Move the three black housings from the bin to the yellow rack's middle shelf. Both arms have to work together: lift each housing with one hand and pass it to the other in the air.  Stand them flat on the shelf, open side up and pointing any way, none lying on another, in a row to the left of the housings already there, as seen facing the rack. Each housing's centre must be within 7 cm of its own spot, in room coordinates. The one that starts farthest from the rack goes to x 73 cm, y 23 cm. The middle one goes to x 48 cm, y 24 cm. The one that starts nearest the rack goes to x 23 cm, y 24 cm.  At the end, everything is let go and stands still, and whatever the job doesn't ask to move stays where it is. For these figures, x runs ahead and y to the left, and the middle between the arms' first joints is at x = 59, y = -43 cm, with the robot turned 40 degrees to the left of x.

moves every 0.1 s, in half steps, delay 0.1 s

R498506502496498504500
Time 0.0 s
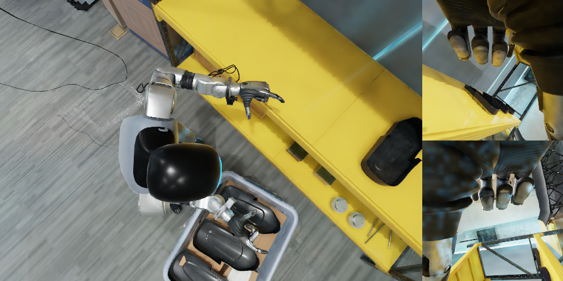C580 R537656211585453522476502597092e457687236 L544653305550543425584453529092e460653334

R496512504493498507500
R489524509482494516495
R485534514474490523495
R478548522459484533493
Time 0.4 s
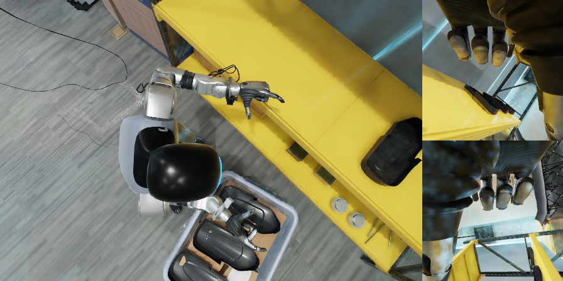C580 R536660212588460527473505596090e454687235 L544653305550543425584453529092e460653334

R476558525454482539495
R473562527448482542493
R473562525450482542495
R473564525448482544492
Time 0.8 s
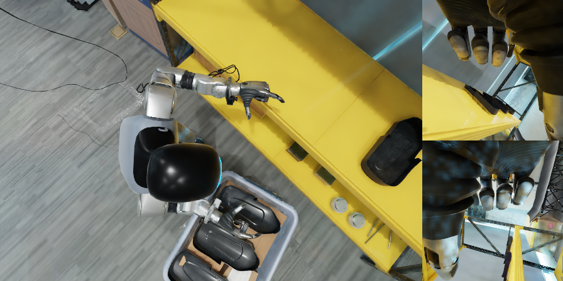C580 R531671217589492545457522588079e443684228 L544653305550543425584453529092e460653334

R473566525446482544494
R473566525446482544493
R472568523446482544495
R472568523447482546492
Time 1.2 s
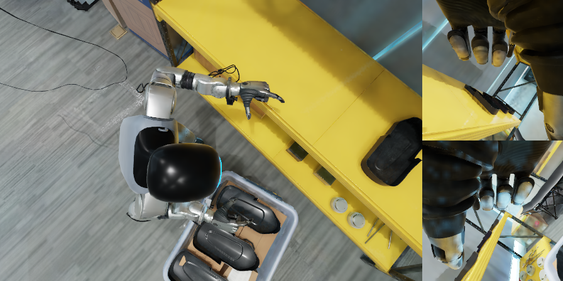C580 R526683222579530553439533572068e436680222 L544653305550543425584453529092e460653334

R470572523445482546495
R470570521447482546493
R470570519446484544495
R470572519445484546492
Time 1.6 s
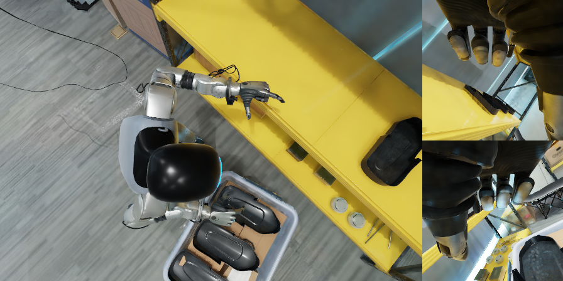C580 R521696227559566547421533552057e435678217 L544653305550543425584453529092e460653334

R470574519443484546494
R470572519445482546492
R468572518445482546495
R465574516445484546493
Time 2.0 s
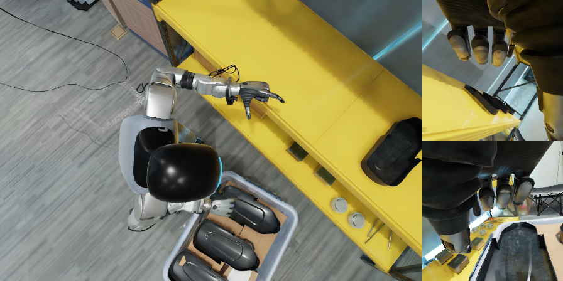C580 R516708232532590528408523532045e438679215 L544653305550543425584453529092e460653334

R465574516443484546495
R469564513450486540494
R473554513457486533500
R481536506470490521500
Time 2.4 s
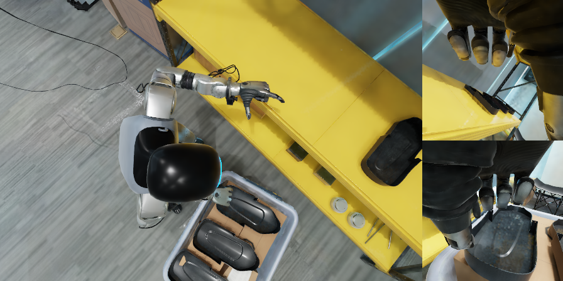C580 R511719236506600502402506517035e444682217 L544653305550543425584453529092e460653334

R488524503479494514500
R492512499489498507500
R498506498494500503500e508500495
Re505500493
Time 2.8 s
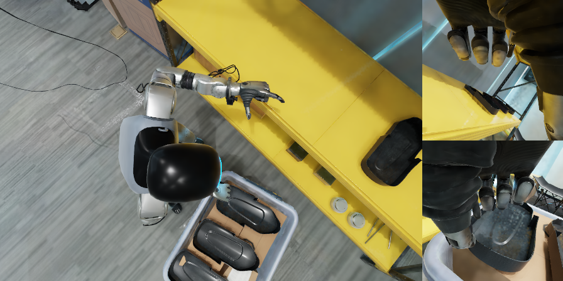C580 R509723237498600491401499512035e446683219 L544653305550543425584453529092e460653334

R500500496
R498502496
R498500496
R500500496
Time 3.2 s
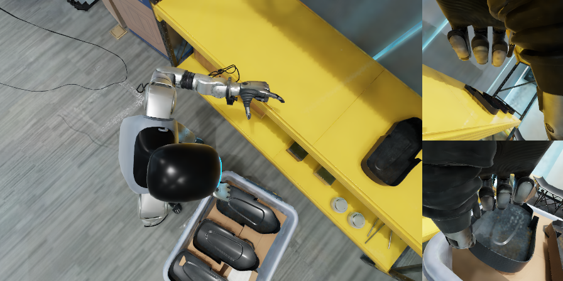C580 R509723237497599490401499512035e447683218 L544653305550543425584453529092e460653334

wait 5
R499504492
R496508484
R492518463502498504500
R490526445503498506500
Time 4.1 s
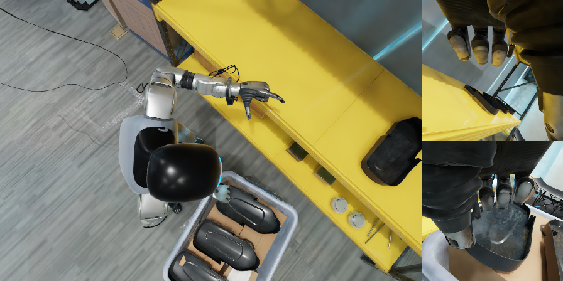C580 R508724234498599489401499513034e447682216 L544653305550543425584453529092e460653334

R489534435505498506500
R489538435509498505500
R490546445507500505500
R494548458506500503500
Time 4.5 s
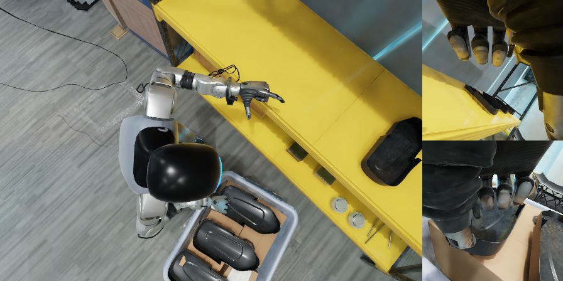C580 R506730223495599490401496511034e445679210 L544653305550543425584453529092e460653334

R498546478
R497544488
R499532494
R500522498
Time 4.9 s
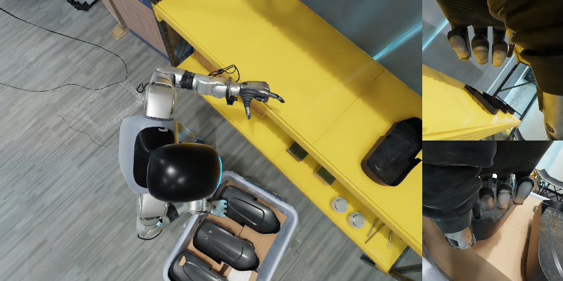C580 R505738219494600492401495511034e445679210 L544653305550543425584453529092e460653334

R500510500500500500468
R500506500500500500468
hold
hold
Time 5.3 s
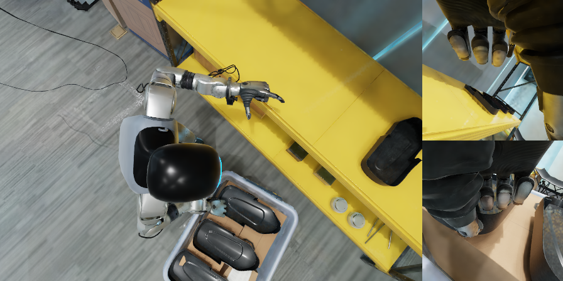C580 R505740219494599492401495511002e446679210 L544653305550543425584453529092e460653334

hold
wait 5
R500490498 L499504494504502500500
R500480498 L500508486510504499500
R506452499 L500518466524510497491
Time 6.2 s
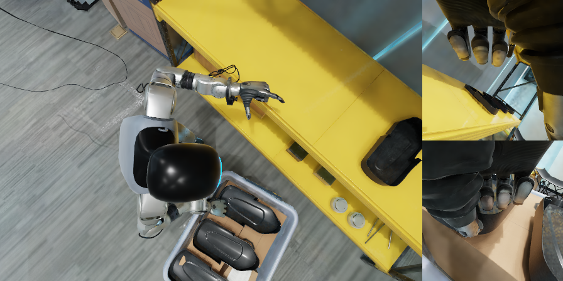C580 R505740219494599492401495511002e446679210 L544653305550543425584453528092e460653334

R514428500 L501526450536514496491
R536400500499494492500 L498536428550522495486
R557382502500490486500 L497544416557524492490
R579376508502484480500 L496552406566528493485
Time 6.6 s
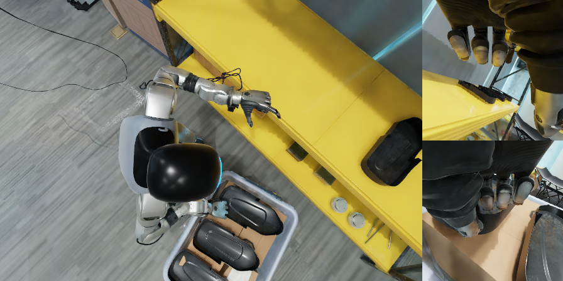C580 R507728219492599492401493509002e446676205 L544658295543558431585448509076e465653334

R590378516504480477500 L496554404570528493490
R596390534505474475500 L496554406570528493486
R595398546503472475500 L496556408569526491490
R584418553504472477500 L497558412568526493486
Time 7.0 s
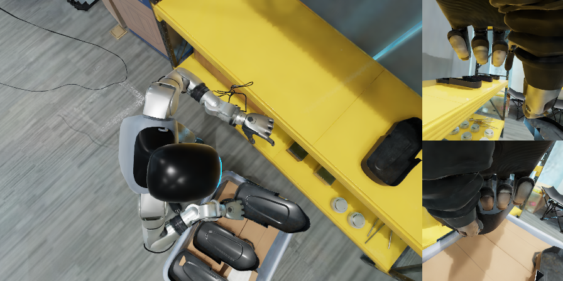C580 R523708222505600494400505497002e455674201 L544667277535580451581447473055e476654331

R570432555502472480500 L495558414566526493490
R544460539503480488500 L496552426560522494488
R531472525501488490500 L497544438551518492492
R517484510501496494500 L500530460536512494500
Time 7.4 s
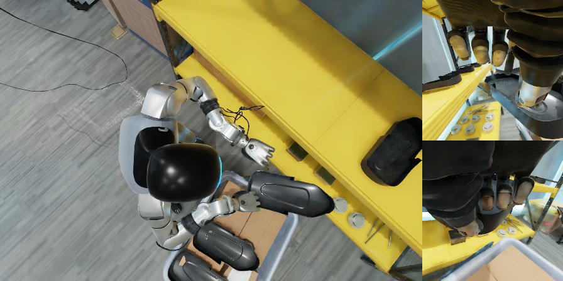C580 R534699231515599497403514482002e465675202 L543675262533592477572460443036e488655324

R513484505501498494500 L499518474524508495500
R510486501501500494500 L501508490512504497500
R510484501501500492500 L501498492506502495500
R512484499501500492500 L501494494
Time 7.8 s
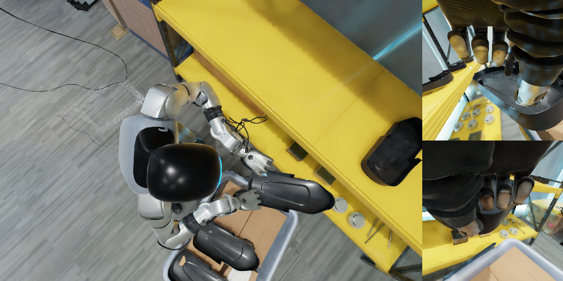C580 R535699232515599497403514480002e466675203 L542679258532594488569468436034e492655320

R512482499501500492500 L503492494
R510486499501500494500 L503490494
R506490497 L503490494
R502494500 L504494496
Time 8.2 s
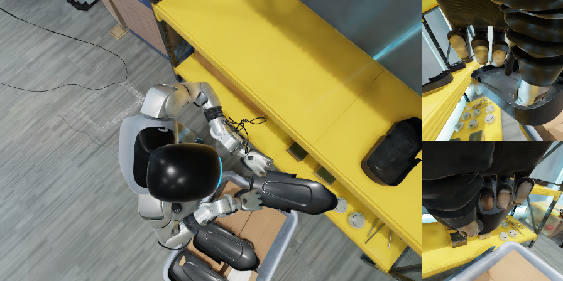C580 R536697232517598497403516481002e467675203 L542679258533594489569468435034e492655320

L502496498
hold
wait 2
L500506496
L497514494
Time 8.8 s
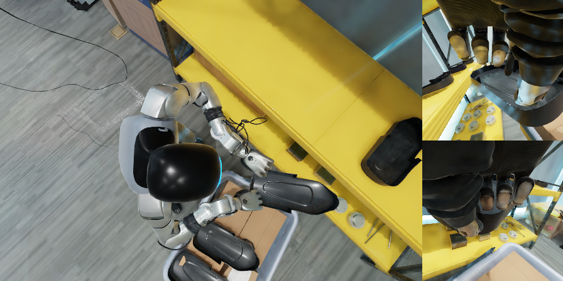C580 R536697232518598498403517481002e467675203 L543679257534593489568467435034e493655319

L495536488498502500500
L492554485
L493570489
L497572492
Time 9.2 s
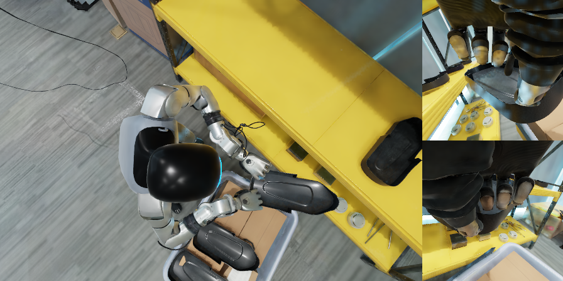C580 R536697232518598498403517480002e467675203 L542683255534593486567466435034e492657317

L502566502
L502554502
L500540504
L498528504
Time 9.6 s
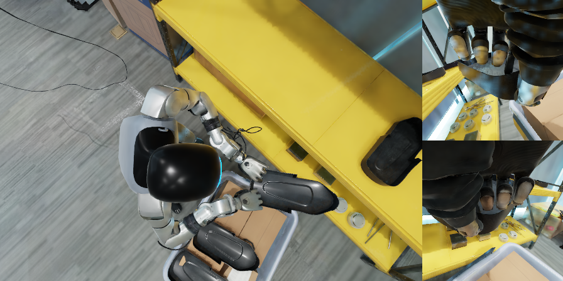C580 R536697232518598498403517480002e467675203 L542693254535593487568465435034e490660313

L496516502500502502468
L496510500500502502468
L494508501500502502495
L496506498
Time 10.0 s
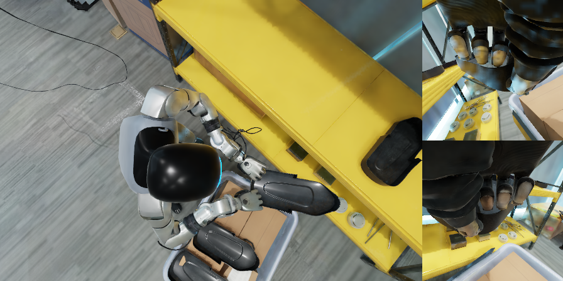C580 R536696232518598497404518480003e467675203 L543696254535593488567466434004e490660312

L496504498
L496506500
L496504500
L496504500
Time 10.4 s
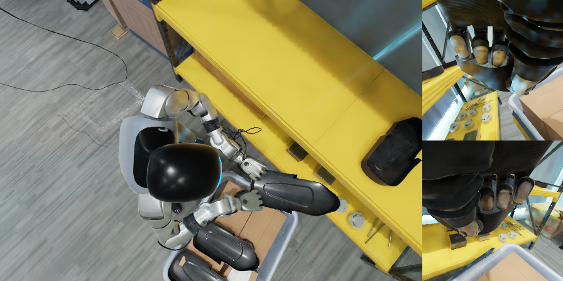C580 R536696232518598497403518481003e467675203 L543696254535593487567466434004e490660312

L496504500
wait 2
R500500500500502500532
R500500500500502500532
R500502498498500500518
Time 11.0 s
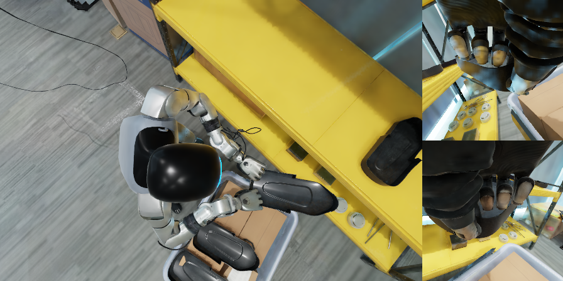C580 R536696232519598498404518481018e467675203 L542698254534593488567467433004e490660312

R498506496 L508490501
R498506496 L508490499
R498506496 L508490499
R498504498 L506492499
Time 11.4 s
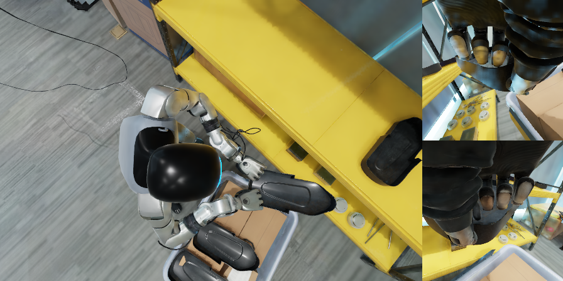C580 R537696232519598498404519481028e467675203 L541698254533593488567467433004e489660312

R496492498500500502477 L504494498
R494478499500500500477 L502496498
R487448493502502500517
R481426490502502500528
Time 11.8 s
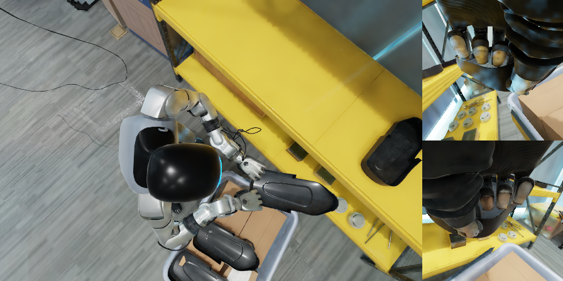C580 R535694231518598496403517480010e466674202 L542697254534593487567466434004e490660312

R462438464502508504514 L500492504500498500499
R446462443503512506505 L501484510
R430500431503516508500 L505456526498492502499
R425522436503516506500 L506436540496488502499
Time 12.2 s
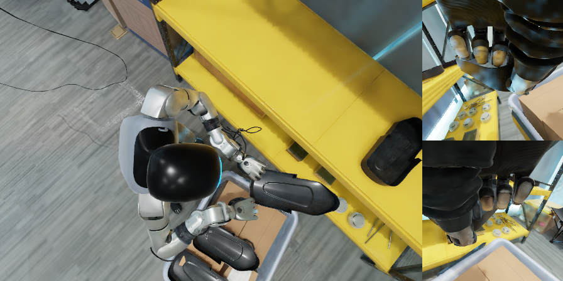C580 R527688224512599494402511485028e460669197 L542695255534593488568466434004e490659314

R423542440502520500500 L510414557494482503499
R424554444500520498500 L511406567492478505499
R424562446496518496500 L521418586492470505499
R422570446494516499500 L531430597492466505499
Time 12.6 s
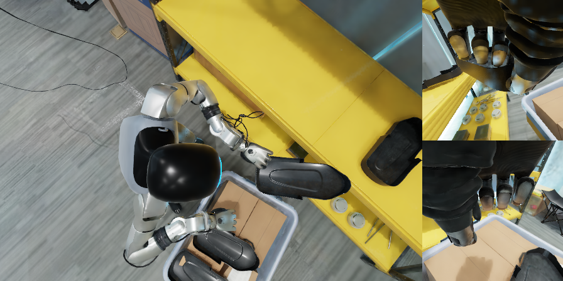C580 R510699214504600495400504496029e441663196 L545681266534593491575467443004e489655323

R414580447494516503500 L539460617494458505499
R408588448494514505500 L544476626494456503499
R406588452495514507500 L541490638494452503499
R409586457497514508500 L538492647494452503499
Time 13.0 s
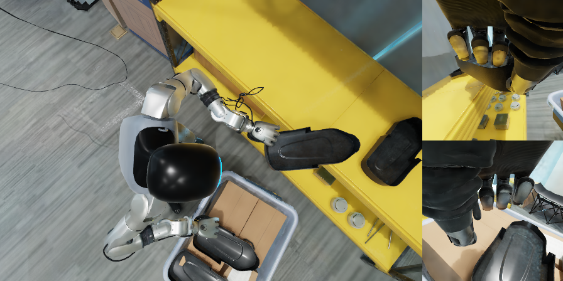C580 R495713205503600492400503506029e428659202 L550675286533594496587468462004e485650330

R426568470499510508500 L528492652494452501499
R444550480501506508500 L520494653496452500499
R465528492501502506500 L510494652496454500499
R476514499501502506500 L502494653498454500499
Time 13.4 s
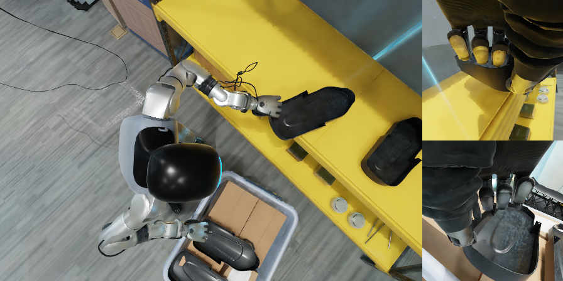C580 R485723200501599490401502512029e424658205 L554675307531595502594469485004e480648335

R482508502 L489494656498454500499
R484506502 L481492657498454500499
R486506501 L470492654498456500499
R486506501 L464492651498456500499
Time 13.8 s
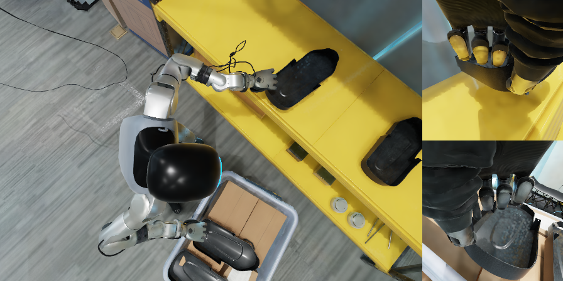C580 R484724199500599490401501512029e424658205 L551676336528596509595471514004e473644339

R490504501 L455494646498458500499
R494502501 L447494644500458500499
R496502500 L435494646500456500499
L427494645500456500499
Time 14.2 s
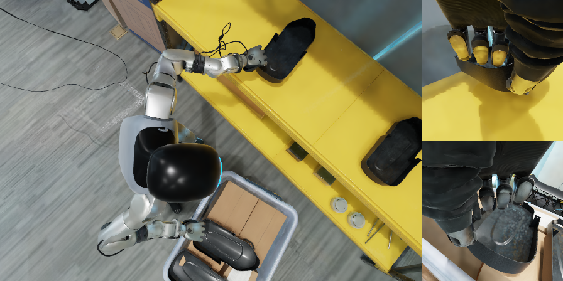C580 R483725199498599490401499512029e424658205 L543677359523596513589473537004e467641341

L418496639500456500499
L412496634500458500499
L403500625500460500499
L396504618500460502499
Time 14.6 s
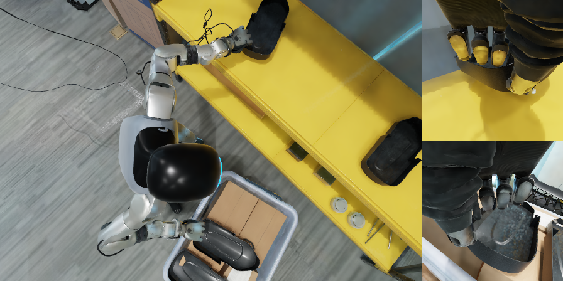C580 R483725200498600490401499512029e424658205 L530678380519597517578475558004e462640342

L389508612500460502499
L385512605500460502499
L391512594500464502499
L400510583500468502499
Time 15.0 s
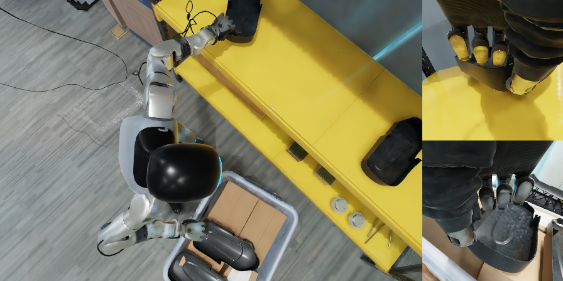C580 R482725200498600490401499512029e424658205 L513681397514597519564476573004e460639342

L424504562502478502499
L444500544502484502499
L463492528502490502499
L474490521502492502499
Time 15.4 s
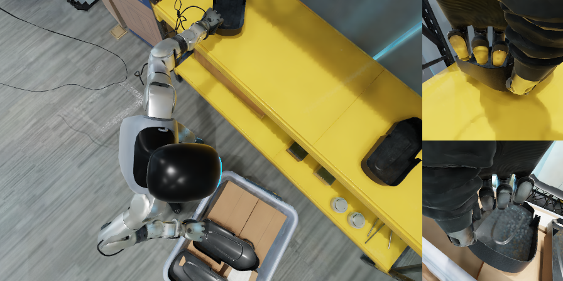C580 R482725200498600490401499512029e424658205 L504683404512597520556477579004e460639342

L480488516504494502499
L478488516504494504499
L480488516504496504499
L480488516504496504499
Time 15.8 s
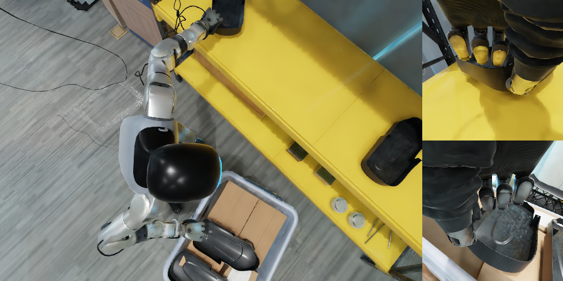C580 R482725200498599490401499512029e424658205 L504683405512597519555477580004e461639342

L483492514
L491494509
L494496505
L498496502
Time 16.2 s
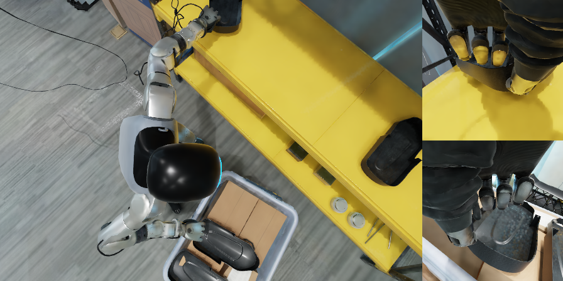C580 R482725200498599490401499512029e424658205 L501682407510597521554477581004e460639342

hold
hold
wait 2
L502506500
L500512500
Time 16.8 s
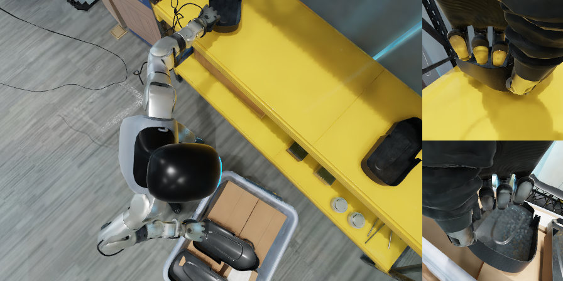C580 R482725200498599490401499512029e424658205 L501682407510597521554477581004e460638342

L500516500
L496520498
L494526497
L492526497
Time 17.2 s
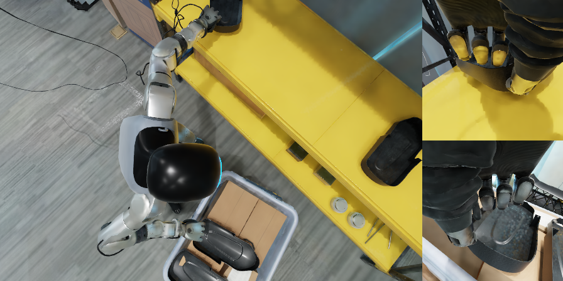C580 R482725200498599490401499512029e424658205 L502683407512597522554475581004e462639342

L492526497
L494526497
L496526496
L494526497
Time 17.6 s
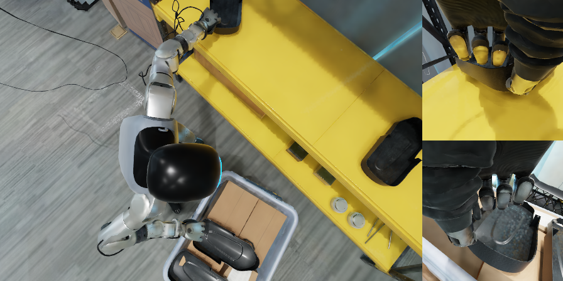C580 R482725200498599490401499512029e424658205 L502686407512597522554475581004e464641342

L492528497
L492526497
L492528497
L489530495497500506499
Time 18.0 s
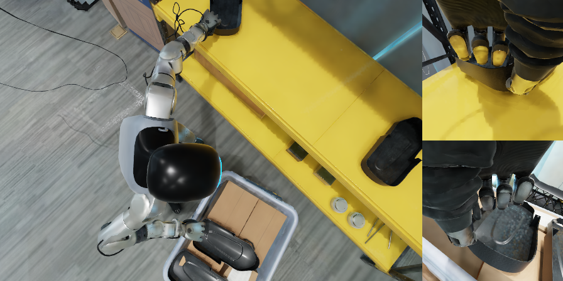C580 R482725200498599490401499512029e424658205 L503688407513597522553474581004e467642341

L487532493495500509499
L500500500500500500499
L500500500
hold
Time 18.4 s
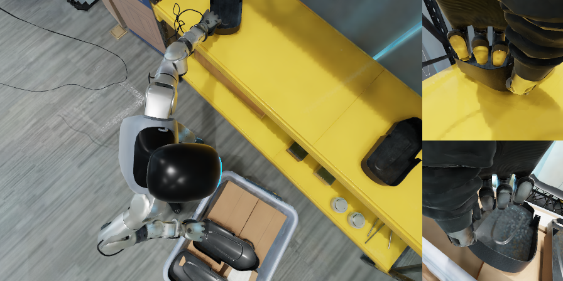C580 R482725200498599490401499512029e424658205 L503688408514596524553472580004e471642341

L500506498
L498504498
L500504498
L500506498
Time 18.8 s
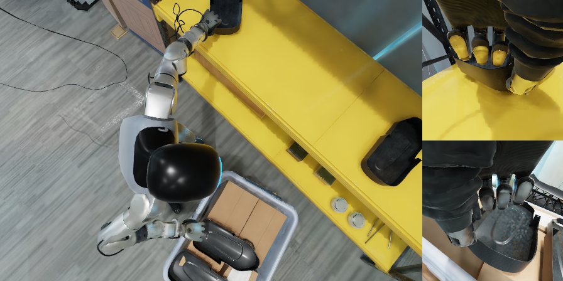C580 R482725200498599490401499512029e424658205 L503688408515596523552472581004e470642341

L498504498
hold
hold
L500504498
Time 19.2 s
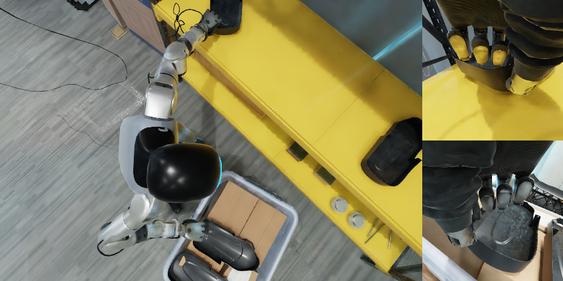C580 R482725200498599490401499512029e424658205 L503688408514596524553472580004e470642341

hold
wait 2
R499502492 L500502500500500500531
R496504484 L500502500500500500531
R494512460502500502500 L498504498498500500519
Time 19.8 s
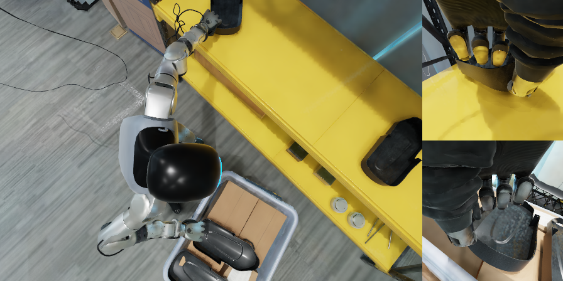C580 R482725199498599490401499512029e424658205 L503688408515596524552472580019e470642341

R492518443
R488526427504500504500
R487530421504500504500
R489536433 L500490498
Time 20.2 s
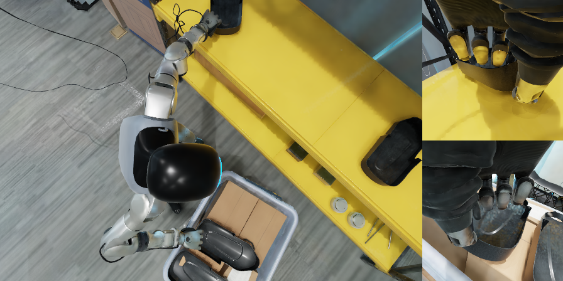C580 R480728191496599491401497511029e426657202 L503688408515596524552472581028e471642341

R488544449 L500478498
R489546473 L506448495
R491542487 L507428491
R491532495 L515428490501500494500
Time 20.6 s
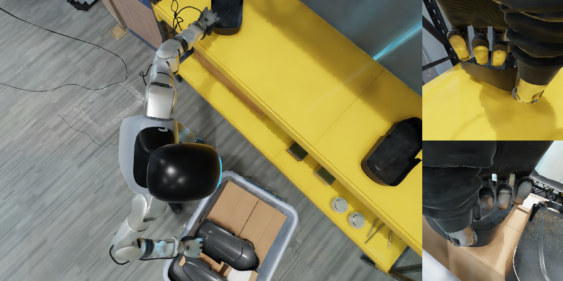C580 R480735182496600493401497512029e432661200 L501686408512597523554474580028e464640342

R492522499 L523440493501500490500
R496510498498498502469 L516466498501498492500
R498504498500498502469 L506478503501496494500
R502500496500498500494 L503486506
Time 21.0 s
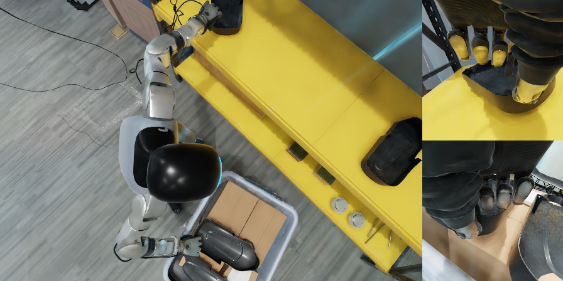C580 R478739182494600493401495512005e434664200 L503677406513596523554474580028e458636343

R502500496 L501488506
R502500496 L501488508
R502498496 L501488508
R502498498 L499490506
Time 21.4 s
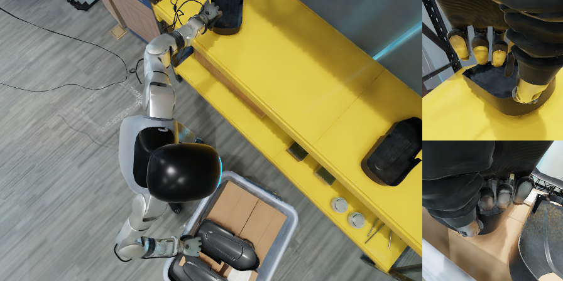C580 R478739182495600493401495512002e434664200 L503676407513596523553473581028e458636343

L500494502
L502496500
hold
hold
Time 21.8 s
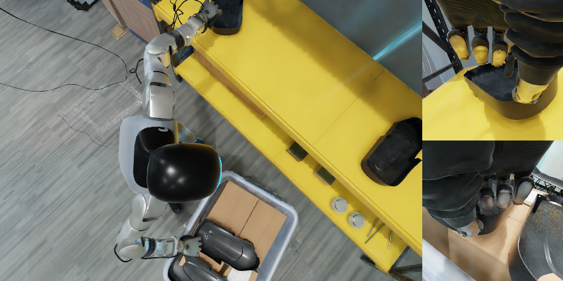C580 R478739182494600493401495512002e434664200 L503675407514596524552472581028e458636343

hold
R502490498 L507498493500504500500
R502482498 L515498486500506500500
R508458501 L538494464502514500500
R517440506 L557492446502520500500
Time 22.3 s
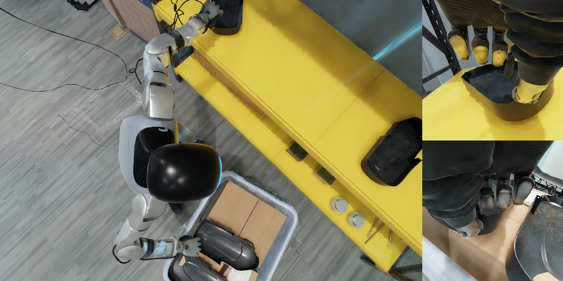C580 R477738182492599492401493510002e433662200 L505674406515596524554472579028e457636343

R548416515501500490500 L582490419502530500500
R575400522500496486500 L596490405502534502500
R601396537502492482500 L603486392504538502500
R612402550502490482500 L602484386504540502500
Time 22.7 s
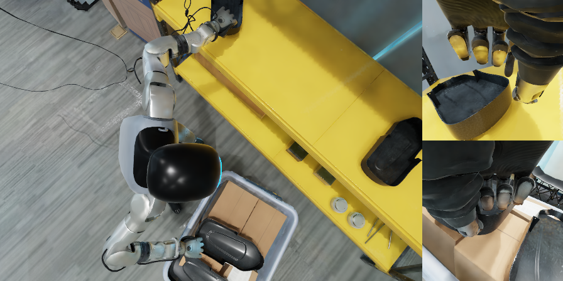C580 R482725185492599492401493507002e430655198 L519672392520596522566470569028e457635343

R617412560502490482500 L596484379506542501500
R612420566502490484500 L587486376506542499500
R607432579504488483500 L579488371506542499500
R605440593504486483500 L574488365506542499500
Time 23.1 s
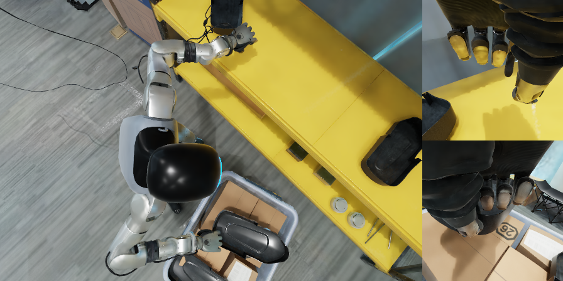C580 R502711195501600492400501500002e435655195 L536669371526595518581469550028e462636343

R598452604504486485500 L566490362506542499500
R592460609505486487500 L558494361506544499500
R588464607503484488500 L549496358506544499500
R582472610503482490500 L543500353508546499500
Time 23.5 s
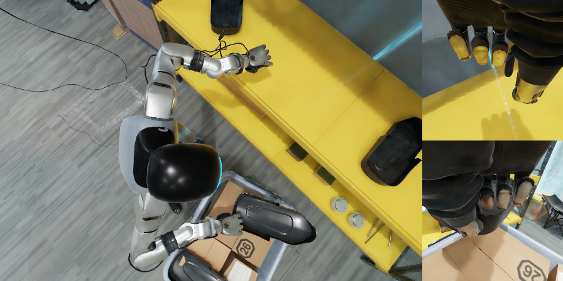C580 R519703210510599496401510493002e447662193 L546668351530595513590468530028e468637343

R569476595501484492500 L534502350508546497500
R555484581499486494500 L524508349506548499500
R540486550497490494500 L516512345506548497500
R532484535497492492500 L509514344506548497500
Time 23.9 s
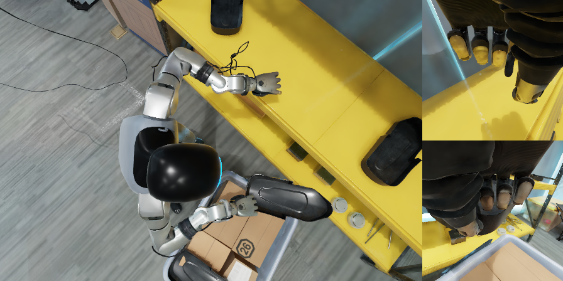C580 R533699228515599500402515484002e463672199 L553668322533594507594467500028e477640340

R520484516497496494500 L499518341506550497500
R515482510499498492500 L491518344506550497500
R513480507501498490500 L479524339506552497500
R515478504501500490500 L471524338506552497500
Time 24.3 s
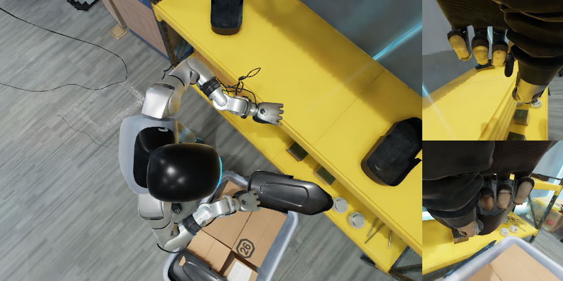C580 R534699231513599498403513481002e466674201 L553672296535594499590467473028e485645334

R515478504501500490500 L461526343506552497500
R515478504501500490500 L456526352508552495500
R511484505501498492500 L458522370506546495500
R506488503501498494500 L459520384506542495500
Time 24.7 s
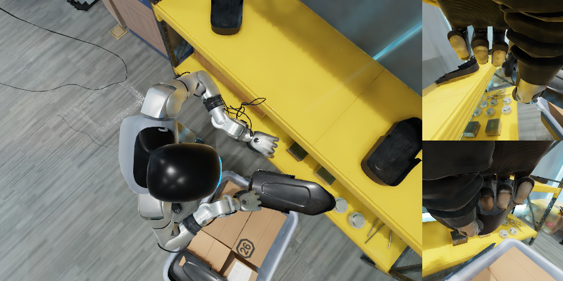C580 R535698231516599498403515481002e467674201 L547677271533594492579468448028e491650326

R504492504 L471508419502528496500
R502494502 L480500442499520494500
L488494463499514494500
L493490471499510494500
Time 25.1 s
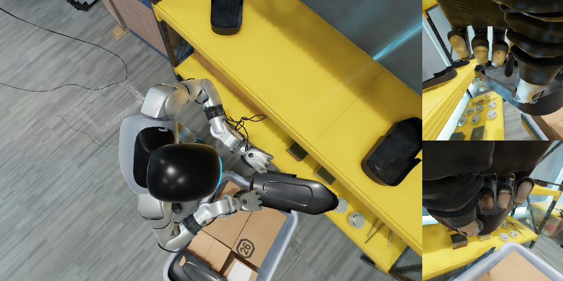C580 R536697232518598499403517481002e467674201 L543681260532594490572469437028e494653321

L495486476497508494500
L498486478498506496500
L498486478498506496500
L498486478498506496500
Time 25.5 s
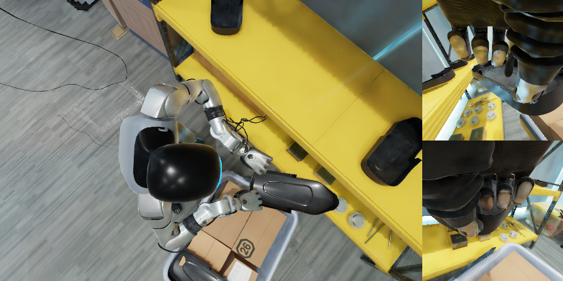C580 R536697232518598499403517481002e467674201 L543681259532594490570469436028e494653321

L496490484498506496500
L497494490
L497494492
L500496496
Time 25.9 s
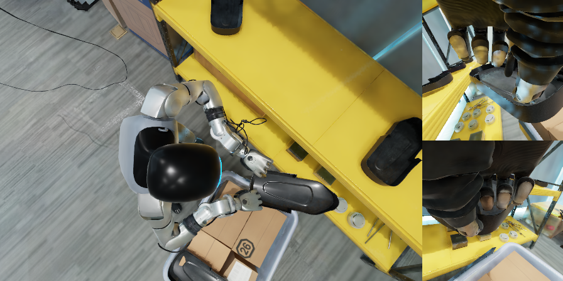C580 R536697232518598499403517481002e467674201 L542680258533594489568468435028e494653320

hold
hold
hold
L498508496
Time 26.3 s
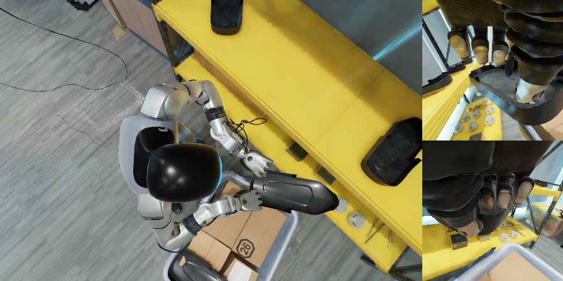C580 R536697232518598499403517481002e467674201 L542679257534593488568467434028e494653320

L495516494
L493536489
L493552489
L495566490
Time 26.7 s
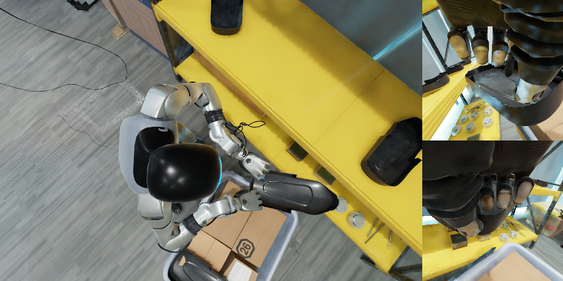C580 R536697232518598499403517481002e467674201 L541682255534593487567466434028e494655318

L500572496
L500566502
L505556508
L503538508
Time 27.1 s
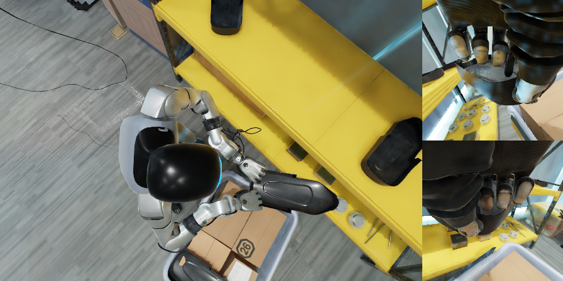C580 R536697232518598499403517481002e467674201 L541693253535593487567466435028e492658314

L501528506
L496518504500500502470
L496514502500500502470
L494510503500500502494
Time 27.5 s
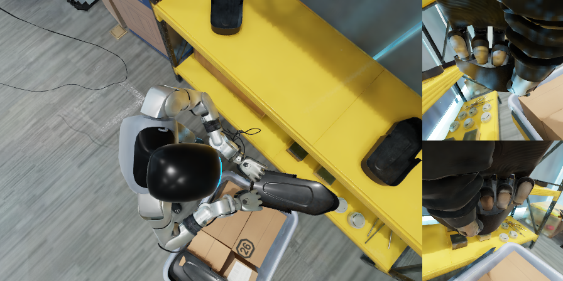C580 R536697232518598499403517481002e467674201 L542696254535593488567466434007e491659312

L496506502
L496506502
L496506502
L496504502
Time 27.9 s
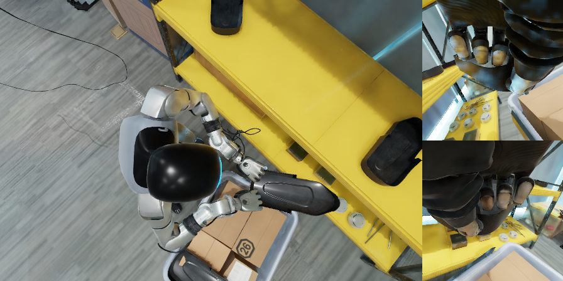C580 R536697232518598498403517481002e467674201 L542697254535593488567466434004e491659312

L496504500
L498504500
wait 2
R502500500500502500532
R502500500500502500532
R500502498500500500518
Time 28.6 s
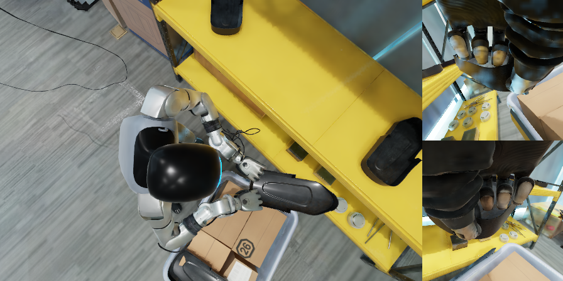C580 R536696232519598499403518481019e467674201 L541698254533594488568468434004e491659312

R496506496 L506490497
R496506498 L506490497
R498504498 L506490497
L504492498
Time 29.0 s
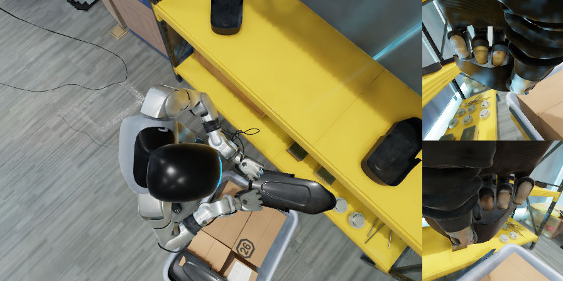C580 R536696232519598499404519481028e467674201 L541698254533594489568468434004e491659312

R496488498498500502478 L504494498
R494474499498500502478 L502496498
R485446492500502502516
R478428484500504500528
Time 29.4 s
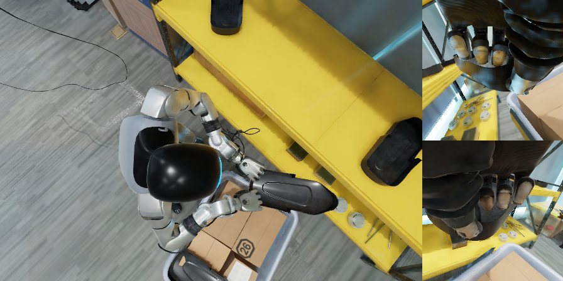C580 R535695232517598498403517481006e467673201 L541698254534593488568467434004e491659312

R460442460498510502514 L501490506500498500499
R445466439494516505500 L501480512
R425500422495520507500 L503454528498492502499
R421514416494522505500 L507434544498486504499
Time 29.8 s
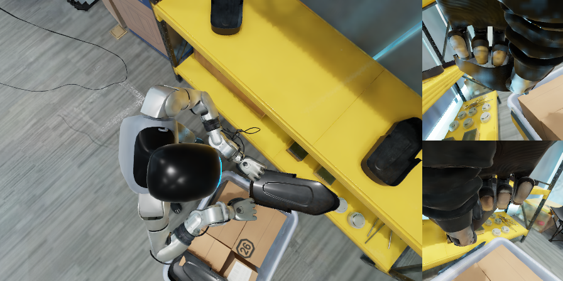C580 R528687225513599494402512485028e463668195 L541696254534593487567466434004e491659313

R414526415494520501500 L513418565496478504499
R422520412493520491500 L514410571492476505499
R418528412491518491500 L525428598492468505499
R414536411487514493500 L530446611493466507499
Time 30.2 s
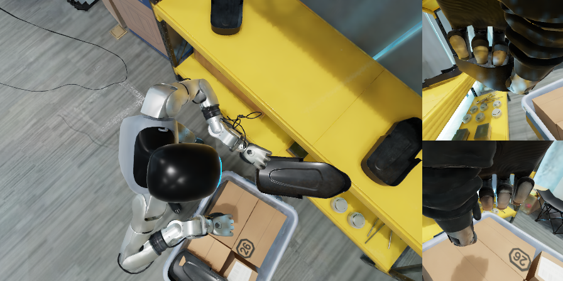C580 R507697209503599490400503499028e439657194 L544682266534594491576467444004e490654323

R408546411488512497500 L538468629495462507499
R402554414488512501500 L539482637495460507499
R399558416490512503500 L533492643494460505499
R390564415491514507500 L530492650494458503499
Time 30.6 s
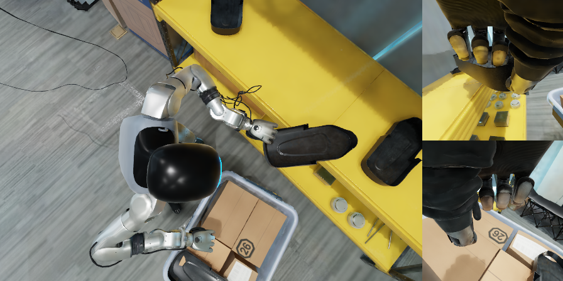C580 R491704194504599484400506508028e423650202 L549677288532595496587469463004e485648333

R385566418491514509500 L519494655496458504499
R385566418493514511500 L513494656496458502499
R379566420493514513500 L502494655496458502499
R377566421493516513500 L496494653498460502499
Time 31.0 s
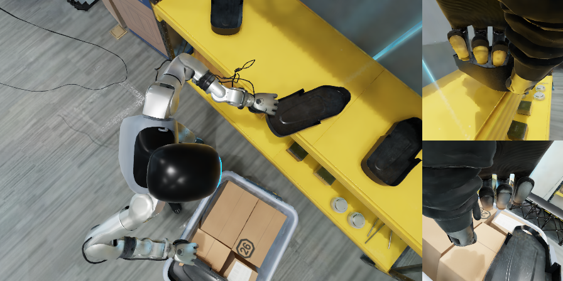C580 R474715180501598478401505515028e420649205 L551677314529596501595471486004e478643339

R401550440495514511500 L486494652498460502499
R421538458497510510500 L478496653498460502499
R450520479499506510500 L466500654498460502499
R467510489499504508500 L456502656498460502499
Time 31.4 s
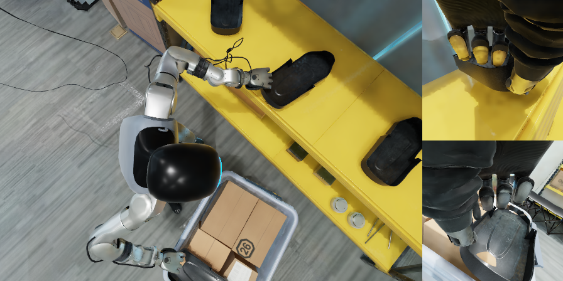C580 R462722170497597476402503522028e421651205 L548679338526596506596474509004e471639342

R475504497501502506500 L448506652498462502499
R478502498501502506500 L442510649498462502499
R478502498501502506500 L442514633500466500499
R480502498501502506500 L444518617500468500499
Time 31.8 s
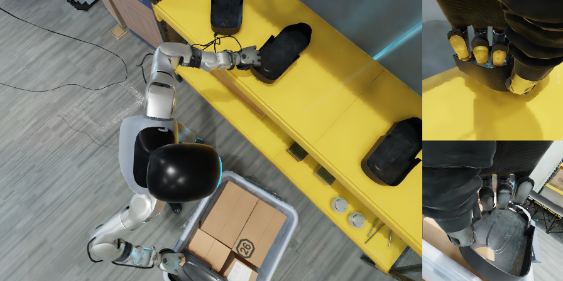C580 R461723170497597476402502522028e421652205 L540682359522597509593476527004e466637343

R484502498 L455522585500476500499
R488502497 L463524566500482502499
R494500499 L478518541502490502499
L485516526502494502499
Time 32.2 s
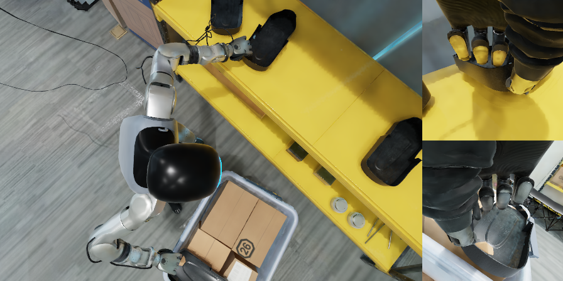C580 R458723169494597476402500522028e421651205 L533686373522597511589476539004e465639342

L486514520502496504499
L486508520502496504499
L484504518502496504499
L482504518503496506499
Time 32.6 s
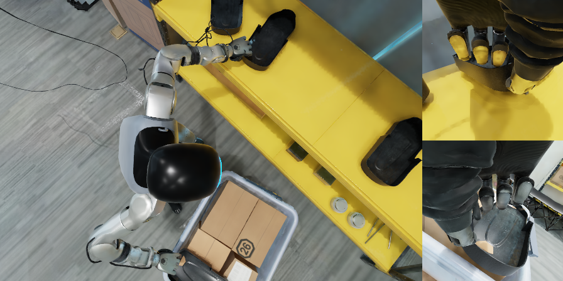C580 R458723169494597476402499522028e421651205 L534688374523597511588475540004e466640342

L482504518503494506499
L482504518501494506499
L482504518501494506499
L484504516501496506499
L489502511
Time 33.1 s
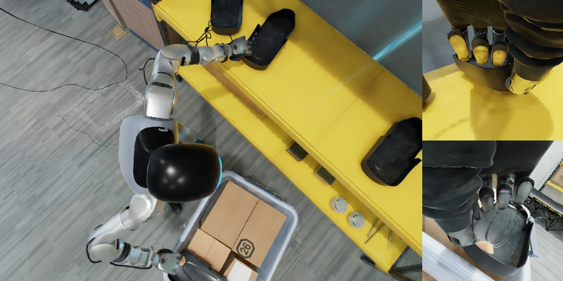C580 R458723170494597476402499522028e421651205 L533688375522597511588475540004e466640342

L495500507
hold
hold
hold
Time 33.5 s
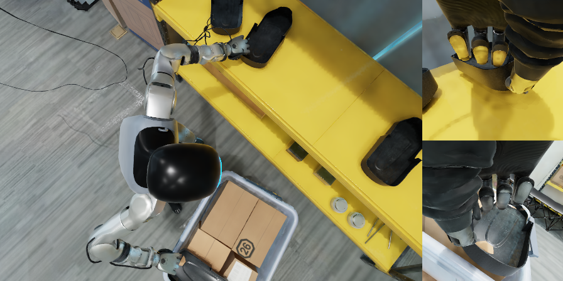C580 R458723170494597476402499522028e421651205 L531689376520597512588477541004e466640342

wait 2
R497506490498506502500 L500498500500500498532
R494512481498510504500 L500498500500500498532
R485526453497524508500 L500500500500500500520
R477536434495534513500
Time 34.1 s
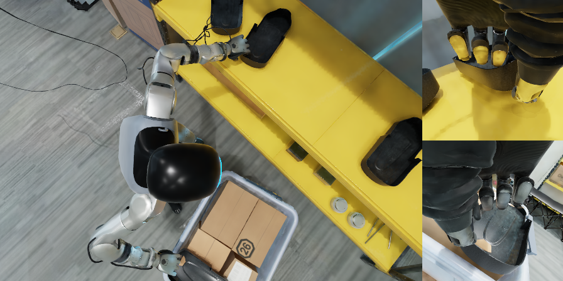C580 R458724168492597475403498524028e421652205 L531688376520597512588476541026e466639342

R471550433496536515500
R469556439496534515500
R470558463499522512500 L502490498
R476556480499512508500 L500478496
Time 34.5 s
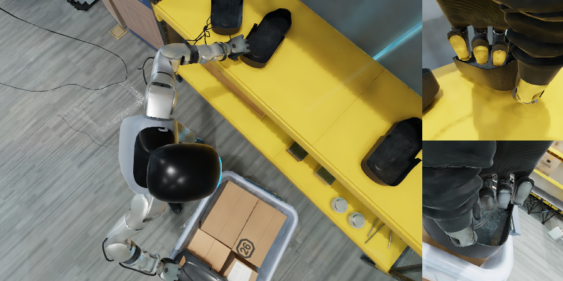C580 R456731157483595474409494541028e428660203 L531688376520597512588476541028e466639342

R481542496501504506500 L499448494
R484530500501500506500 L499426494
R490514501501498506470 L503430492
R496506500500498504470 L507448489
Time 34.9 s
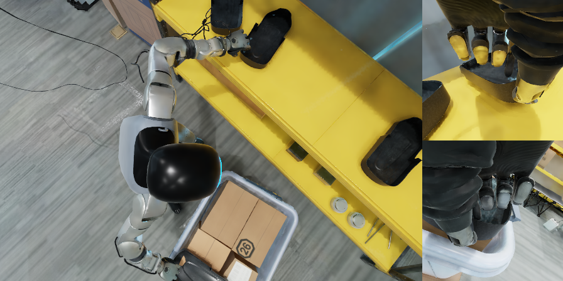C580 R454739155479595476413492548019e434667202 L530680376518597513588478541028e462634344

R500502500500498502494 L505472493
L504486500
L502496502
hold
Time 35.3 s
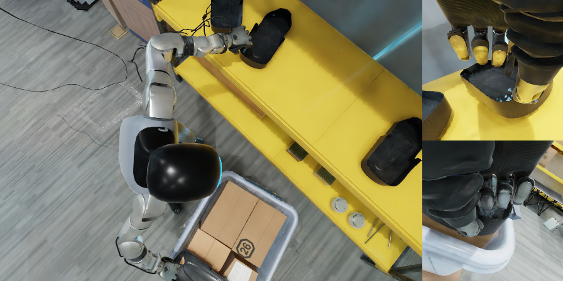C580 R453740155478595476413491548002e435667202 L531675375520597512588477541028e461631344

hold
hold
hold
hold
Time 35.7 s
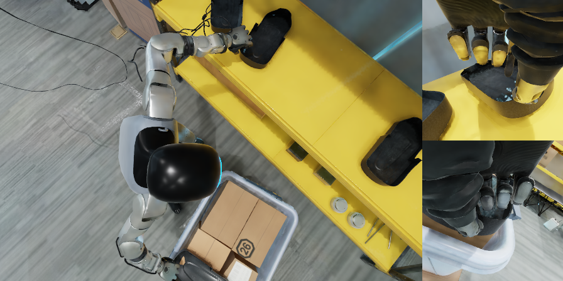C580 R453740155478594476412491547002e434667202 L530675376520597512588477541028e461631344

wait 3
R500492502 L503498490502502500500
R500484502 L508496481502504500500
R506460503500500498500 L521490453504510500500
R513444507 L529486435504516500500
R538426518501498492500 L542480405508524499500
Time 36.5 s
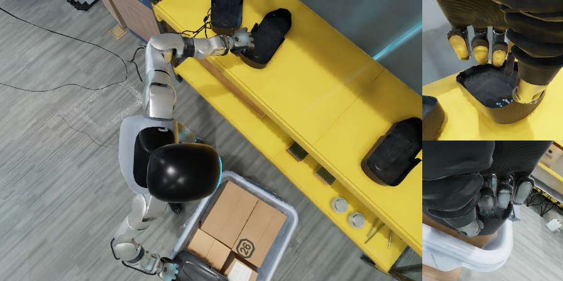C580 R452736156474594476411487545002e431663202 L533674371522597512589475538028e461631344

R567414525500496486500 L550478386510528501500
R595414544502492482500 L550476370512532501500
R613418556502490482500 L544480367512532501500
R621424563504488481500 L534484364512532501500
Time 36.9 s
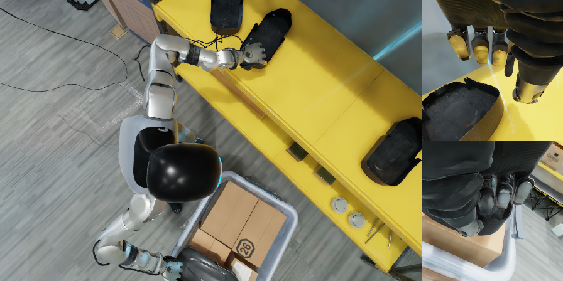C580 R461724163478595478409488539002e424654202 L542669351525596512594473521028e466631344

R618426566504488483500 L527486362514532500500
R616432572504488483500 L518492363514534500500
R615436580504488483500 L513496362514536500500
R612444589504486483500 L505504359514536500500
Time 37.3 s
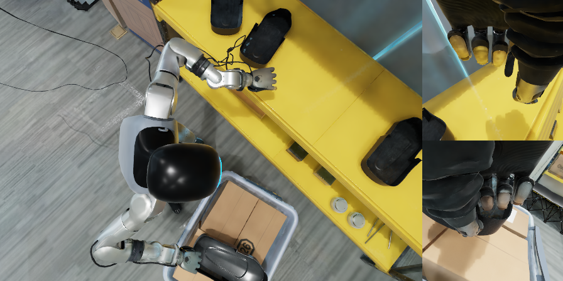C580 R481714176486597481405492531002e425653202 L549666326528595513596472500028e475633343

R605454595504484485500 L498514353514536502500
R601460602504484485500 L493518356514536500500
R600464608507482487500 L487524359514538500500
R596466610507482487500 L477530358514538500500
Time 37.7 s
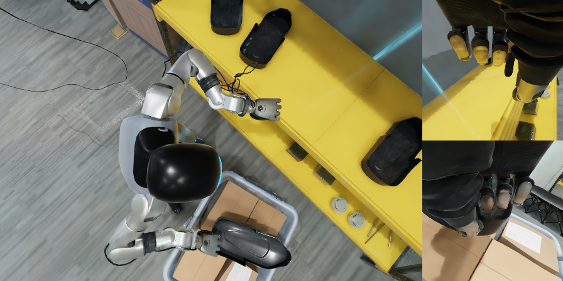C580 R497708191493598484403497522002e430658199 L550666303531594512594472480028e486638338

R590470609507482489500 L473532360516538498500
R590470609507484487500 L469532364516538496500
R593470613507482487500 L466532369514538497500
R590474611507482489500 L465530383512534497500
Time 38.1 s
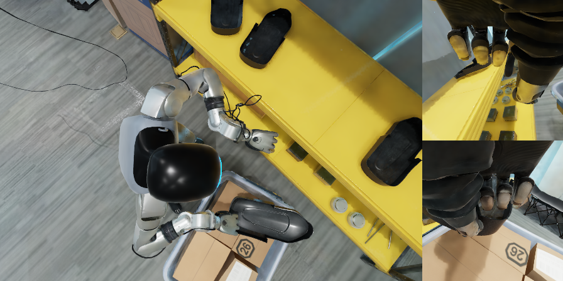C580 R515703210501599488401502512002e447670199 L546671279533594512587475459028e496645327

R584478610507480491500 L465528399512530497500
R576478592505482489500 L477516434508520495500
R567478581503486490500 L483508454506516495500
R548478555503490490500 L489500473502510496500
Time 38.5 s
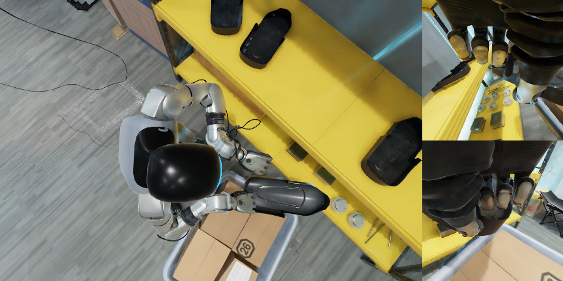C580 R531700230506600494400506500002e465680208 L541677261535593512579478443028e499651316

R536478536503494490500 L492496479500508496500
R522478516501496492500 L494492483500506496500
R519474512503498490500 L492492483500506496500
R515474508503500488500 L492492483500506496500
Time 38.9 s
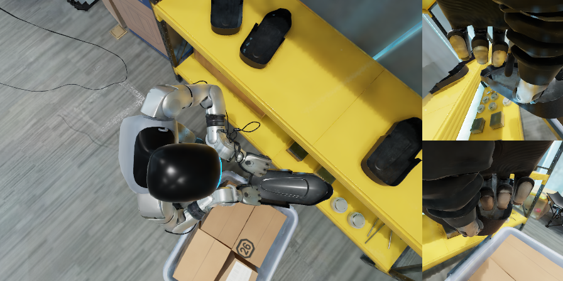C580 R535701235505600494400505497002e470681212 L541678260535593513579478442028e500651315

R515474506503500488500 L492492485498506498500
R515472506503500488500 L495494488
R515472506503500488500 L495496492
R513478505503500490500 L498498496
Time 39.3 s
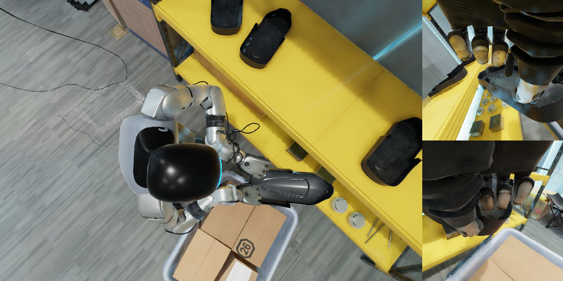C580 R536700236507600494400506496002e471681212 L540677259536592512577477441028e500651314

R508484503503500494500 L500498496
R504492502
R502494500
hold
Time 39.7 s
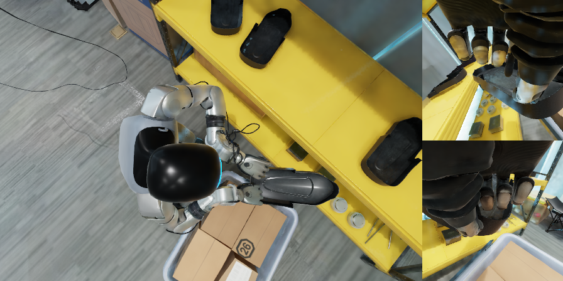C580 R537698236510599495401510496002e471681212 L540677258537592511577477440028e500651314

hold
hold
hold
L500508496
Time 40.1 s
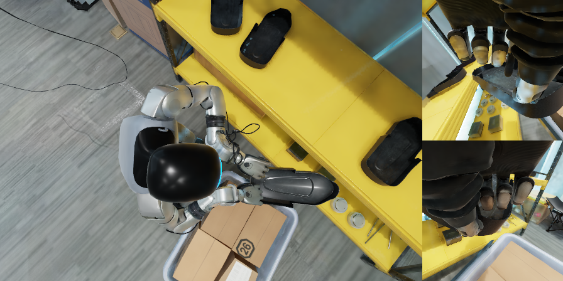C580 R537698236510599496401510496002e471681212 L540677258536592511577477440028e500651314

L497516492
L494536483
L494554479
L496566484
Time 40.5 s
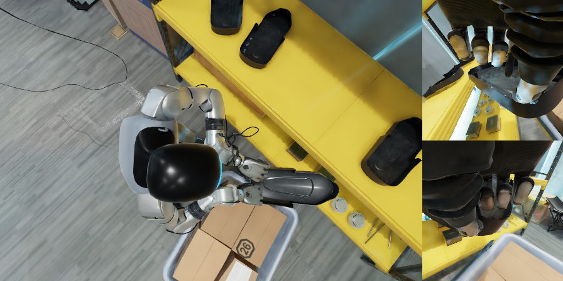C580 R537698236510599496401510496002e471681212 L539680255536593510577477440028e499653312

L501568494
L504560504
L505554510
L503538512
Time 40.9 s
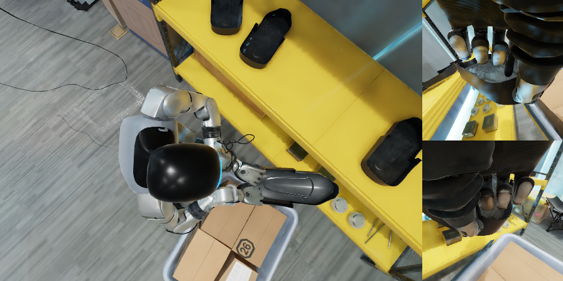C580 R537698236510599496401510496002e471681212 L539690253537593510577476440028e496658307

L501526508
L500512504500500500470
L496510504500500502470
L496508504500500502493
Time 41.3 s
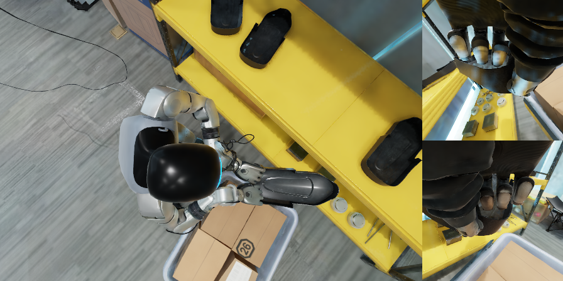C580 R537698236510599496401510496002e471681212 L540694254537592510576476440007e494659307

L496506502
L496504502
L496504502
L496504502
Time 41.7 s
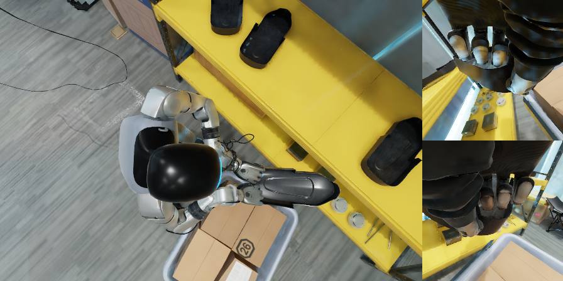C580 R537698236510599496401510496002e471681212 L540695254537592510577476440005e494659307

L498504502
L498504502
L498504502
hold
R502500500500500498532
R502500500500500498532
R498502500498500502518
R496506500 L508488495
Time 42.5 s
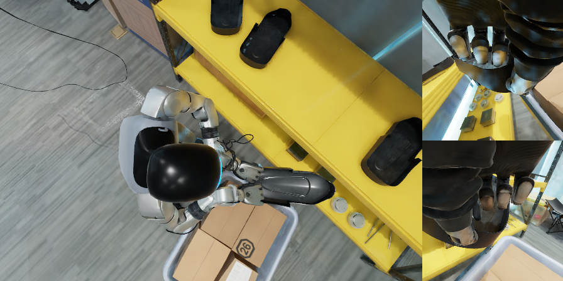C580 R538697236512599496401512497026e471681212 L539697255535593512577479440005e493659308

R496506500 L508488495
R496506500 L508488495
R498506500 L506492495
R496492496500500500478 L504494498
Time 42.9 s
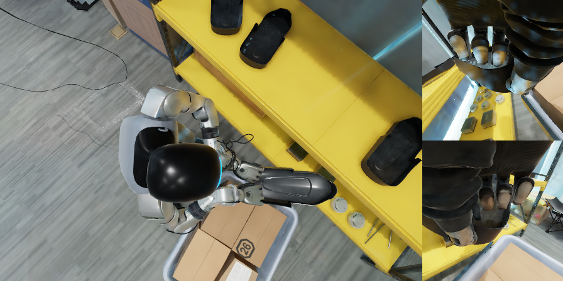C580 R537697236511599496401511497028e472681212 L539696255536593511577478440005e494659308

R493478493500500500478 L502496500
R486450479500500500515
R480432466500500500528
R466454441504498500513 L501490506498498500499
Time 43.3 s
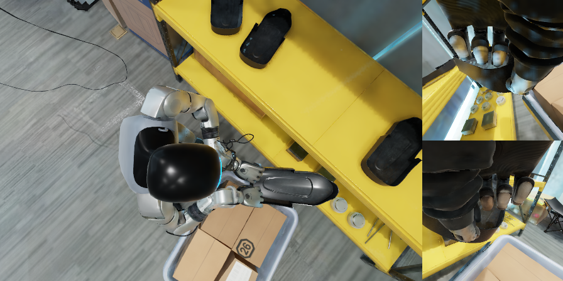C580 R536692234510599494401510497022e470679210 L540695255536593511577477440005e494659308

R457484418506498499500 L501480510496496500499
R467518401520498498500 L505454528492490501499
R487528399531496493500 L504434542488488503499
R507524417533500490500 L515418565482480504499
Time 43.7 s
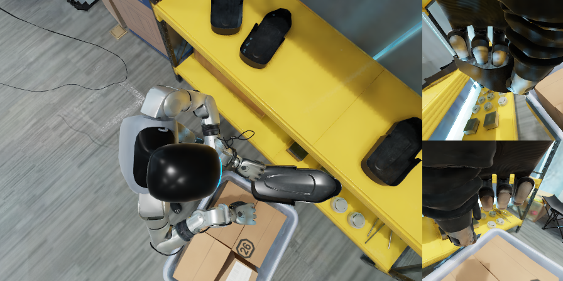C580 R528694219508600498400508495028e460673199 L541690258536593510578475443005e494657311

R515512438529500489500 L522414576478476504499
R517498468517500490500 L536434589479470506499
R506498481508500495500 L549452599481466506499
R503492494 L559476614485462508499
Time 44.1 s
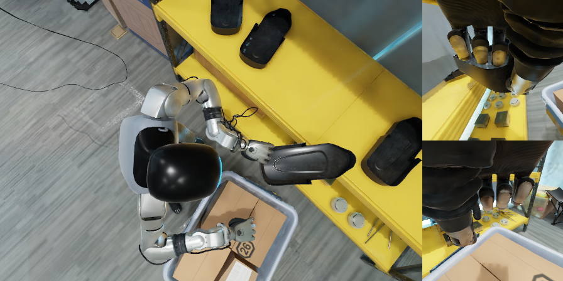C580 R529697210511599512401512496028e454669196 L546677272534594506586471458005e494652322

R501494494 L566490624487462505499
R501494494 L564500630488462505499
R501494494 L561506638488460505499
R502496496 L554508645488460505499
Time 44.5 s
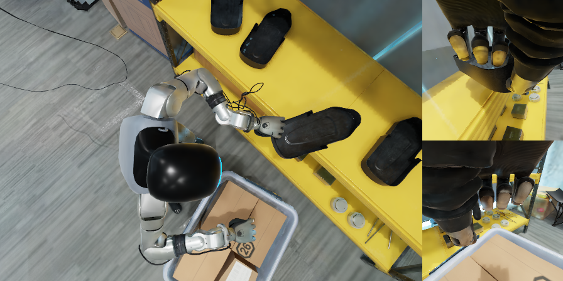C580 R529697209512598513401513496029e454669196 L556676293530595506594472481005e491648329

L550510648488462505499
L542516650490464505499
L535522653490464505499
L523530638490468505499
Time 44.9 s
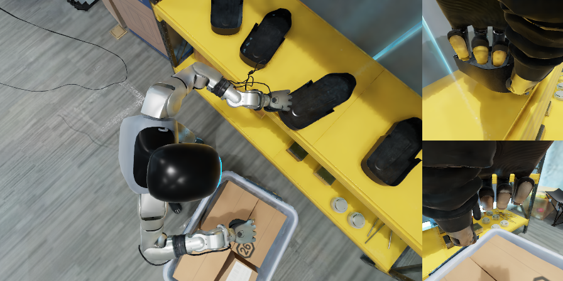C580 R530697209513598513401513497029e454668196 L564678314526596507596474500005e489646332

L517534625492472503499
L512534591494480501499
L507532564494486501499
L500528534496492500499
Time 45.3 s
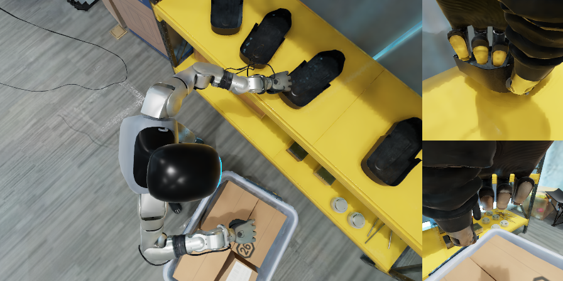C580 R530697209513598513401513497029e454668196 L568685336523597508596476517005e491645331

L498522522498494500499
L499512512
L497510510
L495510509
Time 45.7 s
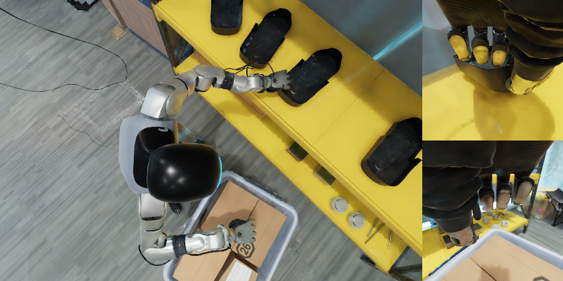C580 R530697209513598513401513497029e454668196 L568688338524597508595475519005e492646330

L495508509
L493508509
L493508509
L493508507
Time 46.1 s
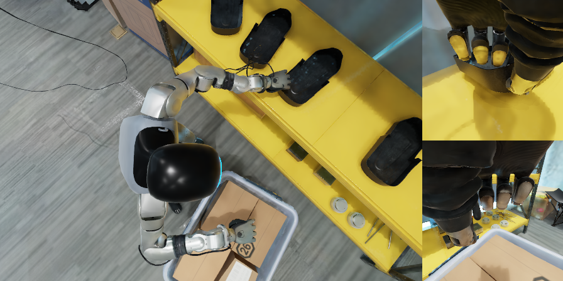C580 R530697209513598513401513497029e454668196 L569688338524597508595475519005e492646329

L493508509
L493508507
L493508507
L494506505
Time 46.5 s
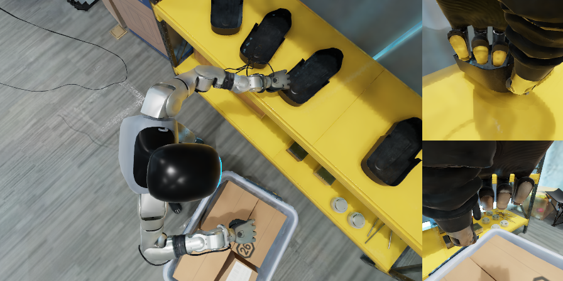C580 R530697209513598513401513497029e454668196 L568688338524597507595475519005e492646329

L494504505
L496504504
L496504504
L498504502
hold
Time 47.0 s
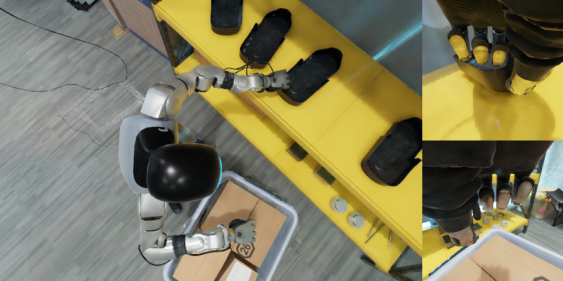C580 R530697209513598513401513497029e454668196 L568688339523597507595476520005e492646330

hold
hold
L500500500500500500531
L500500500500500500531
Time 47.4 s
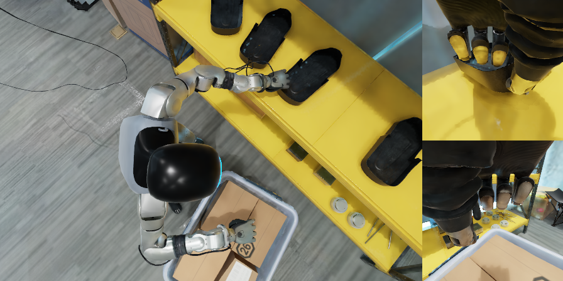C580 R530697209513598513401513497029e454668196 L568689339523597508595476520008e492646330

L502498496498502500518
L503496494
L503496494
L504496496
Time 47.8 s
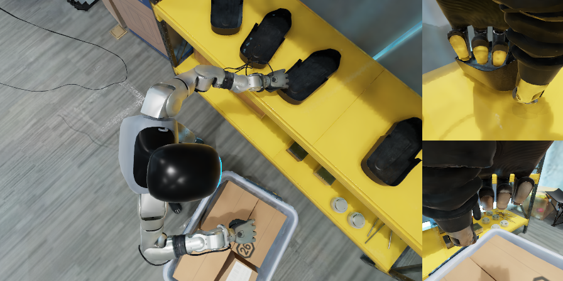C580 R530697209513598513401513497029e454668196 L567689340522597508595477521028e492646330

L504496496
L504486498
L502476498
L500452496
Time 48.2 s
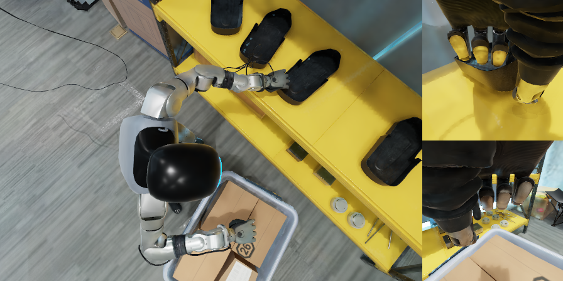C580 R530697209513598513401513497029e454668196 L567689339522597508595477520028e492646330

L498430502
L488412497
L474414487
L455424475
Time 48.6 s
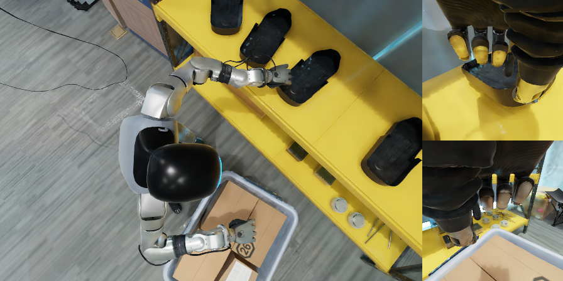C580 R530697209513598513401513497029e454668196 L565678339520598508596479519028e488641335

L440436468497498494500
L449450471499498492500
L463460478499498492500
L487470491499498492500
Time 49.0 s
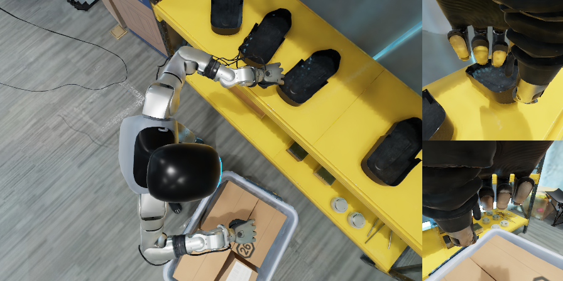C580 R530697209513598513401513497029e454668196 L555670334519598507596480520028e480638340

L498478502501498492500
L505484508501498494500
L503486510503498494500
L503488510503498494500
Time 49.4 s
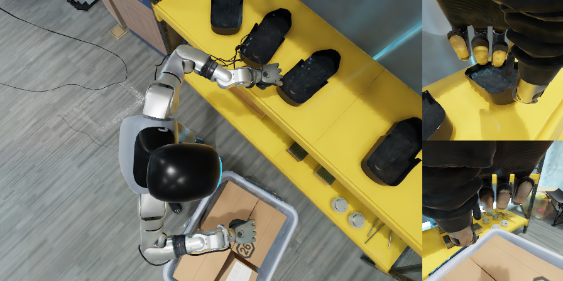C580 R530697209513598513401513497029e454668196 L553668333520598506596479519028e479637341

L505488508504498496500
L505488506
L502494504
L500496504
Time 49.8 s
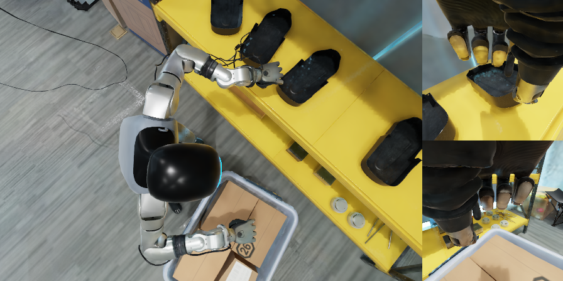C580 R530697209513598513401513497029e454668196 L554667334522597507595477520028e479637341

hold
hold
hold
hold
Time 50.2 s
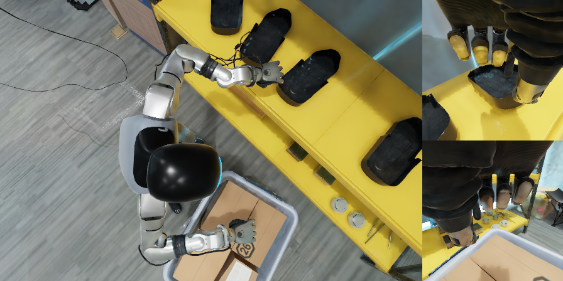C580 R530697209513598513401513497029e454668196 L554667334523597507595476520028e479637341

hold
hold
hold
hold
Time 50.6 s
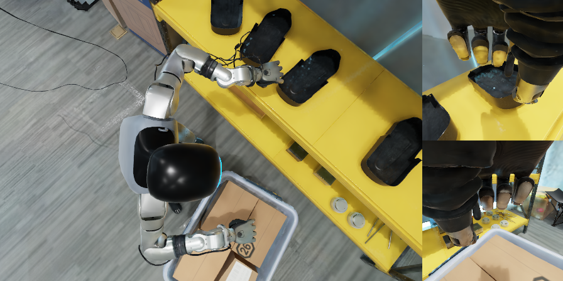C580 R530697209513598513401513497029e454668196 L554667334523597507595476520028e479637341

hold
hold
hold
hold
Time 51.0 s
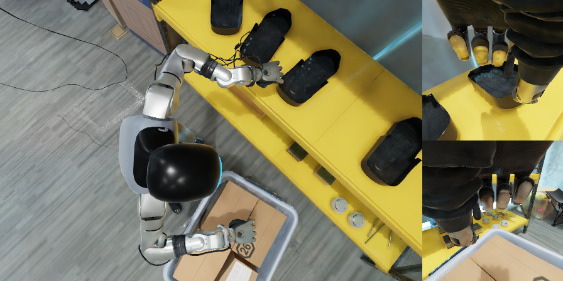C580 R530697209513598513401513497029e454668196 L554667334522597507595476520028e479637341

hold
hold
hold
hold
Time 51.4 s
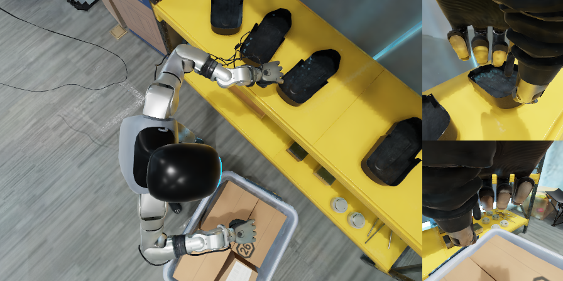C580 R530697209513598513401513497029e454668196 L554667334522597507595476520028e479637341

done
